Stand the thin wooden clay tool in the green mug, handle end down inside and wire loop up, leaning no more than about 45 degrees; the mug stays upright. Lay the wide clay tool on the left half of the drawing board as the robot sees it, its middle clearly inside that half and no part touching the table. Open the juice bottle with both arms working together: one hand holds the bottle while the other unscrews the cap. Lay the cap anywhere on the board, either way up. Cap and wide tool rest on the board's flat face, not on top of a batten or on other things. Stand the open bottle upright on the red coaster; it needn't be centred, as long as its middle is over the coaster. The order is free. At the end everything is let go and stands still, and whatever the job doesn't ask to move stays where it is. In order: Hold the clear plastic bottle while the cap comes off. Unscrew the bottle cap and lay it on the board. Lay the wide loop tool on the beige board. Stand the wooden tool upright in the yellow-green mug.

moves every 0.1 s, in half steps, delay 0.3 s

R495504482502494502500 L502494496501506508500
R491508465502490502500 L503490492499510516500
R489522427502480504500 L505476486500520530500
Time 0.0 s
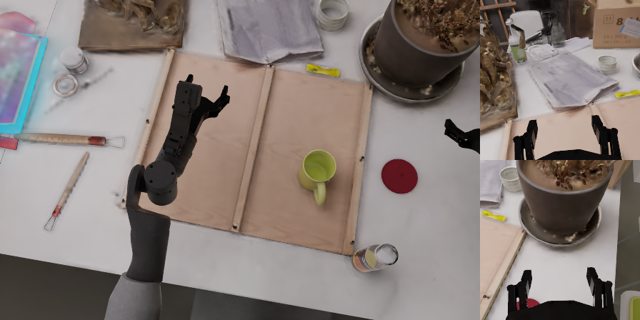C573 R624707335491557582599497513072e610696208 L489709357529525592595503469072e455707218

R479528401505470508500 L511464481501528542500
R483538381505468508500 L508456479504534550500
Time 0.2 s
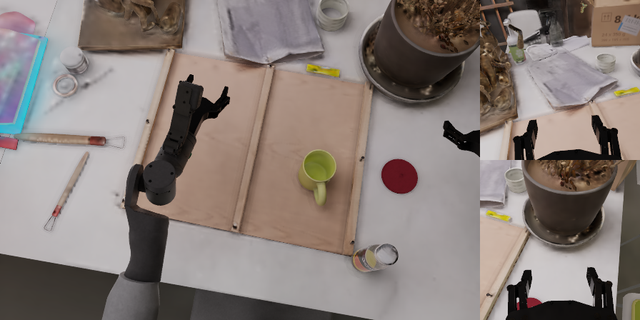C573 R622707334489555582599498515072e610696207 L489709356530526592595504468072e454707218

R479538375507468508500 L514456477504536550500
R478542373507468508500 L510456479506538550500
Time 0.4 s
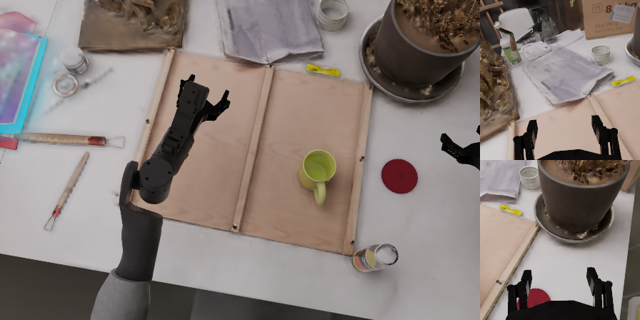C573 R620709325478553582597500526072e612696198 L489707354534532588590517459072e446705221

R478542373507468508500 L512456477506540548500
R481544375509468509500 L504460476507540546500
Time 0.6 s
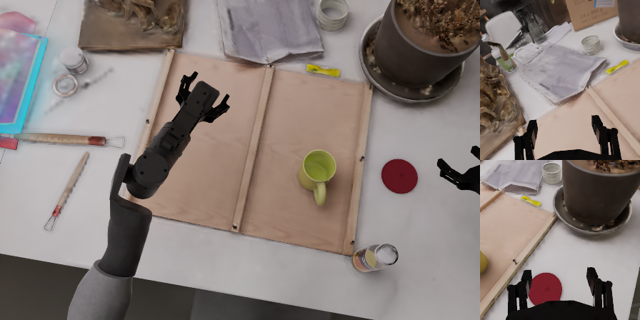C573 R617711314466549580592501538072e613695187 L491703352539538584579533448072e437700225

R481544377509468509500 L504464474507542546500
R481550381509470509500e517458439 L494476468509544543500
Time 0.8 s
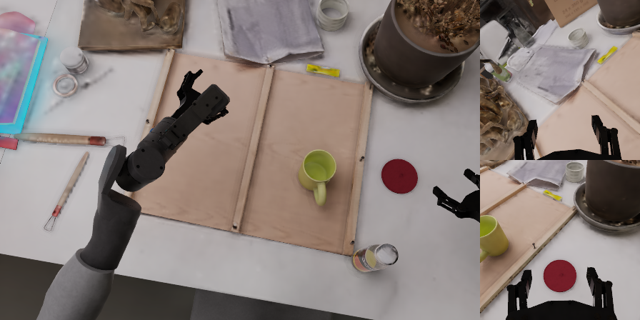C573 R613715301455545577587502550072e612693177 L492699349544544578564546438072e427694230

R479554383511470511500e526456450 L487482465511546539500
R471566386507468510500 L481492461511548539500
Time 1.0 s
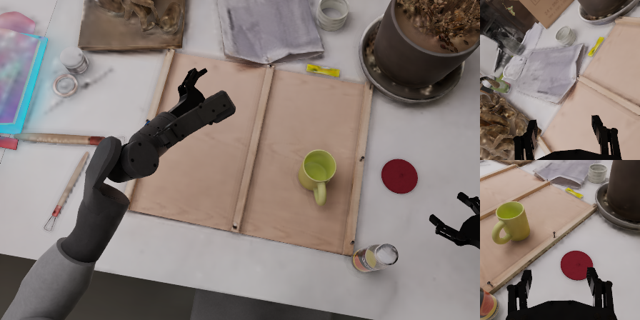C573 R611718288443540572579502561072e612691170 L493696346548550572545556431072e419686234

R464564400507470512500 L479494459513548537500
R455552431509478509500 L477496460513548533500
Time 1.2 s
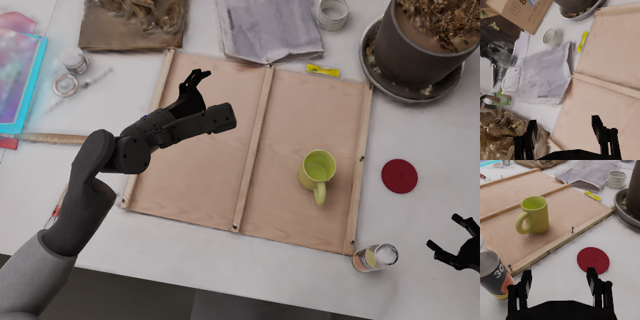C573 R608722277434533567572501570072e613688164 L493694342552555565524564427072e413678236

R446552450504482506500e522484500 L477498460513548533500
R452534472502488506500e520484501 L475496462512550529500
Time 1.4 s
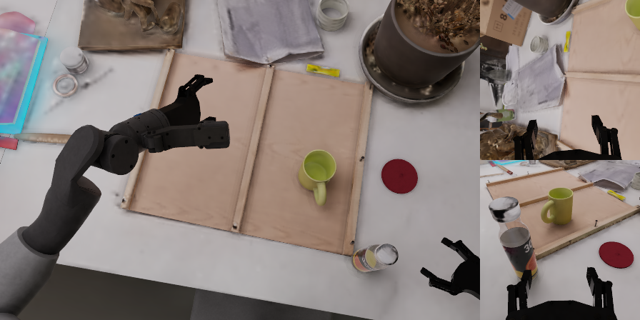C573 R605728265425528560563501578072e615685162 L491693337555560558501569428072e408671236

R466526480498494502500 L477496462512552527500
R483512491 L477496464514552525500
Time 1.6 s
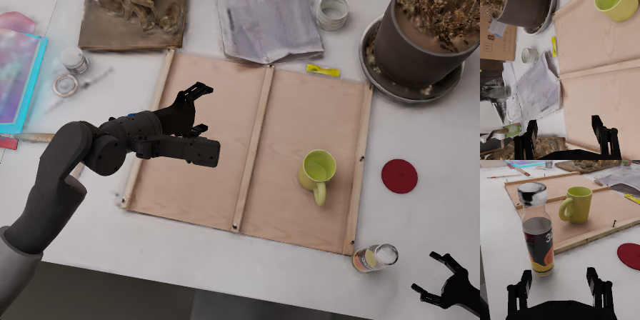C573 R600733259420524555557499582072e616684161 L490692332558564550479571433072e404666235

R494504496e524480500 L479494461516552523500
Re534472503 L477496462515554519500
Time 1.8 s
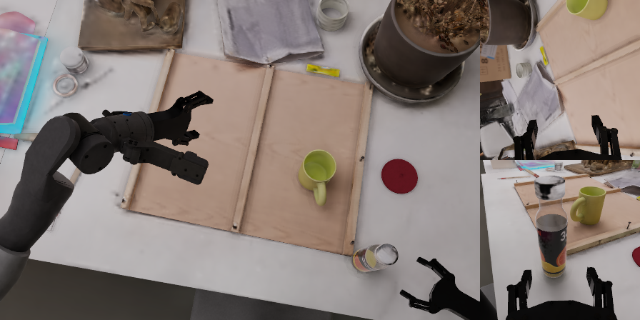C573 R596736257418523553554500584072e618682161 L488692328560568541459571443072e402662235

R497504492 L477496462515556517500
R496504494 L477496466515552513500e494476506
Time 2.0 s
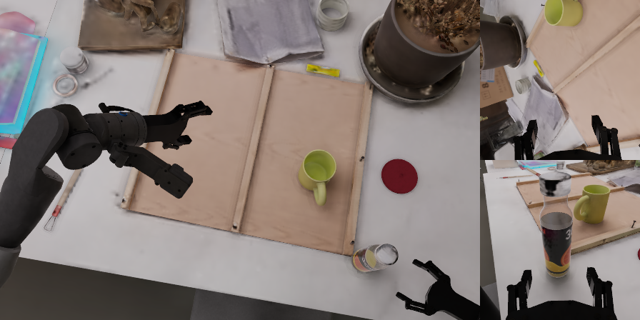C573 R594737256418522553554500584072e619681161 L486692323562572533442569457072e401659235

Re527476508 L482494467515550511500e495474508
Re539466511 L484496475511536509500
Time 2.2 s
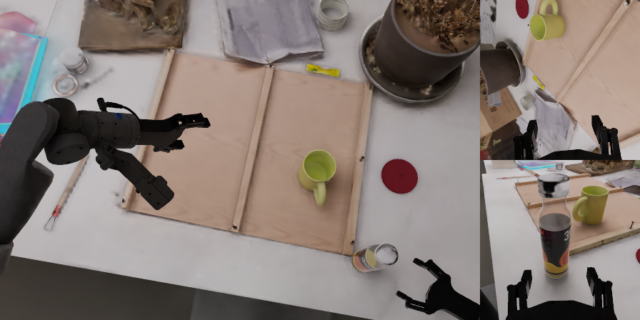C573 R595737256418523552554500584072e622679161 L484691318563574523430567474072e400657235

R499504492 L489496487506522506500
L494498494502510504500
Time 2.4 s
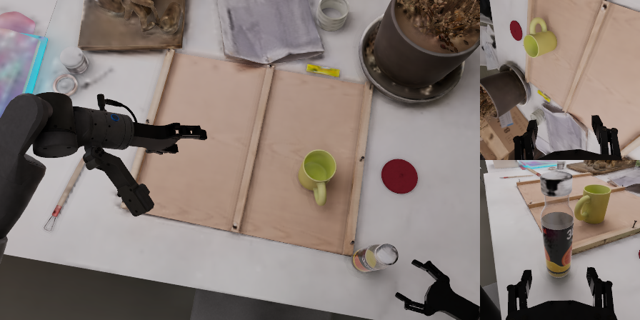C573 R594737256418522553554500584072e623678161 L482691314563576515424565493072e400655236

hold
hold
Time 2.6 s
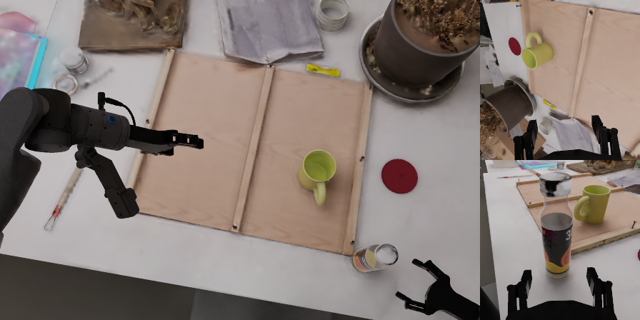C573 R594737256418523552553500585072e625676162 L481691312563577510422562504072e400654237

hold
hold
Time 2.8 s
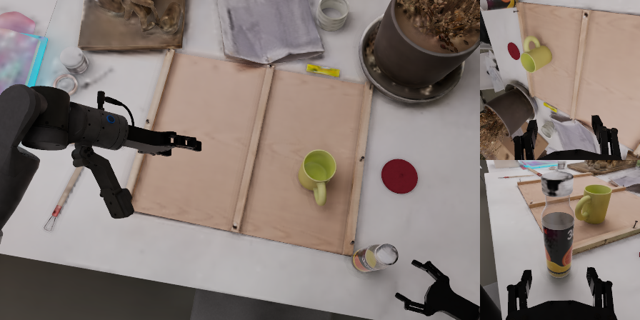C573 R594737256417523552553500585072e626676162 L480691311562578509421561507072e400653237

hold
hold
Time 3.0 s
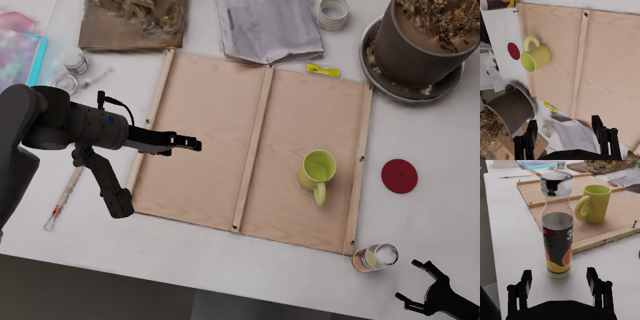C573 R594737256418523552553500585072e626675162 L480691311562578509421561507072e400653237

hold
R489504509
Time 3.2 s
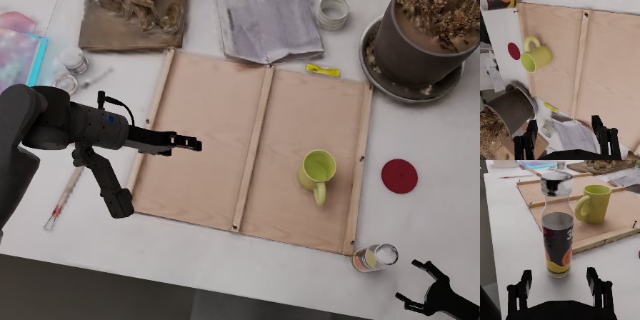C573 R594737256418523552553500585072e626675162 L480691311562578509421561507072e400653237

R477508516
R450516530
R433522541e496522526
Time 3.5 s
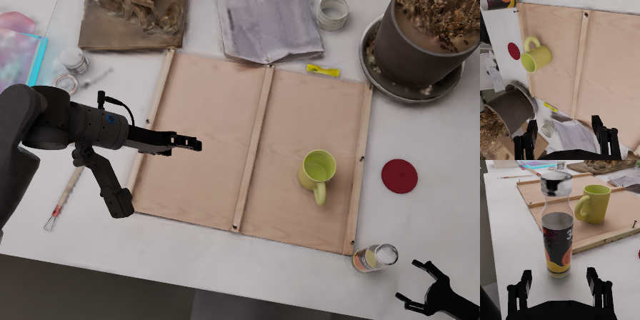C573 R594737256418523552554500584072e626675163 L480691311562578509421561507072e400653237

R429518543e494524529
R435516537
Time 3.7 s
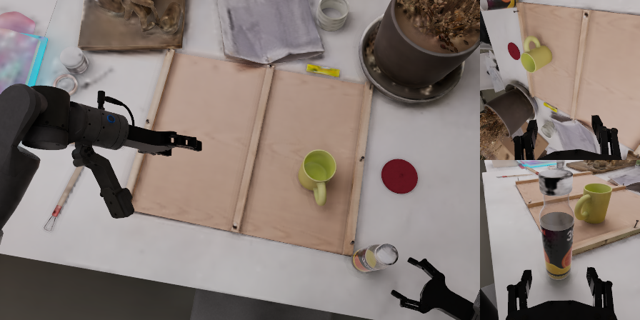C573 R591739258418524552554500584072e626676163 L480691311562578509421561507072e400653237

R454508530
R471502520
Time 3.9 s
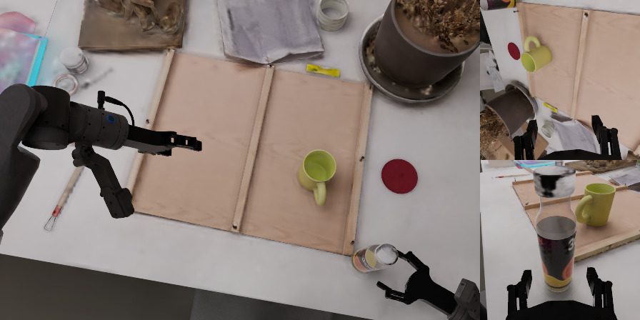C573 R584741262418523553554500584072e625679166 L480691311562578509421561507072e400653237

R489500511502500500460
R494498504502500500460
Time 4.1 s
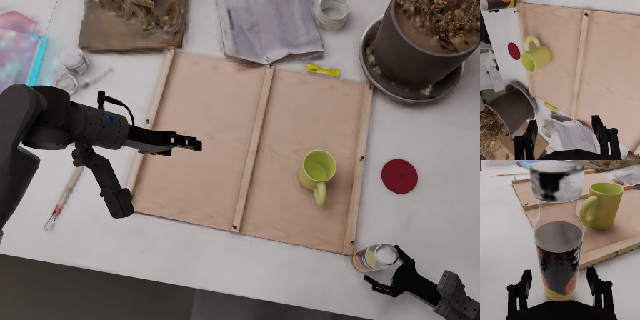C573 R579743265418523552554500584072e624681168 L480691311562578509421561507072e400653237

R498498502500498500460
R498498502500498500460
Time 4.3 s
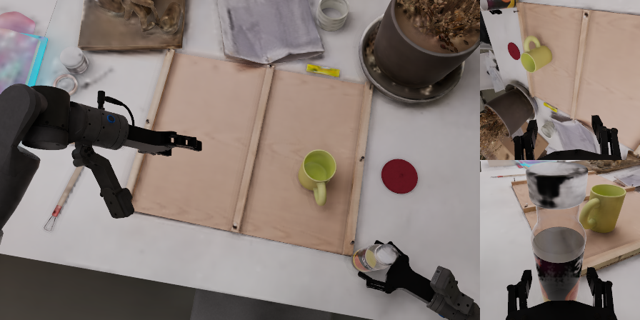C573 R577744267418523552554500584066e623682168 L480691311562578509421561507072e400653237

R498498502500500500460
R498498502500500500460
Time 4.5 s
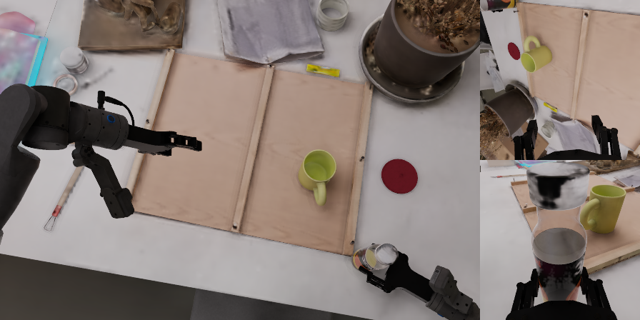C573 R576744267418523552553500585051e623682169 L480691311562578509421561507072e400653237

hold
hold
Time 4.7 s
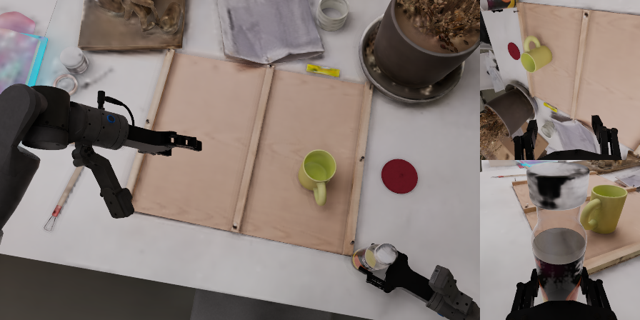C573 R576744267418523552553500585051e623683169 L480691311562578509421561507072e400653237

hold
hold
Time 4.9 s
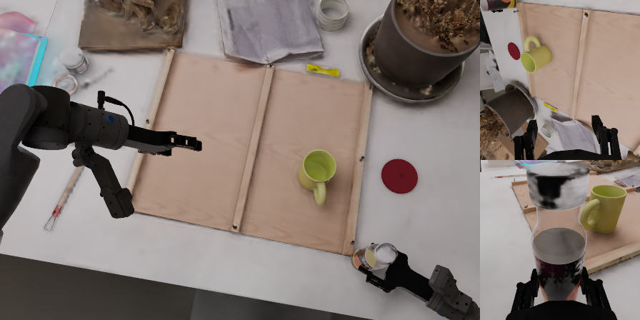C573 R576743267418523552553500585051e623683169 L480691311562578509421561507072e400653237

R500486500
R500472498500500498490
R500442498502500496490
R500420496502500494490
R480424499501498490490
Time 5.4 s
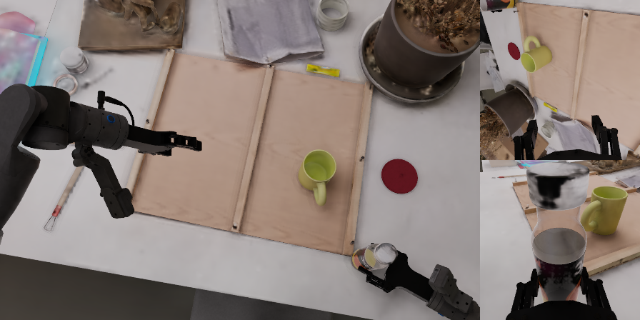C573 R576742267417523551553500585051e624681168 L480691311562578509421561507072e400653237

R458438503501496486490
R425462510503496484490
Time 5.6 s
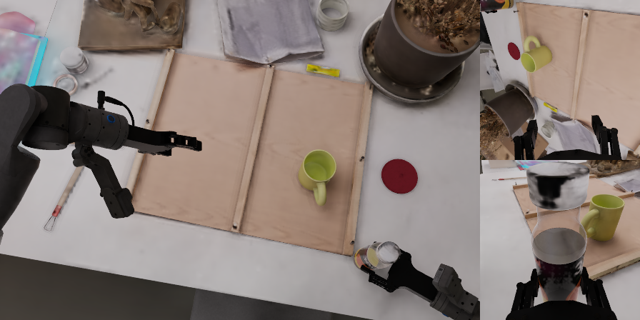C573 R576735267418525552553499585051e626677166 L480691311562578509421561507072e400653237

R403478519502496480490
R386486525503496482490
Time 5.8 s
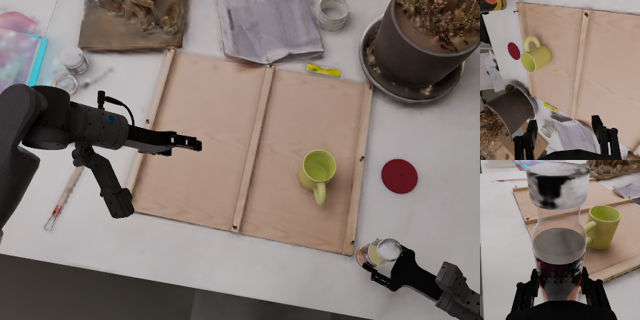C573 R573728268419528551553496585051e629673163 L480691311562578509421561507072e400653237

R384484531505496482490e474552532
R384486537505494482490
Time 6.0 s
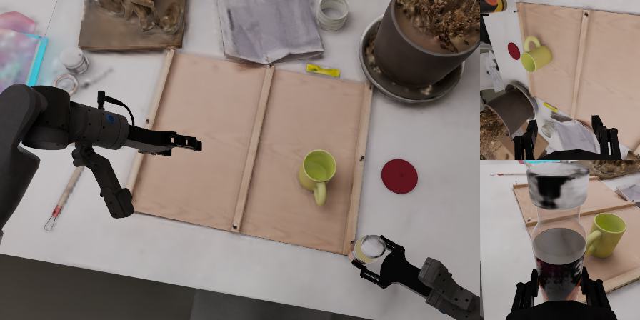C573 R565726269421535551551492585051e629672163 L480691311562578509421561507072e400653237

R387484547505494482490
R392488556504496480490
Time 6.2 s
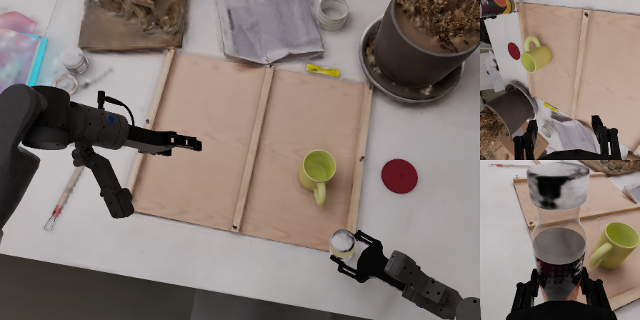C573 R557725271423539550550489586051e628674165 L480691311562578509421561507072e400653237

R394488564506496479490
R404490577507494481490
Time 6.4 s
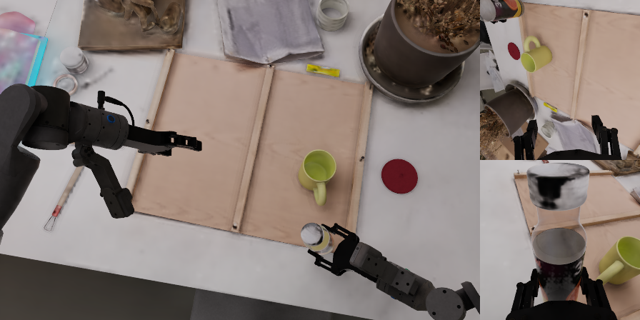C573 R546725274426545549548484587051e625680169 L480691311562578509421561507072e400653237

R414496585505494482490
R427504594504496480490
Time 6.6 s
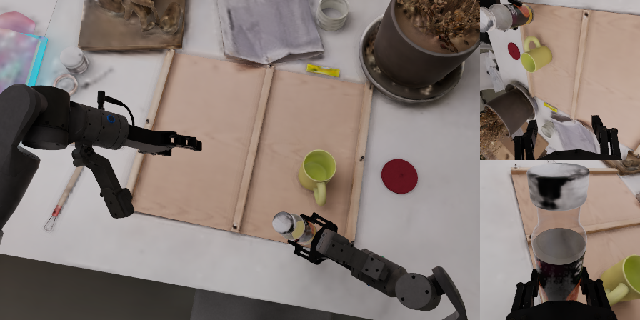C573 R533726281430553548544479587051e620689180 L480691311562578509421561507072e400653237

R433506597504496480490
R447508600503496482490
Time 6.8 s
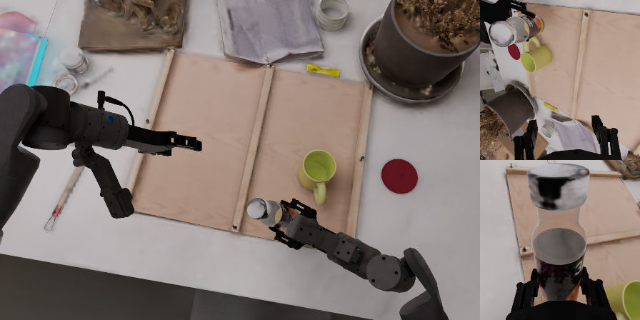C573 R526726287433556548542475587051e616694188 L480691311562578509421561507072e400653237

R457508597503496482490
R473506574503498486490
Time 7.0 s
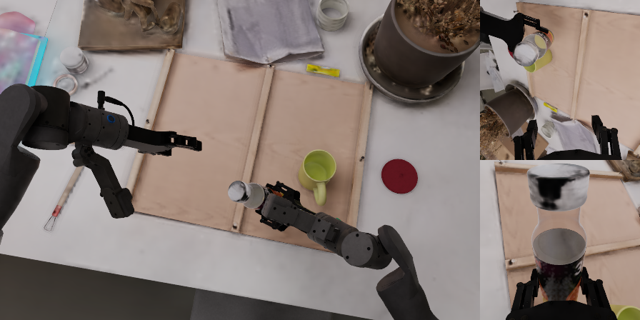C573 R517727298438562548538471588051e608697205 L480691311562578509421561507072e400653237

R482504550501498492490
R492504525
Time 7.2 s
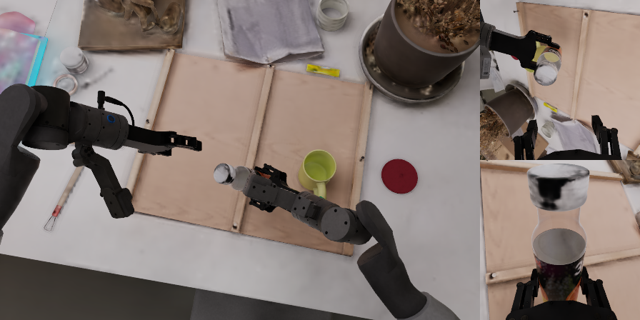C573 R512728308441566547535468588051e602697216 L480691311562578509421561507072e400653237

R497500508
hold
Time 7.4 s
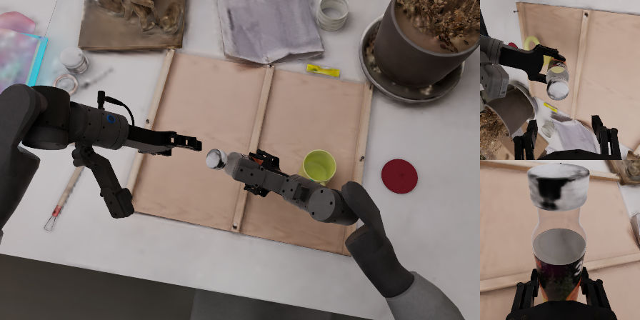C573 R509729315444568547532466588051e599695223 L480691311562578509421561507072e400653237

hold
hold
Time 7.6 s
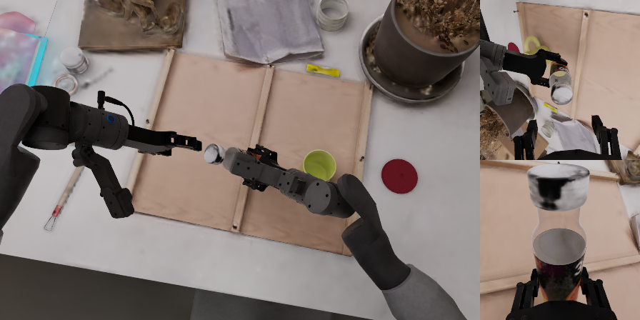C573 R509729317445569547532465588051e598695226 L480691311562578509421561507072e400653237

L510512503
L521522506
L537544507498500502500
L549562508e524530528
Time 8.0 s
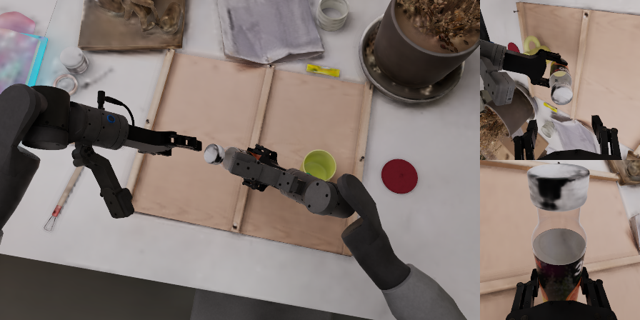C573 R509729317445569547532465588051e598695226 L480691312562578509421561507072e400654237

L552560504498502502500e522524526
L544552505
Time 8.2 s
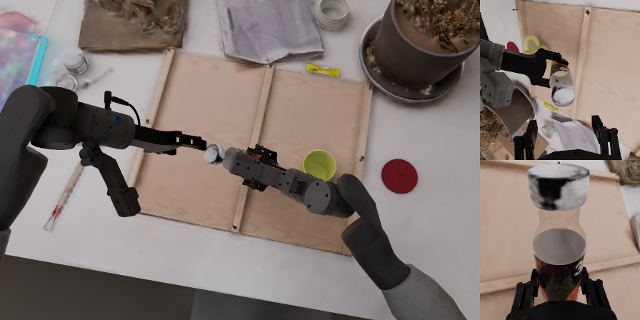C573 R509729317445569547532465588051e598695226 L483694313561578509421561507072e402656239

L530534502
L518520499
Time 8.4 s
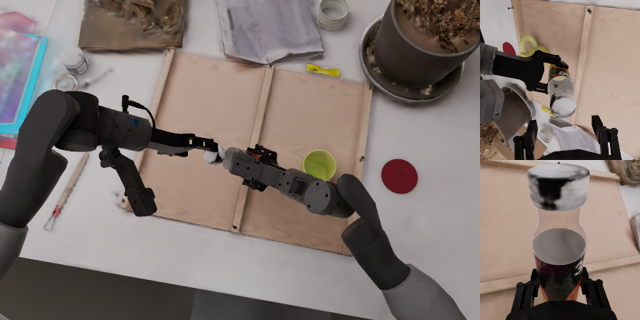C573 R509729317445569547532465588051e598695226 L488700314560579509420560506072e404660241

L506510500498500500460
L502506498498500500460e498494502
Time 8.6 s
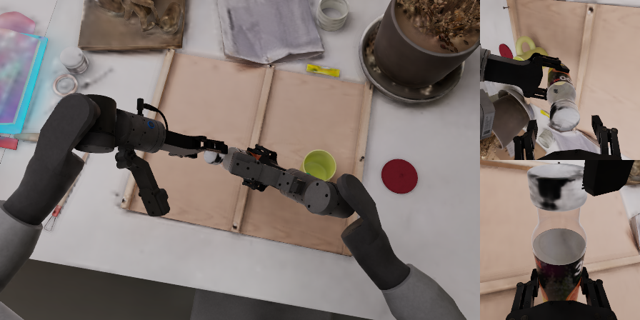C573 R509729317445569547532465588051e598695226 L492705314560580509420559507072e406662243

L500502500500500500460
L500498500500500500460
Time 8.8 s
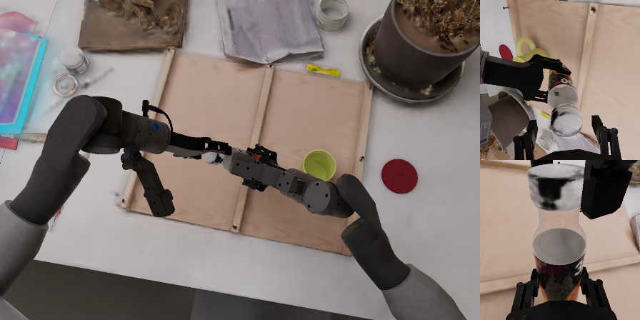C573 R509729317445569547532465588051e598695226 L493706314560580508420560507066e407664244

L500498500500500500460
L500498500500500498460
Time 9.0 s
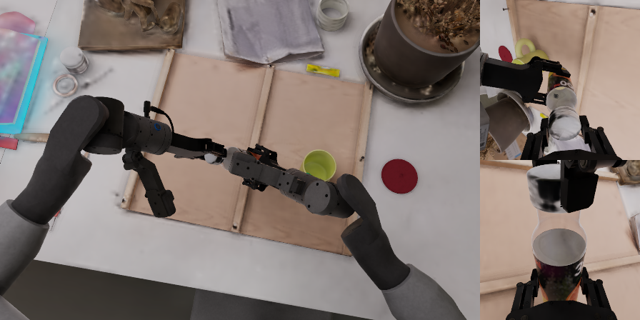C573 R509729317445569547532465588051e598695226 L494707314560580508420560506041e407663244

L500498500500500498460
hold
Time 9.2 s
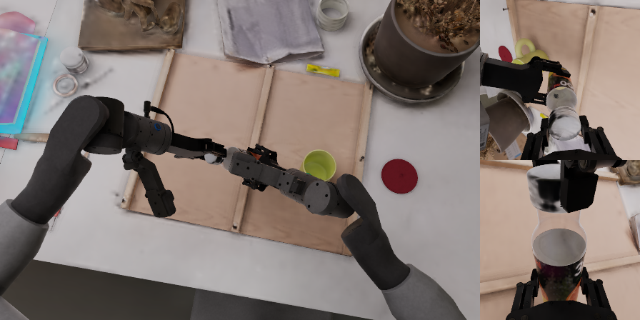C573 R509729317445569547532465588051e598695226 L494707314560580508420559506040e407663244

hold
hold
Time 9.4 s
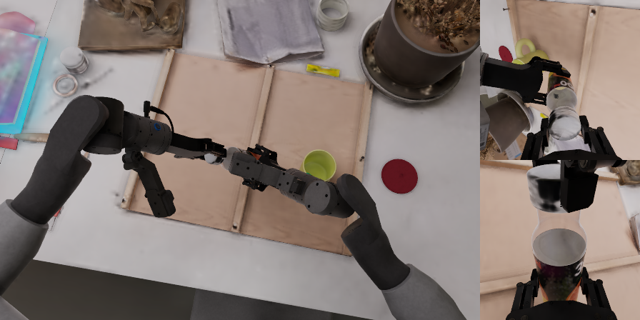C573 R509729317445569547532465588051e598695226 L494707314560580508420560506040e407663244

hold
L500500500488484499490
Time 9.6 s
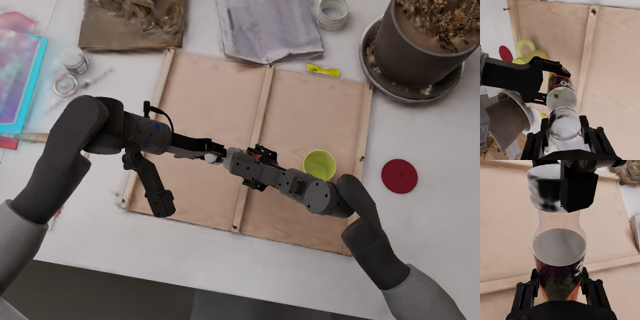C573 R509729317445569547532465588051e598695226 L493707314560579508420560506040e407663244

L500500500476466496490
L500500502458444495490
L500500500443426494490
L498498500441422494490e492478503
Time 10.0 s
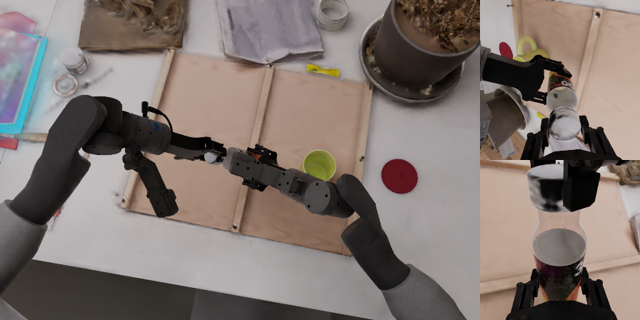C573 R509729317445569547532465588051e598695226 L493707314560579508421561500040e407663244

L498500500441424494490e494478504
L498500500441424494490
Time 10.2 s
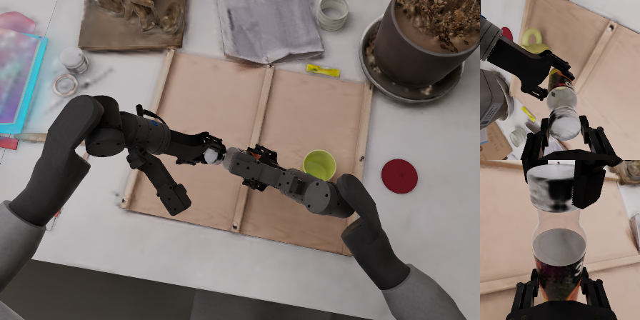C573 R509729317445569547532465588051e598695226 L494707314561579508428559465040e406661244

L498500500441422494490
L498496500441422494490
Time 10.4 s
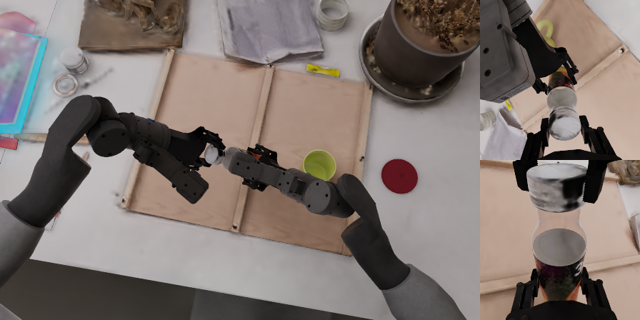C573 R509729317445568547532465588051e598695226 L494707314561579508445549433040e405660244

L498494500441422492490
L496494500441424492490
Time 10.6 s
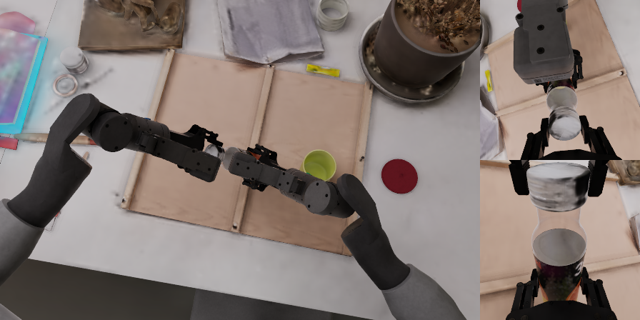C573 R509729317445568547532465588051e598695226 L493707314560579508469532410040e405659244

L496492500441424492490e508514505
L496494500455440493490e510516503
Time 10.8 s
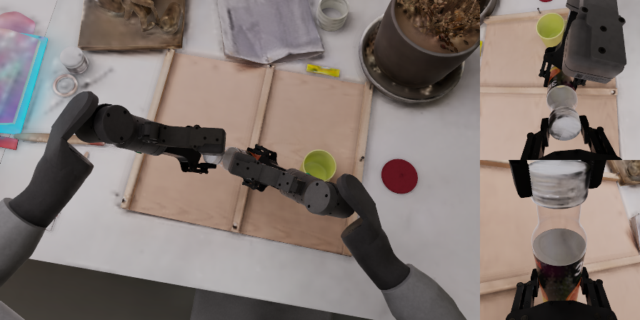C573 R509729317444569547532465588051e598695226 L493706314560580508499510401040e406660245

L496494500468458496490
L500498500484478497490
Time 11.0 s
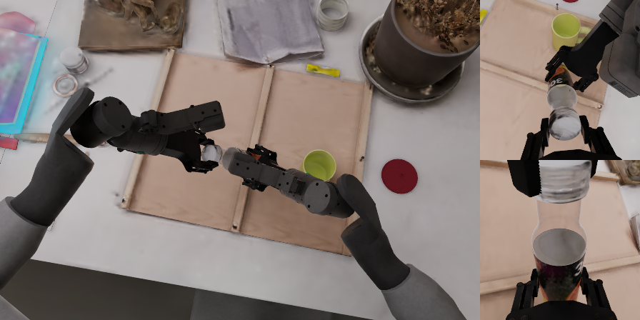C573 R509729317444569547532465588051e598695226 L492705314560579507528487405040e407661245

hold
hold
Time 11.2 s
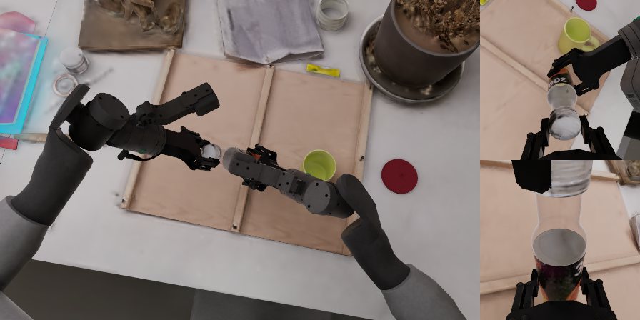C573 R509729317445569547532465588051e598695226 L492705314561579507546472416040e407662246

hold
hold
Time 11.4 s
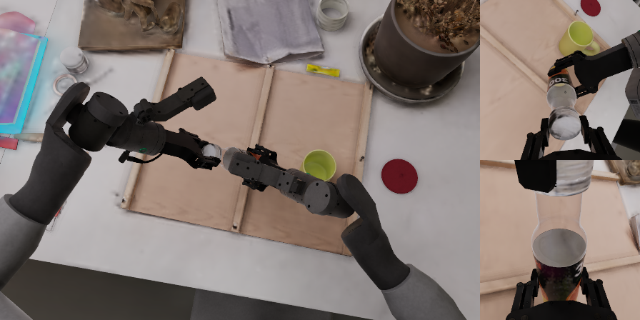C573 R509729317445569547532465588051e598695226 L492704314561579507551468420040e407662246

L496496500
L492490501
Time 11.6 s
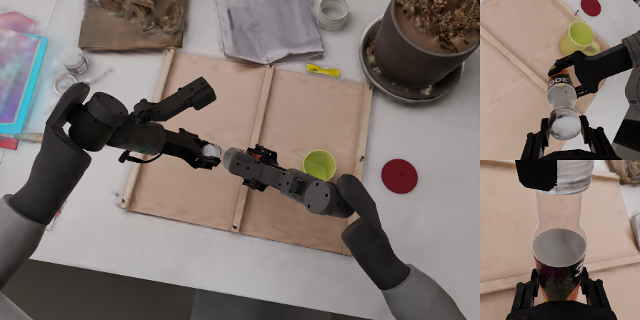C573 R509729317445569547532465588051e598695226 L492704314561579507551469420040e407661246

R502494500 L482480499
R504492500500502502490 L478474496
R520468497501506508490 L470482498e479456490
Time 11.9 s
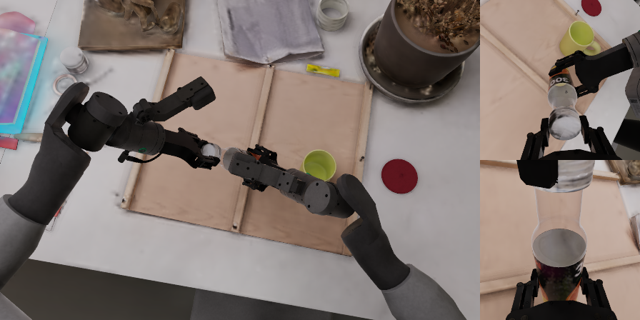C573 R509729317445569547532465588051e598695226 L491704314560579508551469420040e407661246

R536446493501510514490 L466492501e479454488
R564430493503512520490 L460522505497498510490
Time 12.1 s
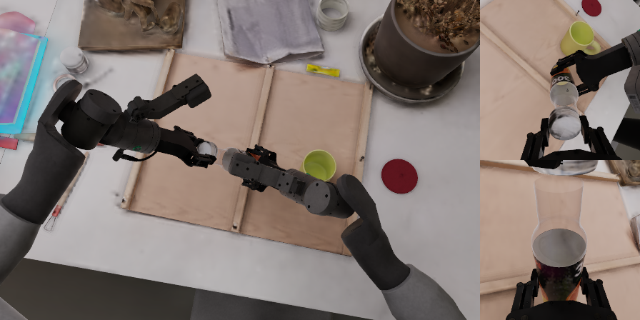C573 R508729316444568547532465588051e598695225 L489702314560579508551469420040e406659245

R582428492502514524490 L468542504495496514490
R606442502502516524490 L488572499492494523490
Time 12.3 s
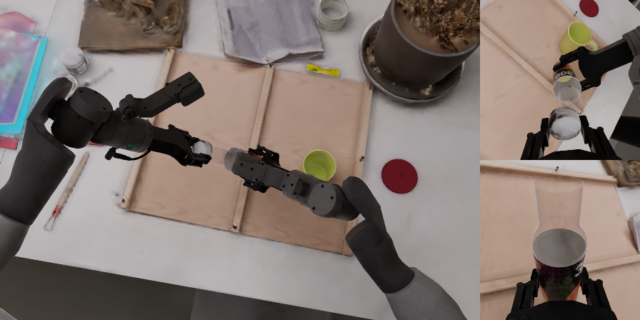C573 R510725316443566548535466588051e600695223 L487700314561579508550469419040e404655244

R617454505502516524490 L498594498488492533490
R629474508500516524490 L517602491487492537490
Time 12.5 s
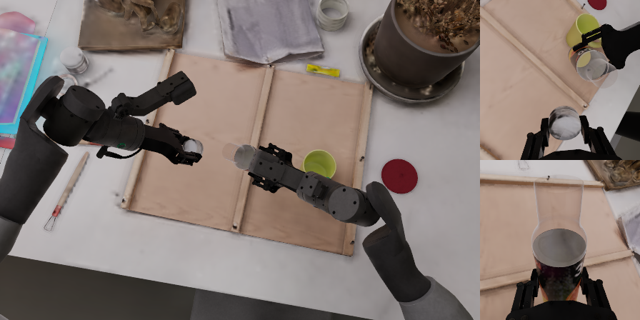C573 R517717314439561551541469586051e604696218 L482702315557582508553471420040e403653244

R629486510500514526490 L514604495489492543490
R633504514498514524490 L521606492491492547490
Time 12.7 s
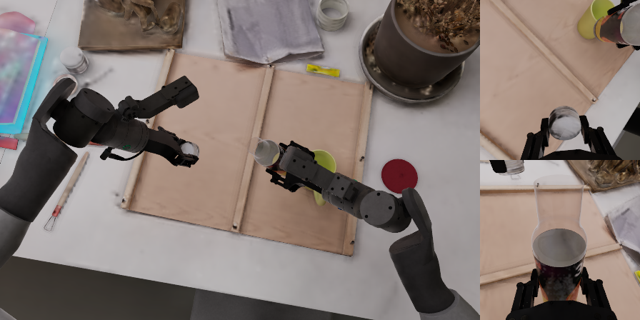C573 R527711314436555554547473584051e608696212 L481711315549587507558474423040e405653247

R633514514496514524490 L529602492491492545490
R631520512498514526490 L531602492493492541490
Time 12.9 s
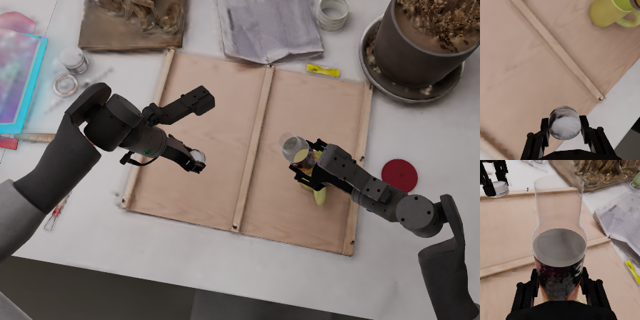C573 R539708315433548557553477582051e612695205 L483721315537593505564478426040e408650253

R631526512498514526490 L533604487493494535490
R623548511496512522490 L525590486494496521490e576510548
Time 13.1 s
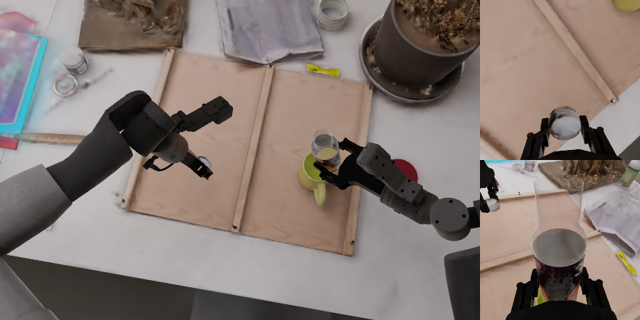C573 R551708316431542559558483580051e615694200 L485732314522598504570487430040e415648262

R613564512497510518490 L517574491495498510490e557498534
R603580510497506512490 L502550500499500508490
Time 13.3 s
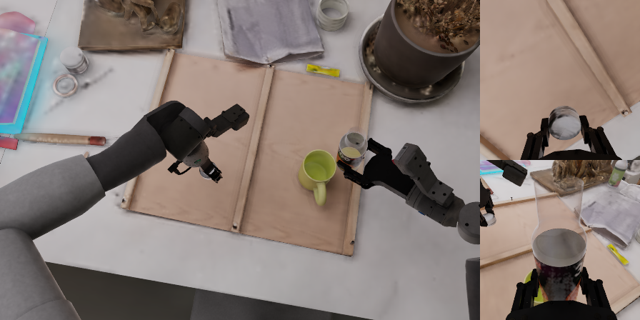C573 R564709317429534562562490577051e616694197 L488741314508600503573496432040e424651269

R599584513498504506490 L500540498
R589578511 L500530494
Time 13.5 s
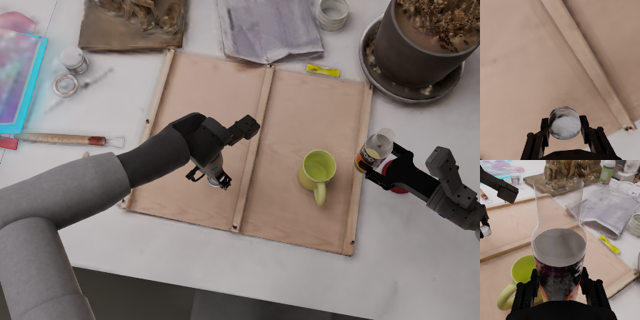C573 R575714318428529564565495576051e617693196 L491750313502600500574499433040e431652273

R581576510 L499522492e513486509
R559560510 L502510494e513476513
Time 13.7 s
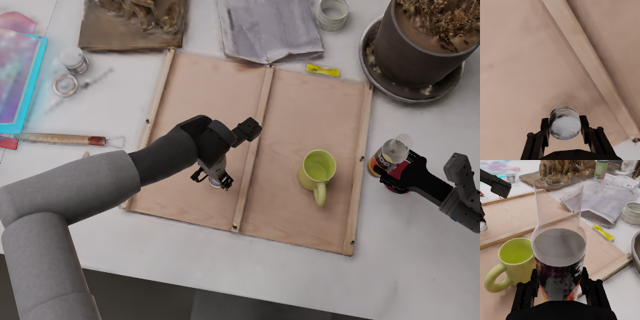C573 R583721318428527564566498575051e617693197 L492754314500600501574500433040e434652275

R543544511 L496500500
R527532508
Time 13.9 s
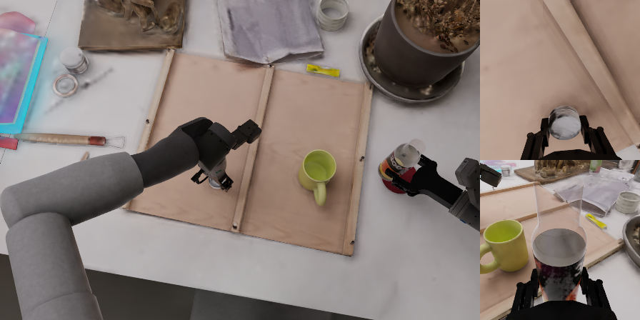C573 R594731318428527564566498575051e617692203 L492758313500600500575500433040e435653275

R521528506
R512518505e510488521 Le511478509
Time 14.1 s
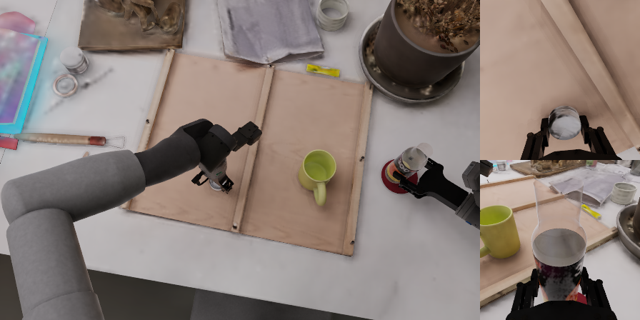C573 R600737319428527565567498575051e617691208 L492758313500600500574500433040e436651276

R508512505e511488513 Le513474511
R508508501
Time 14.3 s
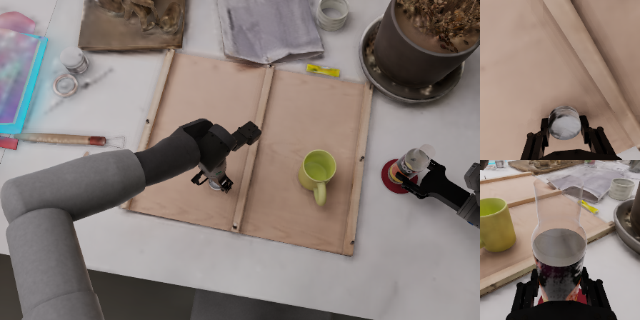C573 R602740319429527565567498574051e617690212 L491758313500600500574501433040e436651276

R504502502
R504500502
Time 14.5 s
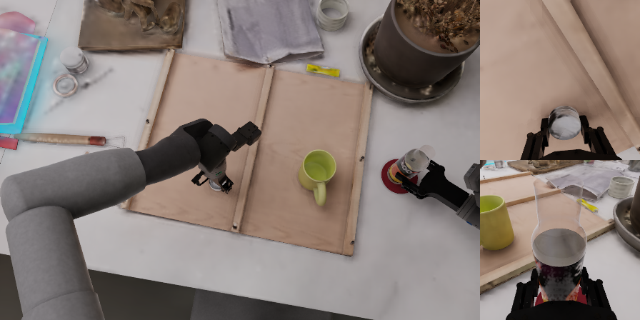C573 R603742320428526565567499574051e617689214 L492758313500600500574500433040e437649277

R504500502
R504500502
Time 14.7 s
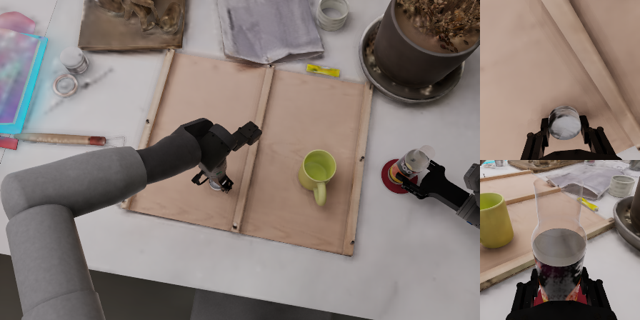C573 R603742320428526565567499575051e618689215 L492758313500600500574500433040e437648277

R504500502
R504500502
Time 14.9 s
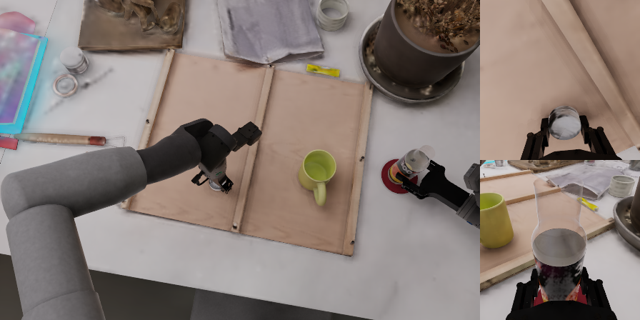C573 R603742320428526565567499575051e618689215 L491758313500600500574500433040e437648277

hold
hold
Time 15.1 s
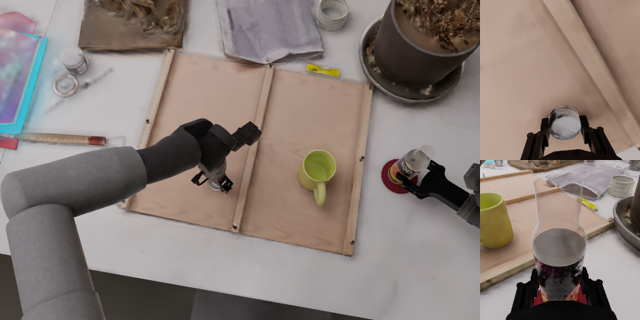C573 R603742320428526565567499575051e618689215 L491758313500600500574500433040e437648277

hold
hold
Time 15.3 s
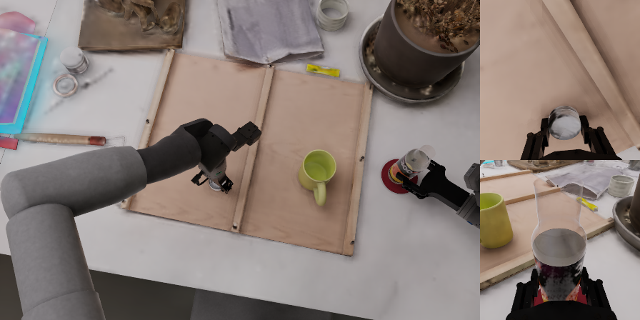C573 R603742320429526565567499574051e618689215 L491758313500600500574500433040e437648278

R500500500500500500523 L500500500500500500518
R500500500500500500523 L500500500500500500518
R500500500500500500519 L500500500500500500515
R500500500500500500505
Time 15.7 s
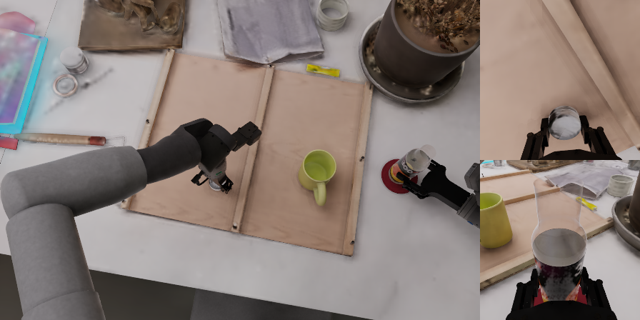C573 R603742320429526565567499574052e618689215 L491758313500600500574500433041e437648278

hold
hold
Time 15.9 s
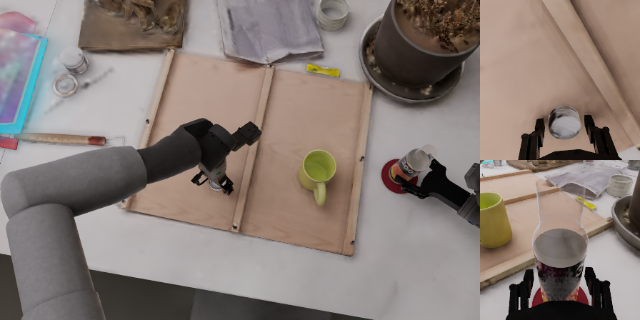C573 R603742320429527565567499574069e618689215 L491758313500600500574500433055e437648278

hold
R508500493 L492484503
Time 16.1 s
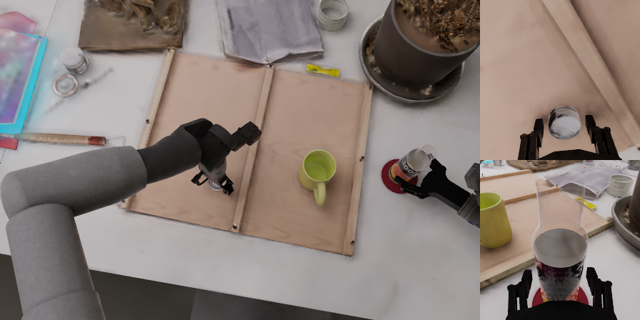C573 R603742320429527565567499574072e618689215 L491758313500600500574500433056e437648278

R515498487 L484466505500504500500
R530494472 L451448514502514502500
R541492461 L423436522502520504500
R551484452 L392452528502526506500e448438476
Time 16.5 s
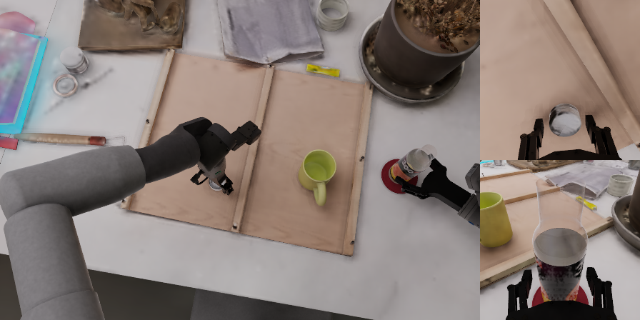C573 R604742319429527565567499574072e619688214 L491756313500600500574500433056e436646277

R552474450e541478455 L376472533504534506500e456436475
R552468450e545472453 L360486533505534508491
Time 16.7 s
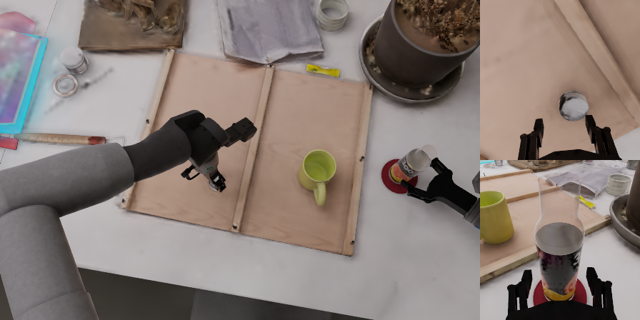C573 R608742316429527565567499574072e620688212 L485751314499600500569501428056e432642276

R548472446 L360494533503534508491
R533478459 L360498533501534510484
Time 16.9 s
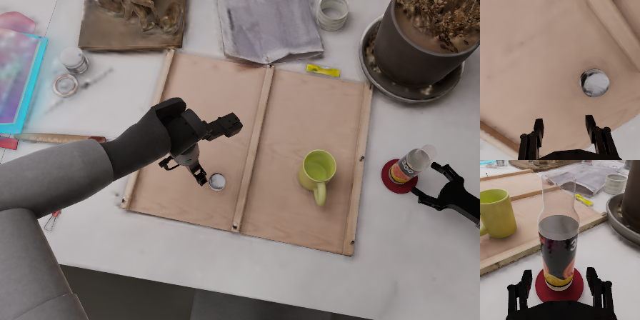C573 R613739312429526565567499574072e623687209 L474747318498600502560503420056e427637273

R526484474 L358498535503532510489e459500467
R509492487 L358498537503532510493e455516463
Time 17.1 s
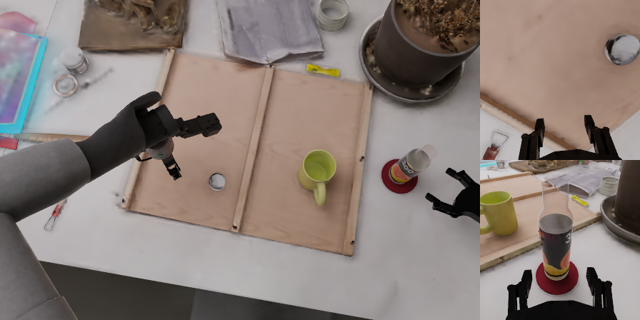C573 R619735307429526565567499574072e627684204 L460746321496600504548505412052e423631271

R504498496e516484495 L362504530501532508500
Re516484497 L364502532501534508500
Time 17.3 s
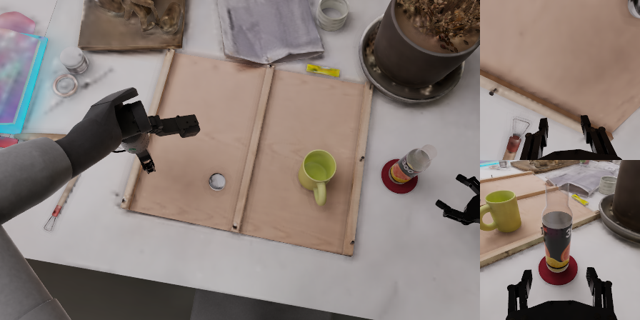C573 R622733304429527565567498574072e629682201 L450746324494600505538507408044e421629269

R498506496 L358502531501532510500
L366508532501528510500e483540485
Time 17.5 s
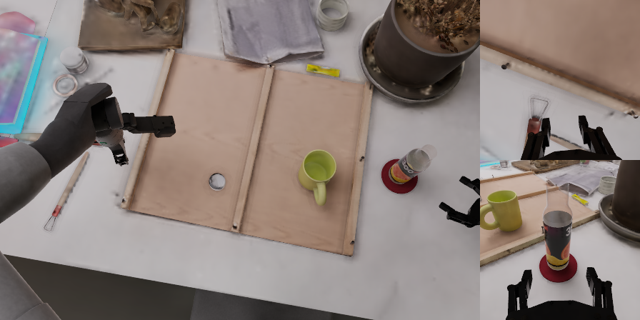C573 R623732303429526565567499574072e630681200 L432745329491599507522509403038e416630265

L376520525501524510500e489556491
L399536520500514504500
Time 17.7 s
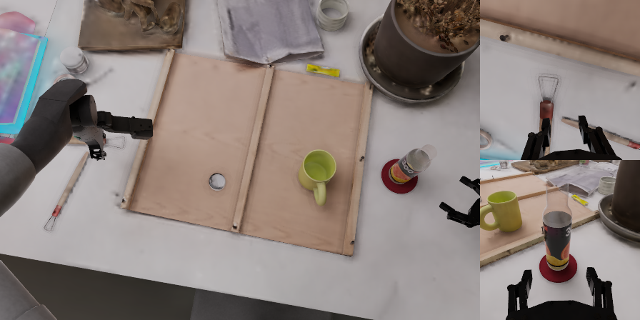C573 R623733302429527565567499574072e632680200 L419745333490599509508510401038e415631263

Re512486499 L413542519500508504500
Re514484499 L439534513
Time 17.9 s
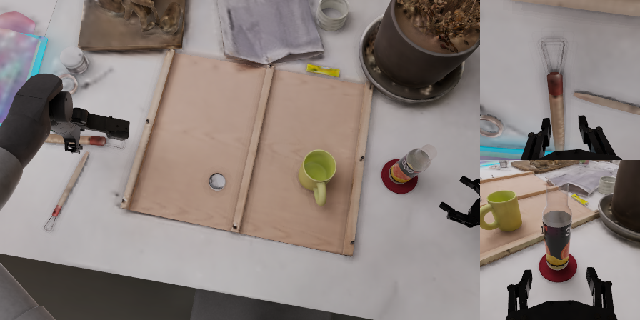C573 R623733303429527565567499574072e632680200 L405746336487599511496510401038e414635263

R502502498 L456526505
L480514503
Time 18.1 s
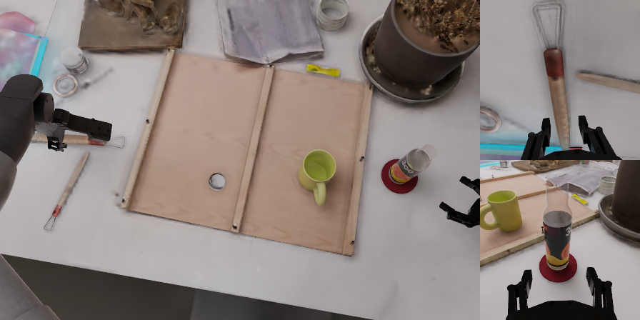C573 R623733303429527565567499574072e632680200 L397748338486598511491510401038e414639263

L494506500
Le498510494
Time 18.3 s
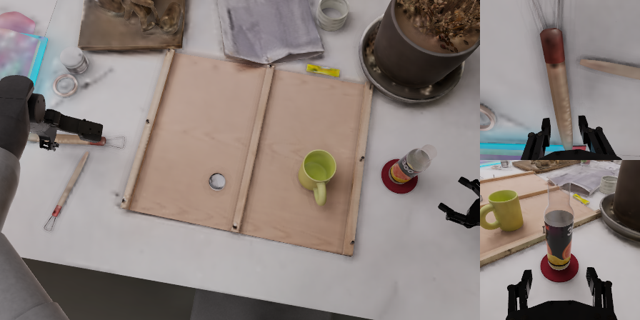C573 R623733302429527565567499574072e633678200 L390752340486598512490510401038e417644265

Le498510494
hold
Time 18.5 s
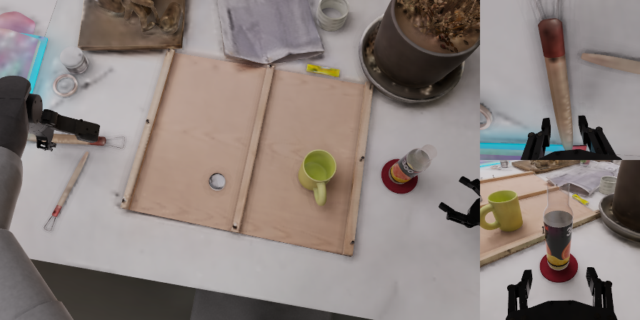C573 R623733302429527565567499574072e633678200 L388753340485598512490510401038e418646266

L498502498
hold
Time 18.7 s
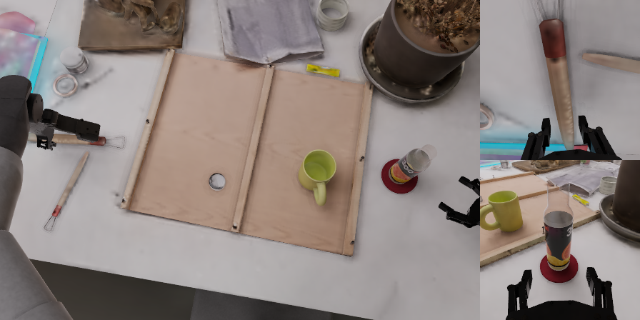C573 R623733302429527565567499574072e633678200 L389753340485598512489510401038e418646266

hold
hold
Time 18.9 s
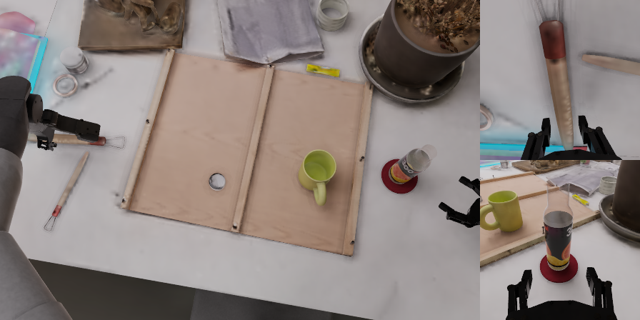C573 R623733302429527565567499574072e633678200 L389754340485598512490510401038e418646265

hold
hold
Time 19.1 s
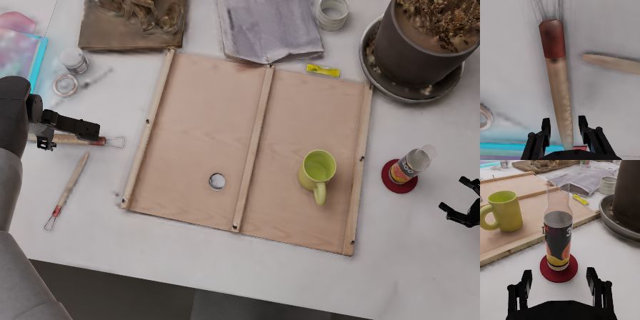C573 R623733302429527565567499574072e633678200 L389754340485598512490510401038e418646265

hold
L498510500500496500500
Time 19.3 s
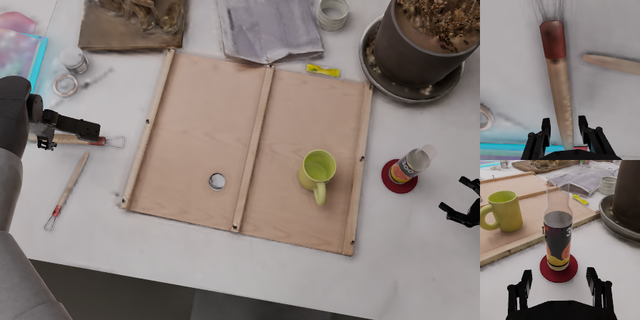C573 R623733302429527565567499574072e633678200 L389754340485598512490511401038e418646265

L500518504500492500500
L504526504498492500500
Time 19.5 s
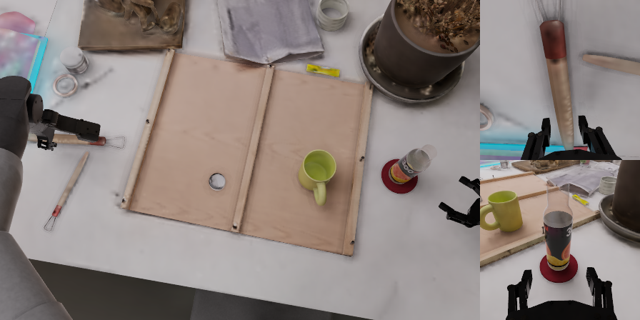C573 R623733302429527565567499574072e633678200 L389754340485598512490511401038e418647265

L504530504498494500500
L502524502
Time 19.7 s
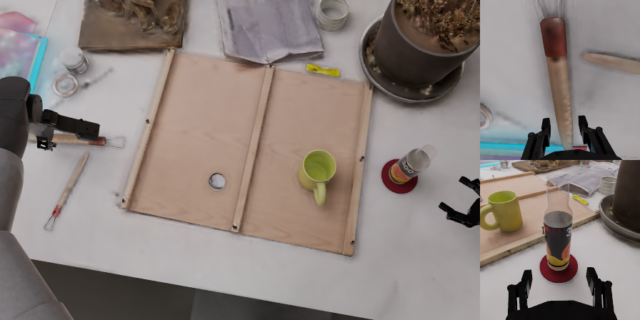C573 R623733302429527565567499574072e633678200 L388755340485598512492511401038e419648266

L502514500
L502506500500500500462
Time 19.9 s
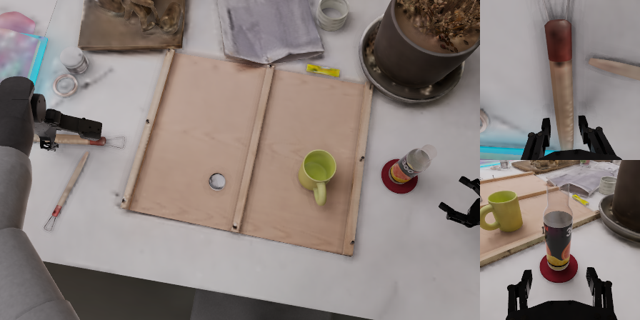C573 R623733302429527565567499574072e633678200 L388757341485598511495510401038e422651267

L504504500500500498462
L504502502502500498476
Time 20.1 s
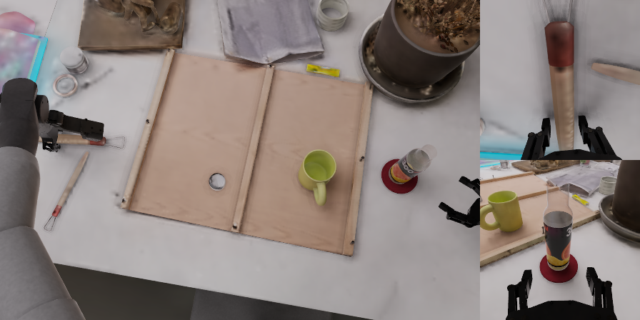C573 R623733302429527565567499574072e633678200 L388759341484598510496510401038e424653268

L504502502502500500483
L506502502500502500483
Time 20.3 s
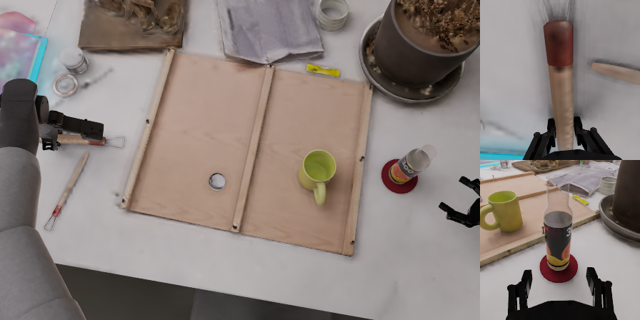C573 R623733302429527565567499574072e633678200 L388760341484598510496510401021e424654268

L506502502500502498483
L504502502
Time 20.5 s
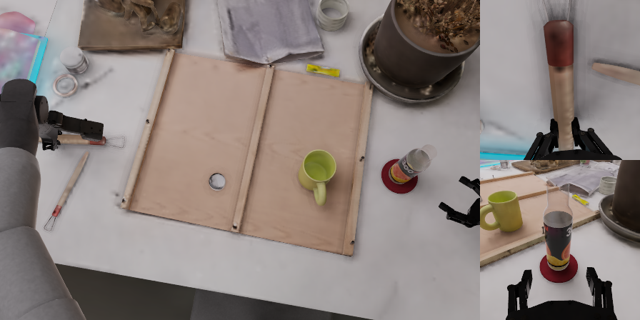C573 R623733302429527565567499574072e633678200 L388760341484598511496510401017e424654268

L502502500
hold
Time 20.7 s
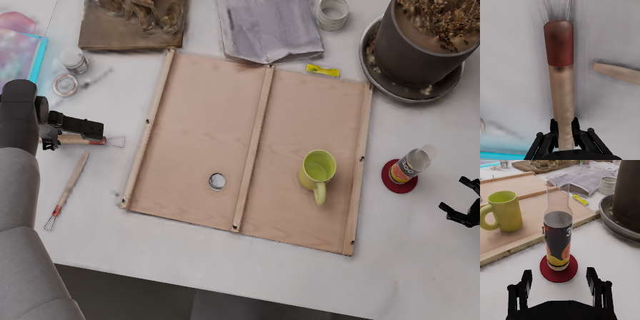C573 R623733302429527565567499574072e633678200 L388760341485598511496510401017e423654268

hold
hold
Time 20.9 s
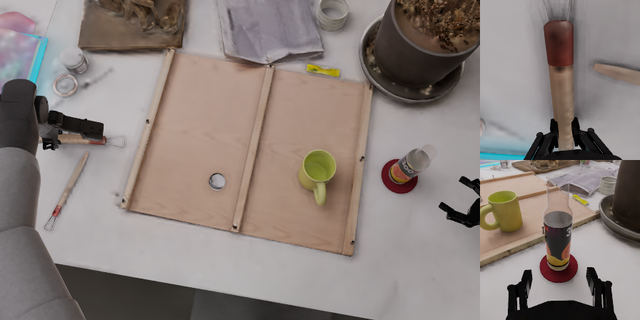C573 R623733302429527565567499574072e633678200 L388760341485598511496511401017e424654268

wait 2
L506484498
L508466497
L526436500500492500490
L544418501500486500490
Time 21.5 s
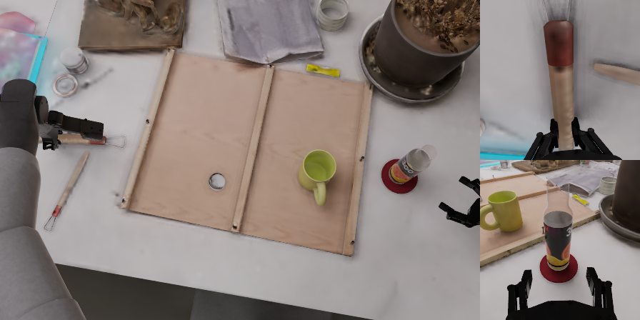C573 R623733302429527565567499574072e633678200 L389760341485598511496510401017e423653268

L584436500502472496490
L604458494502454496490
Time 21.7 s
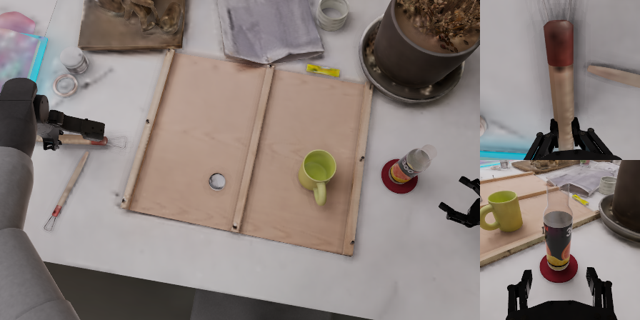C573 R623733302429527565567499574072e633678200 L390756340485598510497509400017e420649267

L624480489500448496490
L628488490502444498490
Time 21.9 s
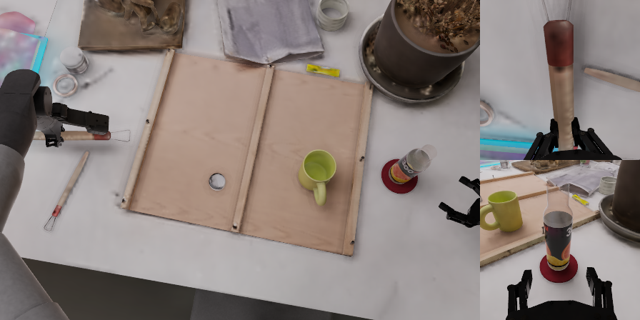C573 R623733302429527565567499574072e633678200 L396749339484598508506509401017e417642265

L630494490502444500490e526522520
L627498488500444500490e534534524
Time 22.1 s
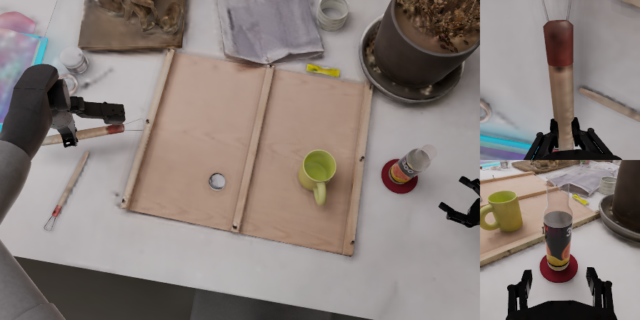C573 R623733302429527565567499574072e633678200 L407746337484599504525509404017e417640265

L631502486500442498490
L627498486500442500490
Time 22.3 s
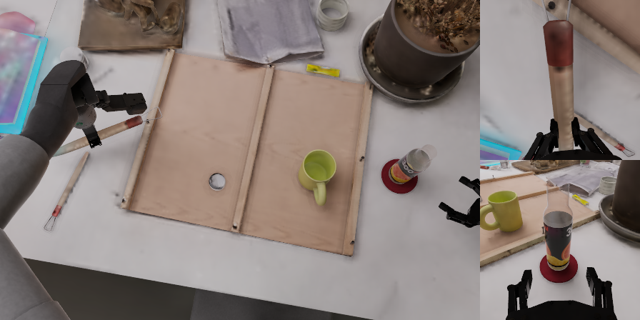C573 R623733302429527565567499574072e633678200 L420745336483598501546509411017e419640267

L623508487500450502490
L616506489501446510490e605450560
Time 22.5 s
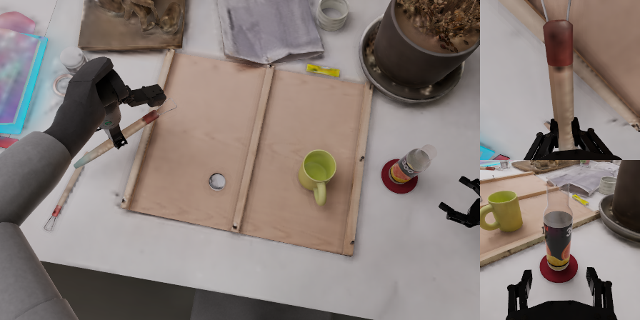C573 R623733302429527565567499574072e633678200 L433745334483598497564509424017e423644270

L615524487499454512490e610474554
L615542483499462512490e616496547
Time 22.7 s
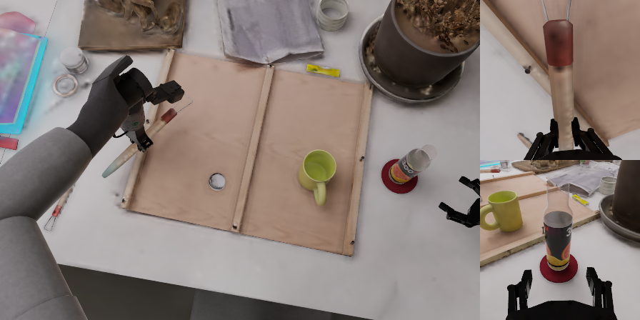C573 R623733302429527565567499574072e633678200 L445747332487599494574506433017e427645273

L589552487499474512490e603510536
L558552492499484512490e584520524
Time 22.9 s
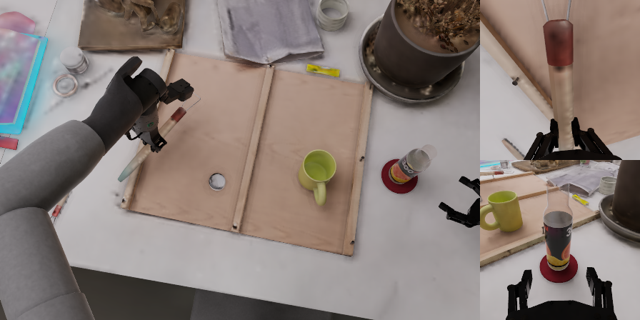C573 R623733302429527565567499574072e633678200 L453748332488599493580506440017e433643276

L516536499501496508490
L492518505
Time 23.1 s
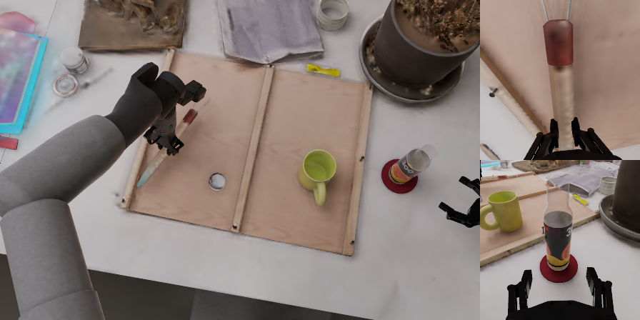C573 R623733302429527565567499574072e633678200 L460751331488599492584506446017e438642279

L492506507
L496502504
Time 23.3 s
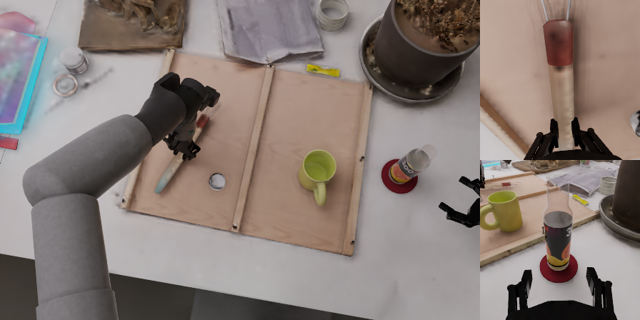C573 R623733302429527565567499574072e633678200 L468757329485598490587509452017e448644282

L494498504
L494498504
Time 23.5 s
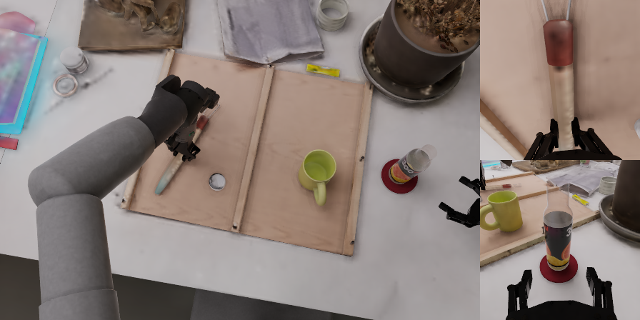C573 R623733302429527565567499574072e633678200 L468759329484598490587509452017e449646282

L494500504
L494498504
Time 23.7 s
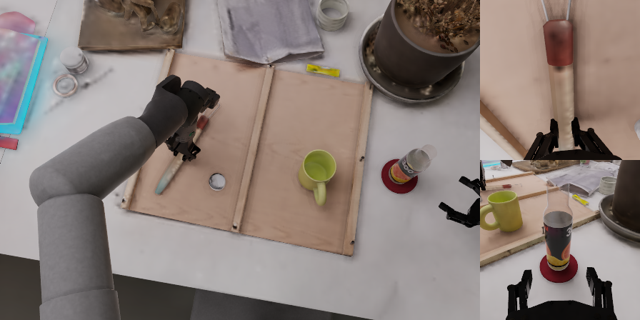C573 R623733302429527565567499574072e633678200 L468759329484598490587509452017e449646282

L496498502
hold
hold
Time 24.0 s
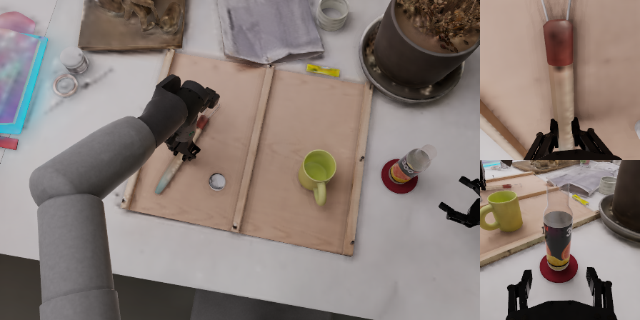C573 R623733302429527565567499574072e633678200 L468759330484598490587509452017e449646282

hold
L500500500500500500521
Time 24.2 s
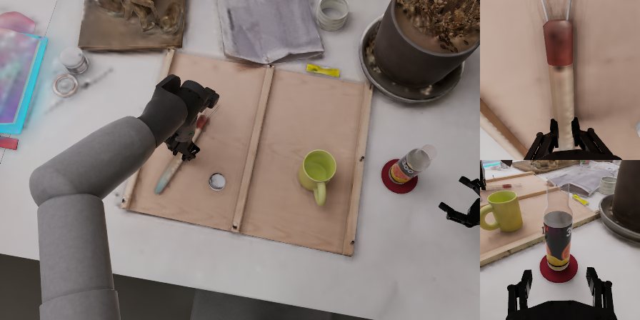C573 R623733302429527565567499574072e633678200 L467759330484598491587510452017e449646282

L500500500500500500521
L500500500500500500517
hold
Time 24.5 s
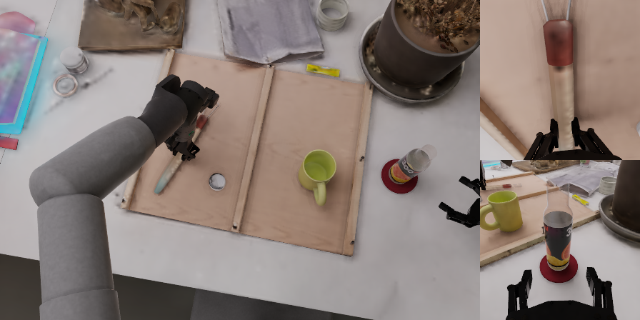C573 R623733302429527565567499574072e633678200 L467759330484598491587510452017e449646282

hold
hold
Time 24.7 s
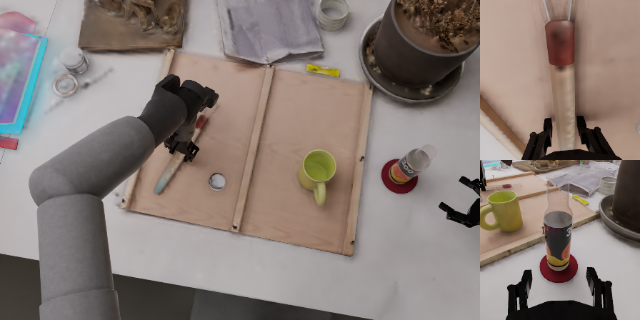C573 R623733302429527565567499574072e633678200 L467758330483598491587510452035e449646282

hold
L494484496
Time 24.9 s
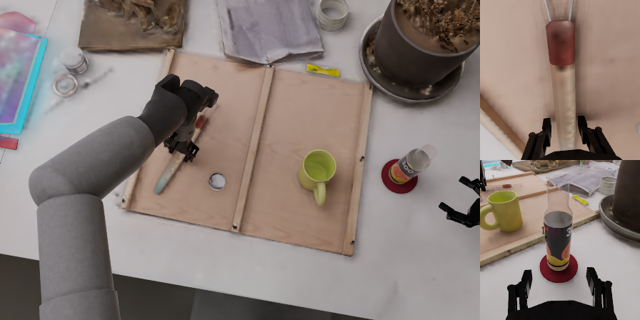C573 R623733302429527565567499574072e633678200 L467758330483598491587510452036e449645282

L487466493502500498500
L453442487510498495500
L426430477515496491500
L395446464521494486495
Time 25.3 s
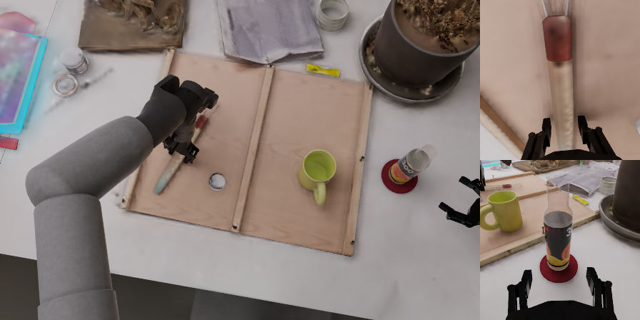C573 R623733302429527565567499574072e633678200 L467758329484598490587510452037e448645282

L382468457525494484495
L376486445525492482491
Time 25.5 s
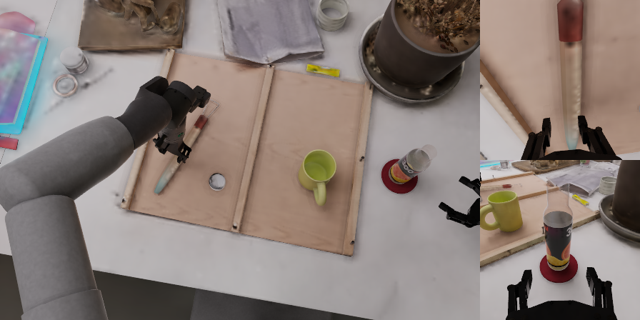C573 R623733302429527565567499574072e633678200 L461751327486599495588510453037e437638278

L378492445525492482494
L376498445523492480500e402524341
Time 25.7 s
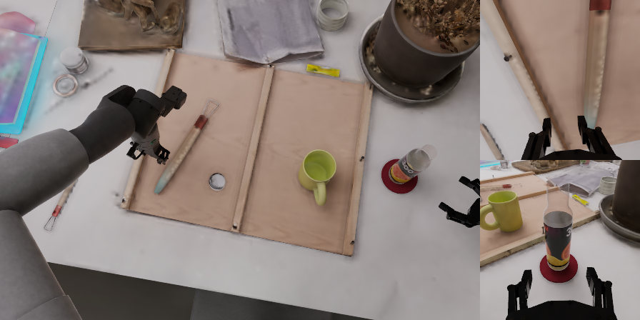C573 R623733302429527565567499574072e633678200 L449747324491600503589510456035e422633269

L376498447523492480500e426530339
L384512451523490482500
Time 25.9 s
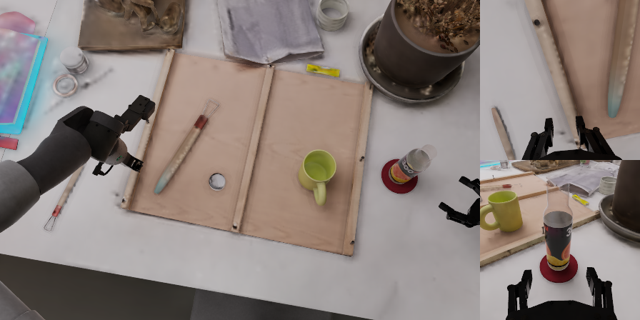C573 R623733302429527565567499574072e633678200 L436746319497599513591508458029e408633255

L396526456521492482500
L407540461513494489500
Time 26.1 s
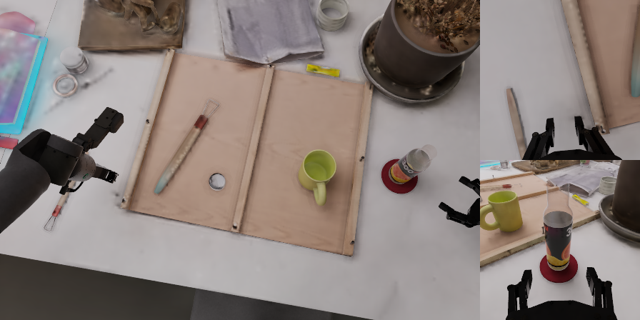C573 R623733302429527565567499574072e633678200 L423745314504598521592505460028e399635240

L413552464506494496500
L442542474
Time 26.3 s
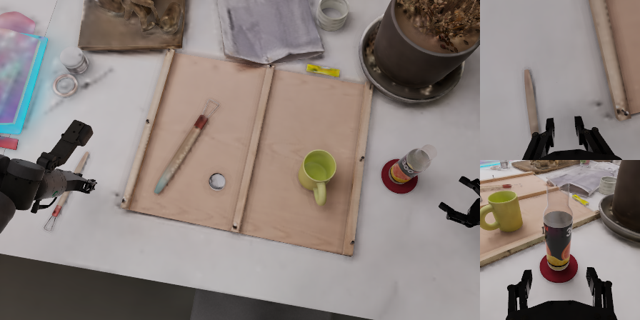C573 R623733302429527565567499574072e633678200 L415746310508596528593503462028e395636229

L456530481
L481514493
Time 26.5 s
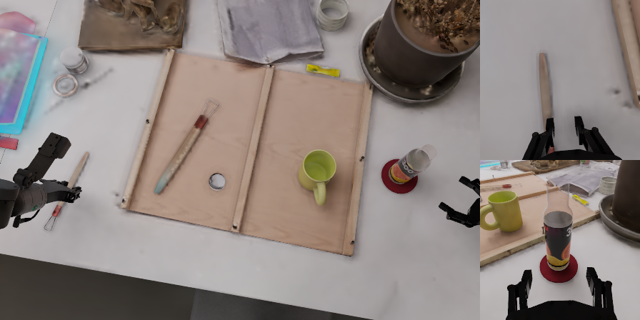C573 R623733302429527565567499574072e633678200 L404751306513593535593500464028e394637223

L490504497
hold
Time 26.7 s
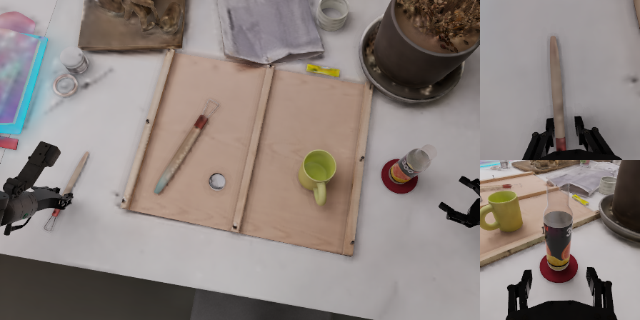C573 R623733302429527565567499574072e633678200 L399755304513593535594500465028e394637223

hold
hold
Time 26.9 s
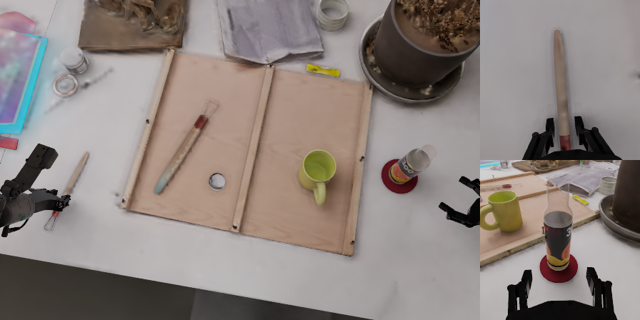C573 R623733302429527565567499574072e633678200 L397756303513593535594500465028e394637224

hold
hold
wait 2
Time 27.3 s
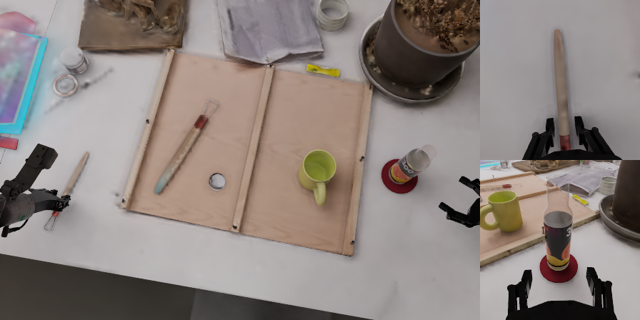C573 R623733302429527565567499574072e633678200 L397756303513593534594500465028e394637224

hold
L500506502500500500495
L500512504502500500495
L502516502
L500516498
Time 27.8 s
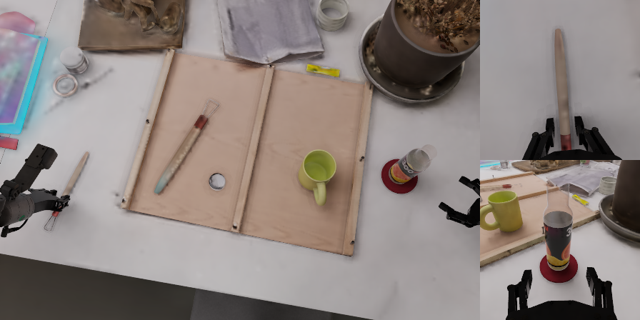C573 R623733302429527565567499574072e633678200 L397756303513593535594500465027e394637224

L500514498
L498514498
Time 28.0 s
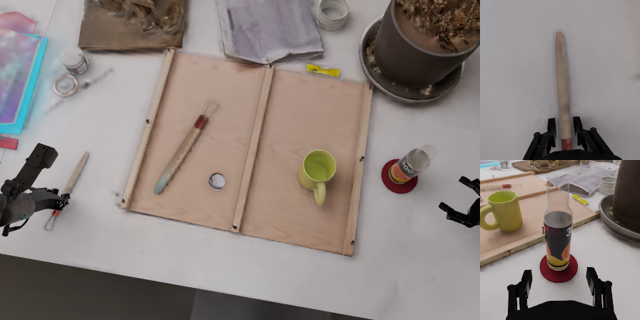C573 R623733302429527565567499574072e633678200 L397757304513593536594500465024e394637225

L498512496
L500512496
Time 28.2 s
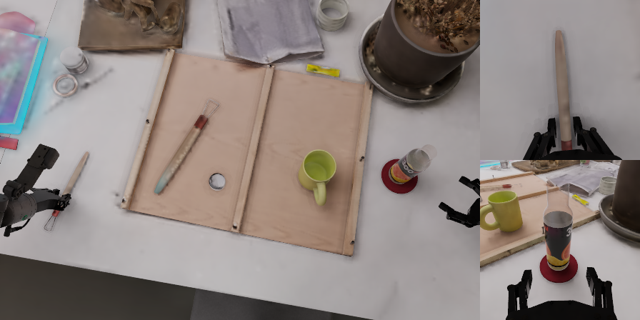C573 R623733302429527565567499574072e633678200 L397758304513593536594500465024e395637226

L500512498
L500510494498500500477
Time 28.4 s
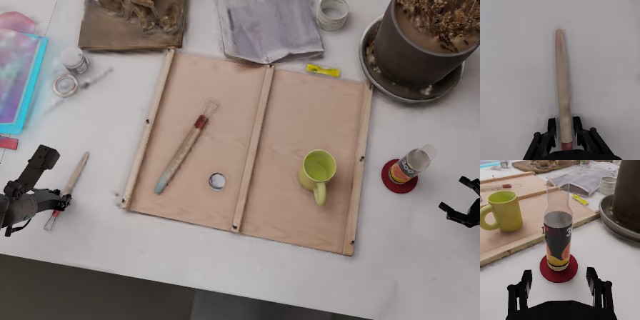C573 R623733302429527565567499574072e633678200 L397760304513593536594500465024e395637228

L500500500500500500477
L500500500500500500488
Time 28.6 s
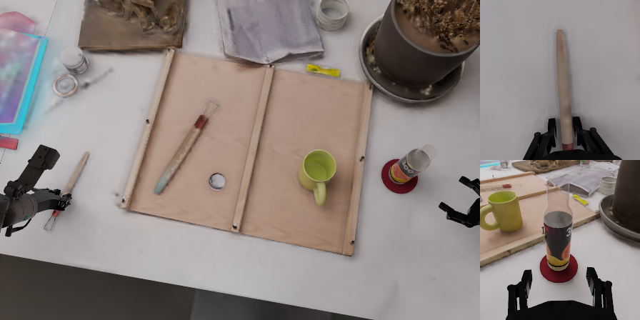C573 R623733302429527565567499574072e633678200 L397760304513592536594500465023e395637228

L500502496500500500488
L502500498500500500488
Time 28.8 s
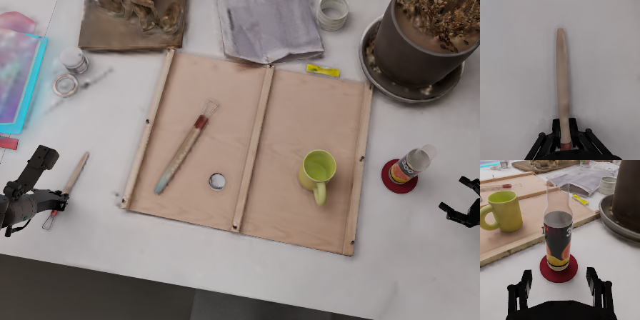C573 R623733302429527565567499574072e633678200 L397760304513592536594500466012e395637228

hold
hold
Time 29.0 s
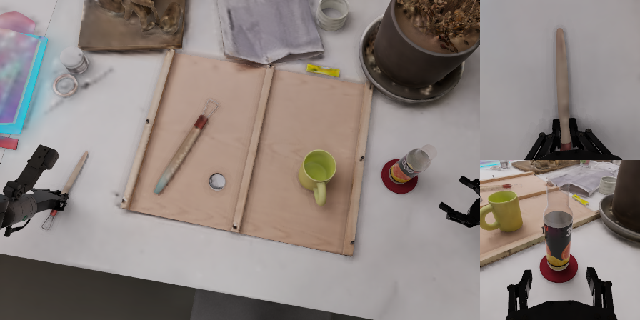C573 R623733302429527565567499574072e633678200 L396760304513592536594500465012e395637228

hold
hold
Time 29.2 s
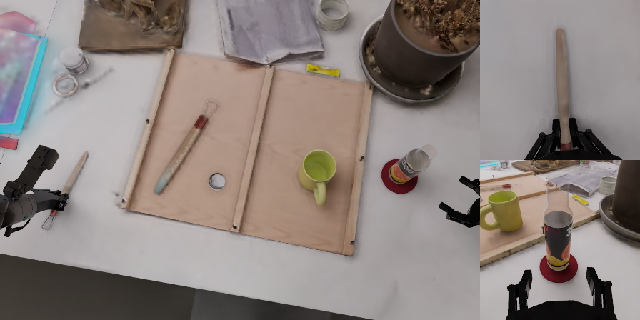C573 R623733302429527565567499574072e633678200 L396760304513592536594500465012e395637228

L506482502
L510462503
L533432518506514502490
L558414526508530503490
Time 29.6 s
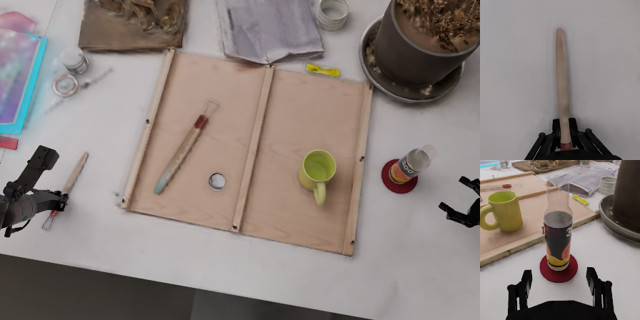C573 R623733302429527565567499574072e633678200 L396760303513593535594500465012e395637227

L583410538513552507490
L598416545517570511490
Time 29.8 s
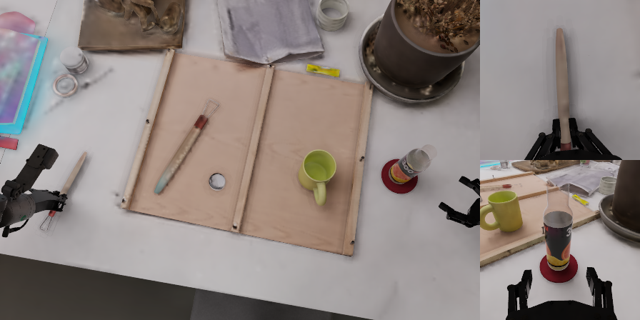C573 R623733302429527565567499574072e633678200 L397757303512593535594501465012e394637224

L607424540521578512490
L607428536523580512490
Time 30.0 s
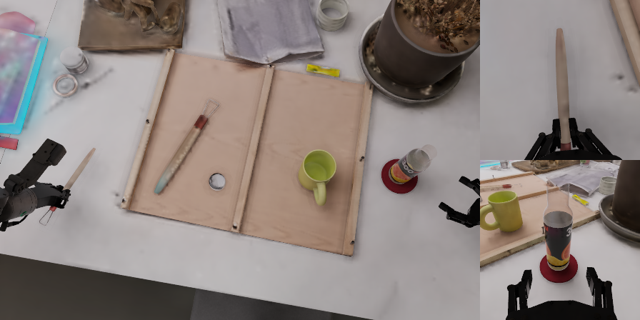C573 R623733302429527565567499574072e633678200 L404747305515592535586505450012e394637218

L610434526523580514490
L614438524527580516490
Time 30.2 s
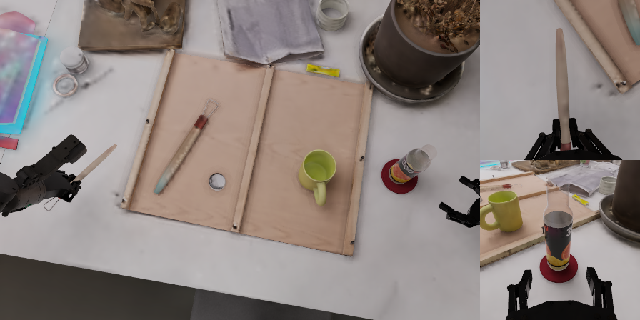C573 R623733302429527565567499574072e633678200 L411741309519592535574510434012e393637217

L620440519529580514490
L618440517527580514490
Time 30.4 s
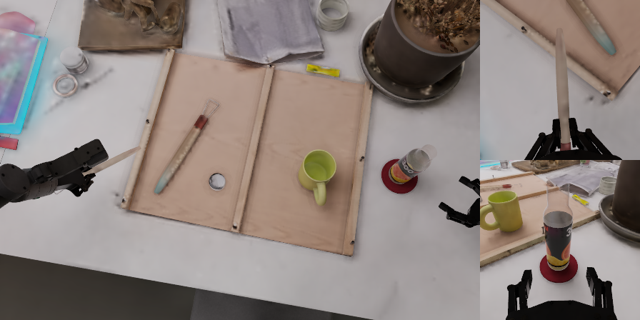C573 R623733302429527565567499574072e633678200 L424732312526590536543523413012e393637217

L618440517529578516490
L618438519533578516490
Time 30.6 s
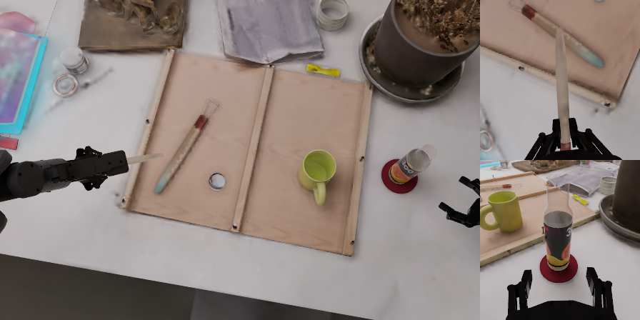C573 R623733302429527565567499574072e633678200 L436726315531588537514534407012e394637219

L617442515535578513490
L615444513537576513490
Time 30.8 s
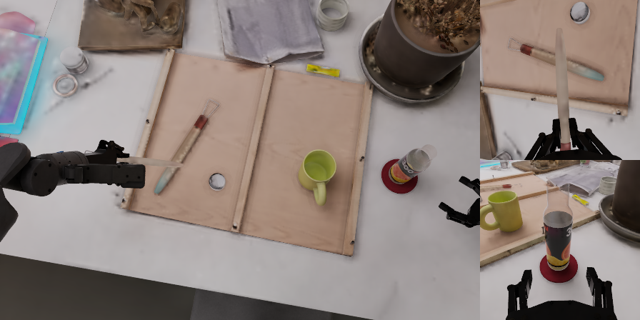C573 R623733302429527565567499574072e633678200 L448720316536586536485543411012e394637222

L621454509541574515490
L625462507543574515490
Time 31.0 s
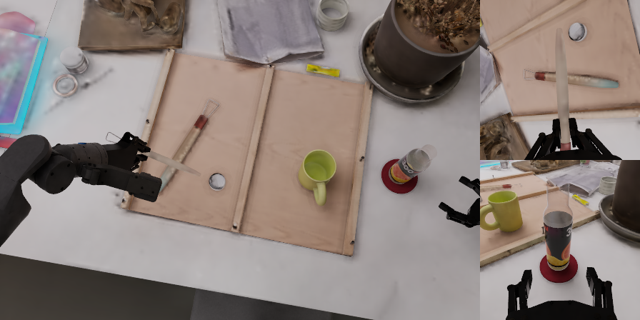C573 R623733302429527565567499574072e633678200 L459714318542584535458552426012e395636226

L628474498543574513490e520518559
L628478496545570513490e525526560
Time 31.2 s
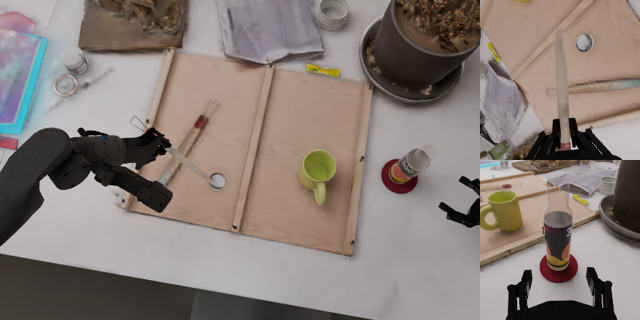C573 R623733302429527565567499574072e633678200 L471709320547581535437558449012e396635231

L634488490547570513490
L635486488547570513490
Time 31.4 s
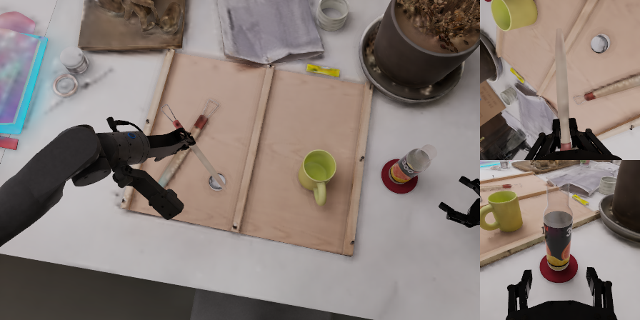C573 R623733302429527565567499574072e633678200 L483705321551578535423560478012e398635237

L630484490549568512490
L626484493549568512490
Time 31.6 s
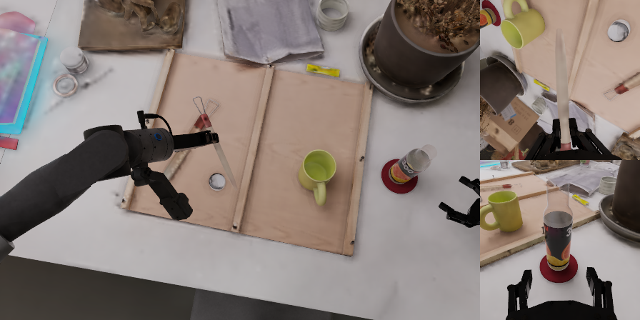C573 R623733302429527565567499574072e633678200 L496703321556575535418557509012e401637244

L624486495551564512490
L624484499555562512490
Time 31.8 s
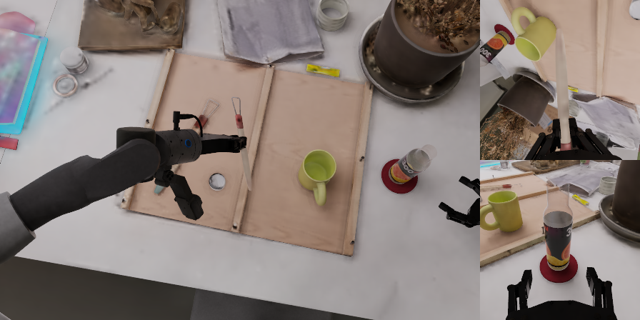C573 R623733302429527565567499574072e633678200 L510701321561571534422548541012e405638251

L620492497547552511490e571518565
L614500501539542507490e575520559
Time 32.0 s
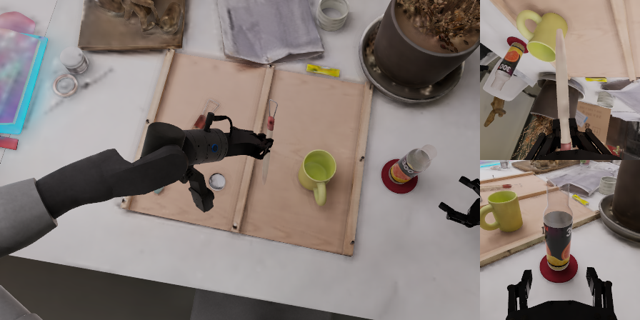C573 R623733302429527565567499574072e633678200 L523699320566568532434533567012e410639259

L602510502520524502490
L591516505508510501490
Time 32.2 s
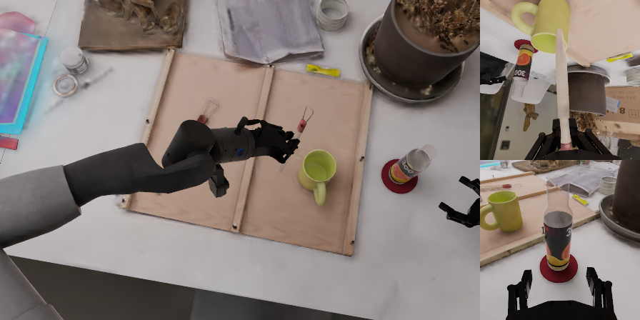C573 R623733302429527565567499574072e633678200 L536698320570565531449515585012e417640266

L565518505
L542514505
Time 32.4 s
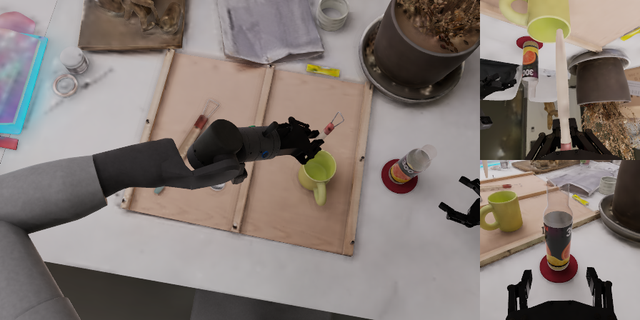C573 R623733302429527565567499574072e633678200 L547698321573562529461503592012e425642271

L518510505
L506506500
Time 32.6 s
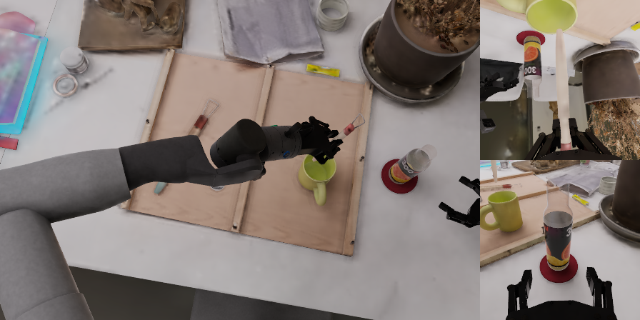C573 R623733302429527565567499574072e633678200 L556699321573562528464500593012e432643275

hold
hold
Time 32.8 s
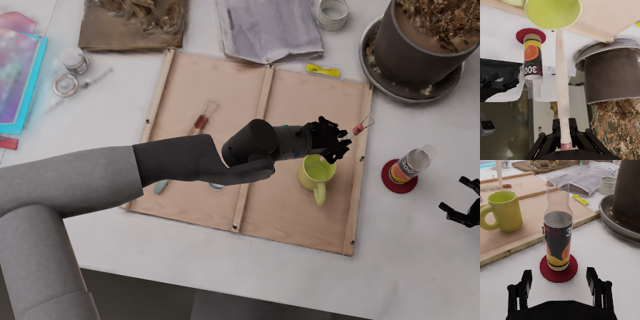C573 R623733302429527565567499574072e633678200 L559700321573562528464500593012e435643277

L498514500
L498524500
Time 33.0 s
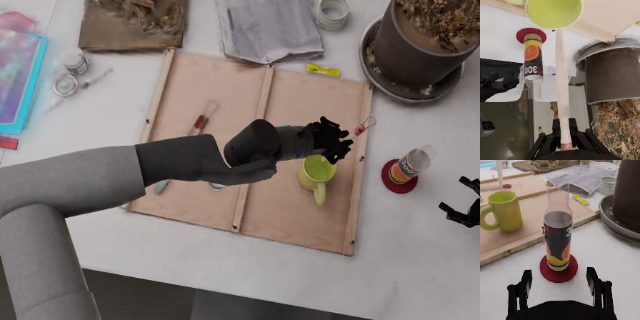C573 R623733302429527565567499574072e633678200 L560700321573562528464500593012e435644277

L494546496
L492562495
L489578493
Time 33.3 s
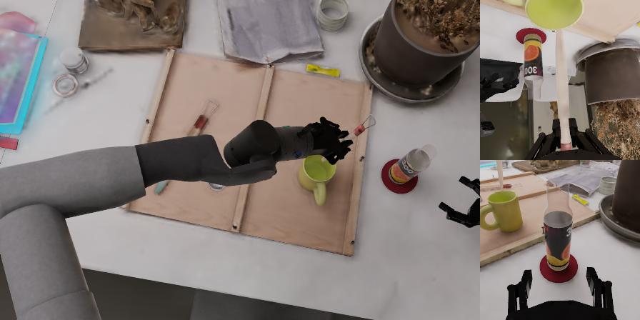C573 R623733302429527565567499574072e633678200 L559701322573562528464500593012e435644277

L489580493
L491574493
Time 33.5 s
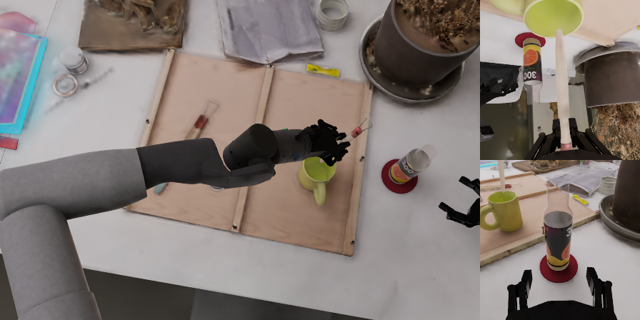C573 R623733302429527565567499574072e633678200 L559706322573561529464500593012e435646277

L491568493
L494554494
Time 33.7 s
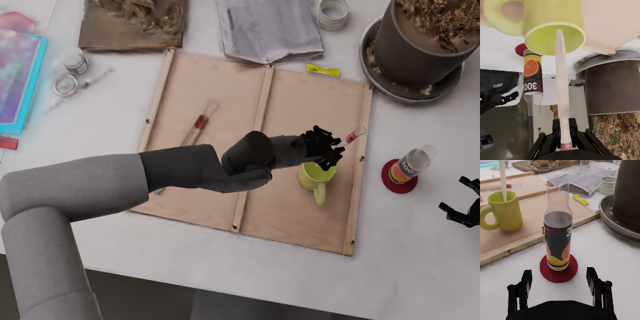C573 R623733302429527565567499574072e633678200 L558713321573561529464500593012e436649277

L494544494
L496528496
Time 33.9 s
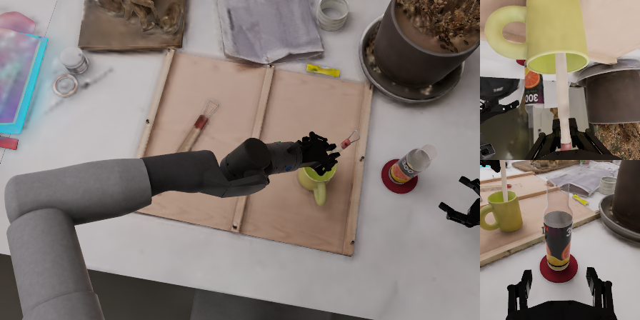C573 R623733302429527565567499574072e633678200 L557720321573562529464500593012e436652276

L498520496
L500510498
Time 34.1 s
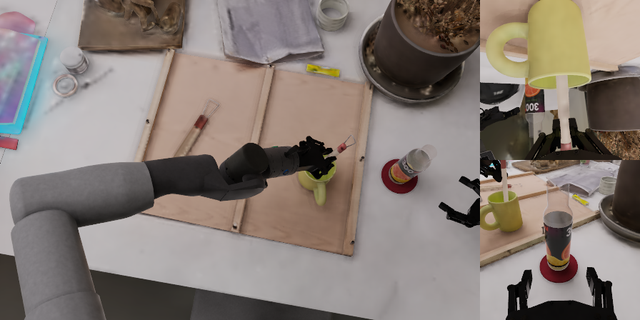C573 R623733302429527565567499574072e633678200 L557725320573562529464500593012e437654276

L500506498
hold
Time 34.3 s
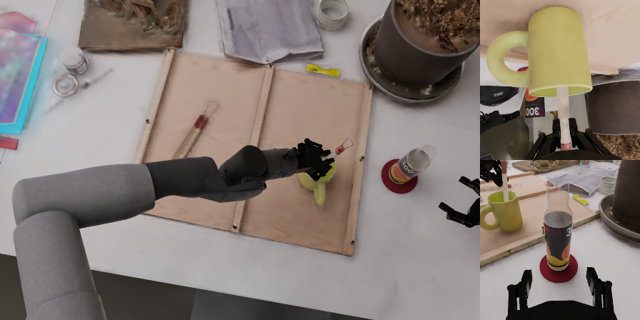C573 R623733302429527565567499574072e633678200 L556727320573562529464500593012e437655276

L500504498
hold
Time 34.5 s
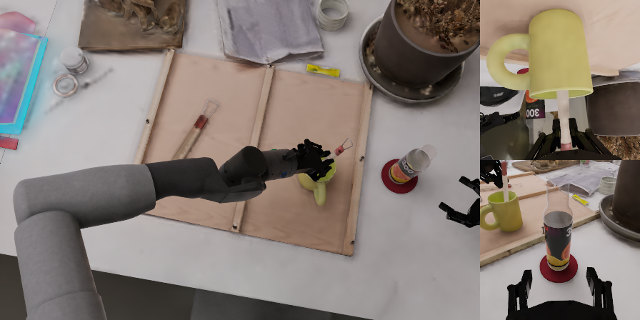C573 R623733302429527565567499574072e633678200 L556728320573562529464500593012e437655276

hold
L500500500500500500534
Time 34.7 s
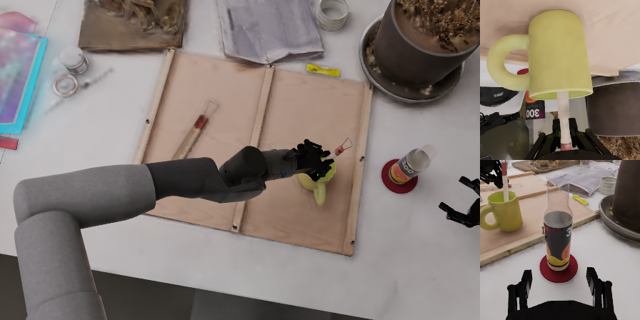C573 R623733302429527565567499574072e633678200 L556728320573562528464500593012e437655276

L500500500500500500534
L500500500500500500527
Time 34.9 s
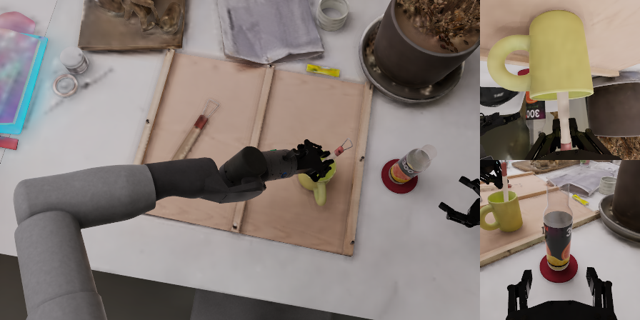C573 R623733302429527565567499574072e633678200 L556728320573562528464500593012e437655276

L500500500500500500508
hold
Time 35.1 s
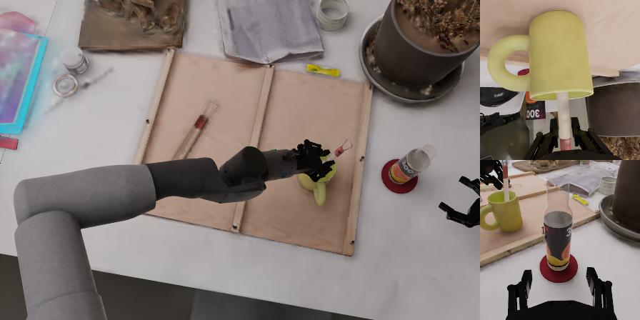C573 R623733302429527565567499574072e633678200 L556728320573562528464500593028e437655276

hold
hold
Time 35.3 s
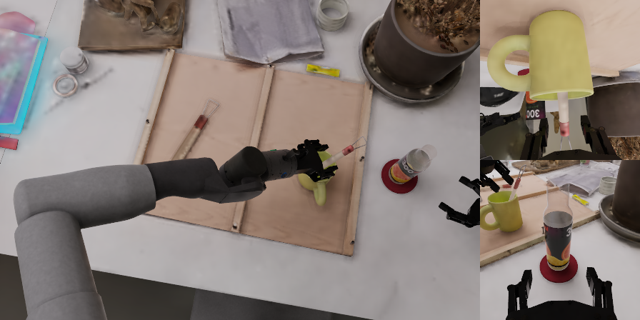C573 R623733302429527565567499574072e633678200 L556728320573562528464500593044e437655276

L490496497
L479494492
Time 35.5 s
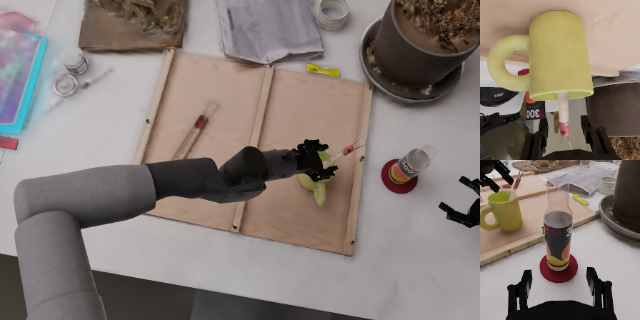C573 R623733302429527565567499574072e633678200 L556728320573562528464500593045e437655276

L459476483
L444458478
L436442479
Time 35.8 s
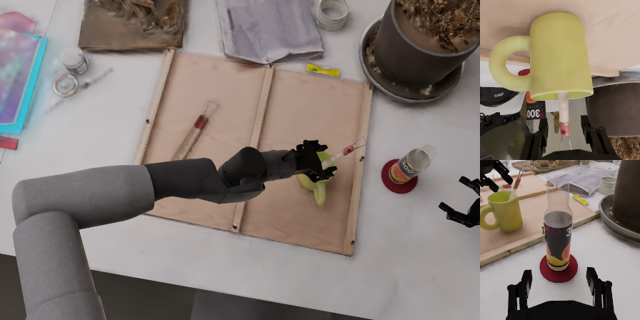C573 R623733302429527565567499574072e633678200 L555728319573562528464500593045e436655275

L436432477
L453440483
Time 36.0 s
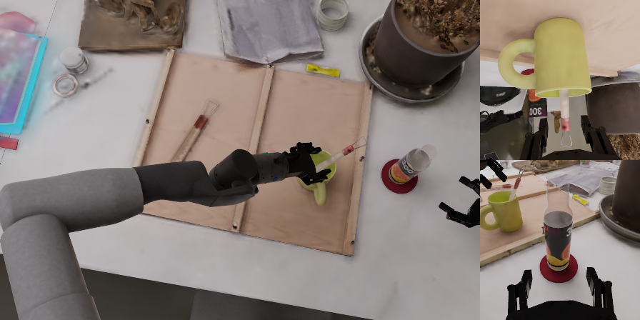C573 R623733302429527565567499574072e633678200 L552726318573562528464501593045e433654274

L469454490
L488474495
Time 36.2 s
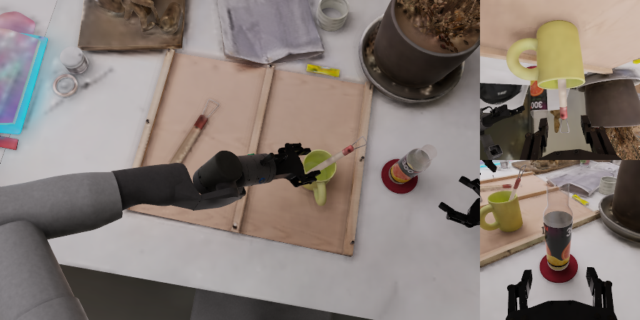C573 R623733302429527565567499574072e633678200 L543720315573563528464500593045e424649270

L498488500
L500494500
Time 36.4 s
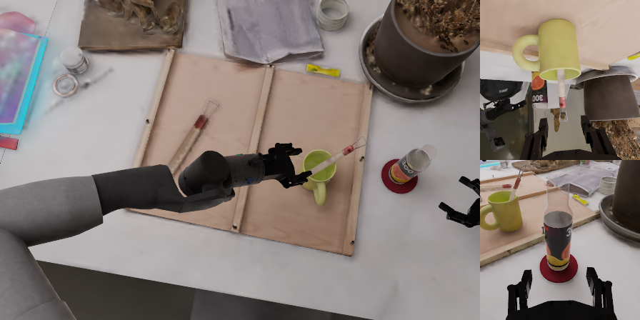C573 R623733302429527565567499574072e633678200 L539715313573562528464500593045e419646267

L500494500
L500494502
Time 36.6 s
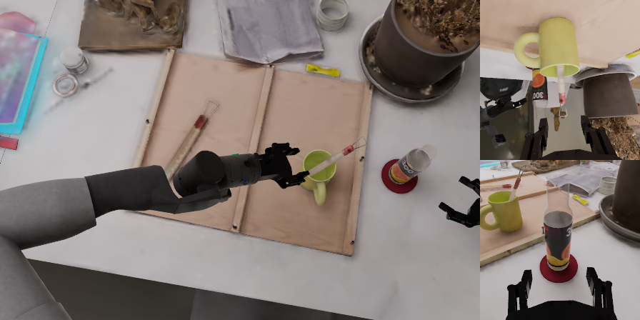C573 R623733302429527565567499574072e633678200 L538713313573562528464500593045e418645266

L500496502
hold
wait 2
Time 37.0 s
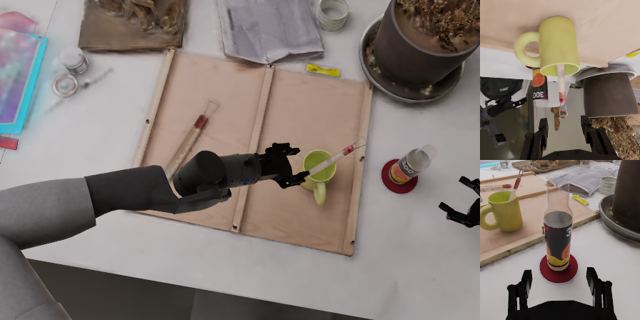C573 R623733302429527565567499574072e633678200 L538713313573562528464500593045e418645266

hold
hold
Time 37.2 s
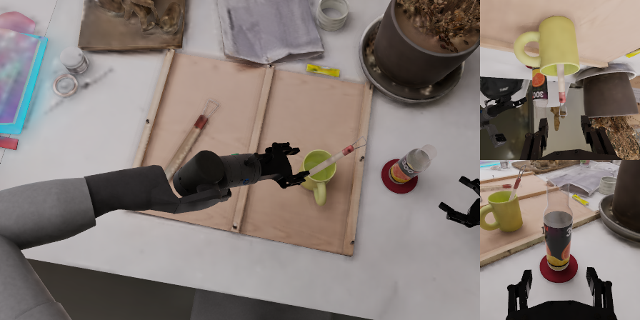C573 R623733302429527565567499574072e633678200 L538713313573562528464500593045e418645266

hold
hold
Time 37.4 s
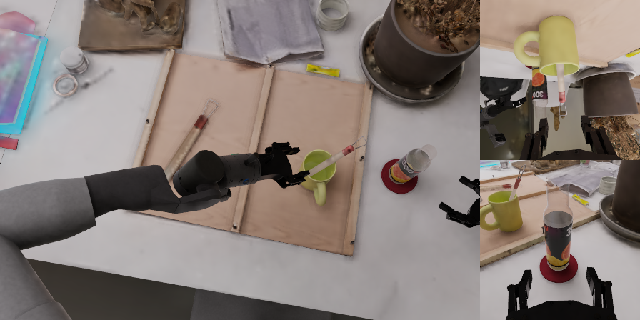C573 R623733302429527565567499574072e633678200 L538713313573562528464500593045e418645266

hold
hold
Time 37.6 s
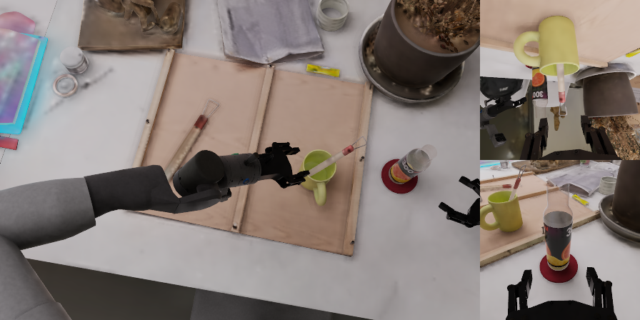C573 R623733302429527565567499574072e633678200 L538713313573562528464500593045e418645266

hold
hold
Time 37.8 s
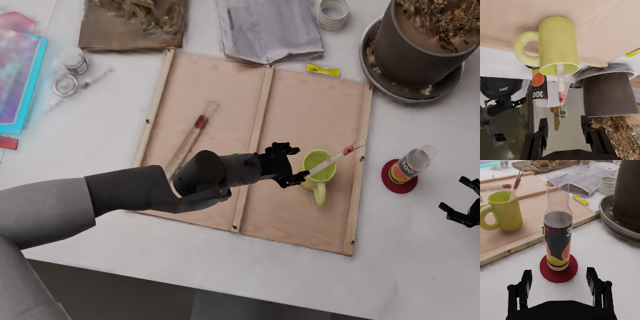C573 R623733302429527565567499574072e633678200 L538713313573562528464500593045e418645266

hold
hold
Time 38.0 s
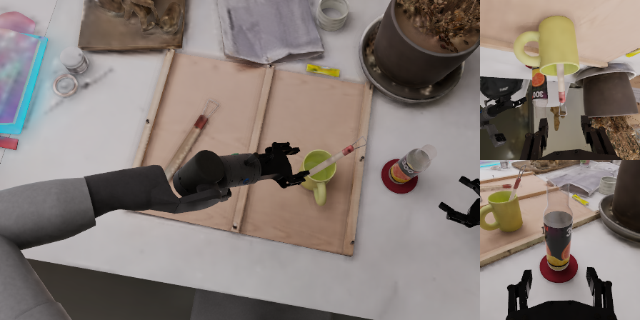C573 R623733302429527565567499574072e633678200 L538713313573562528464500593045e418645266

done
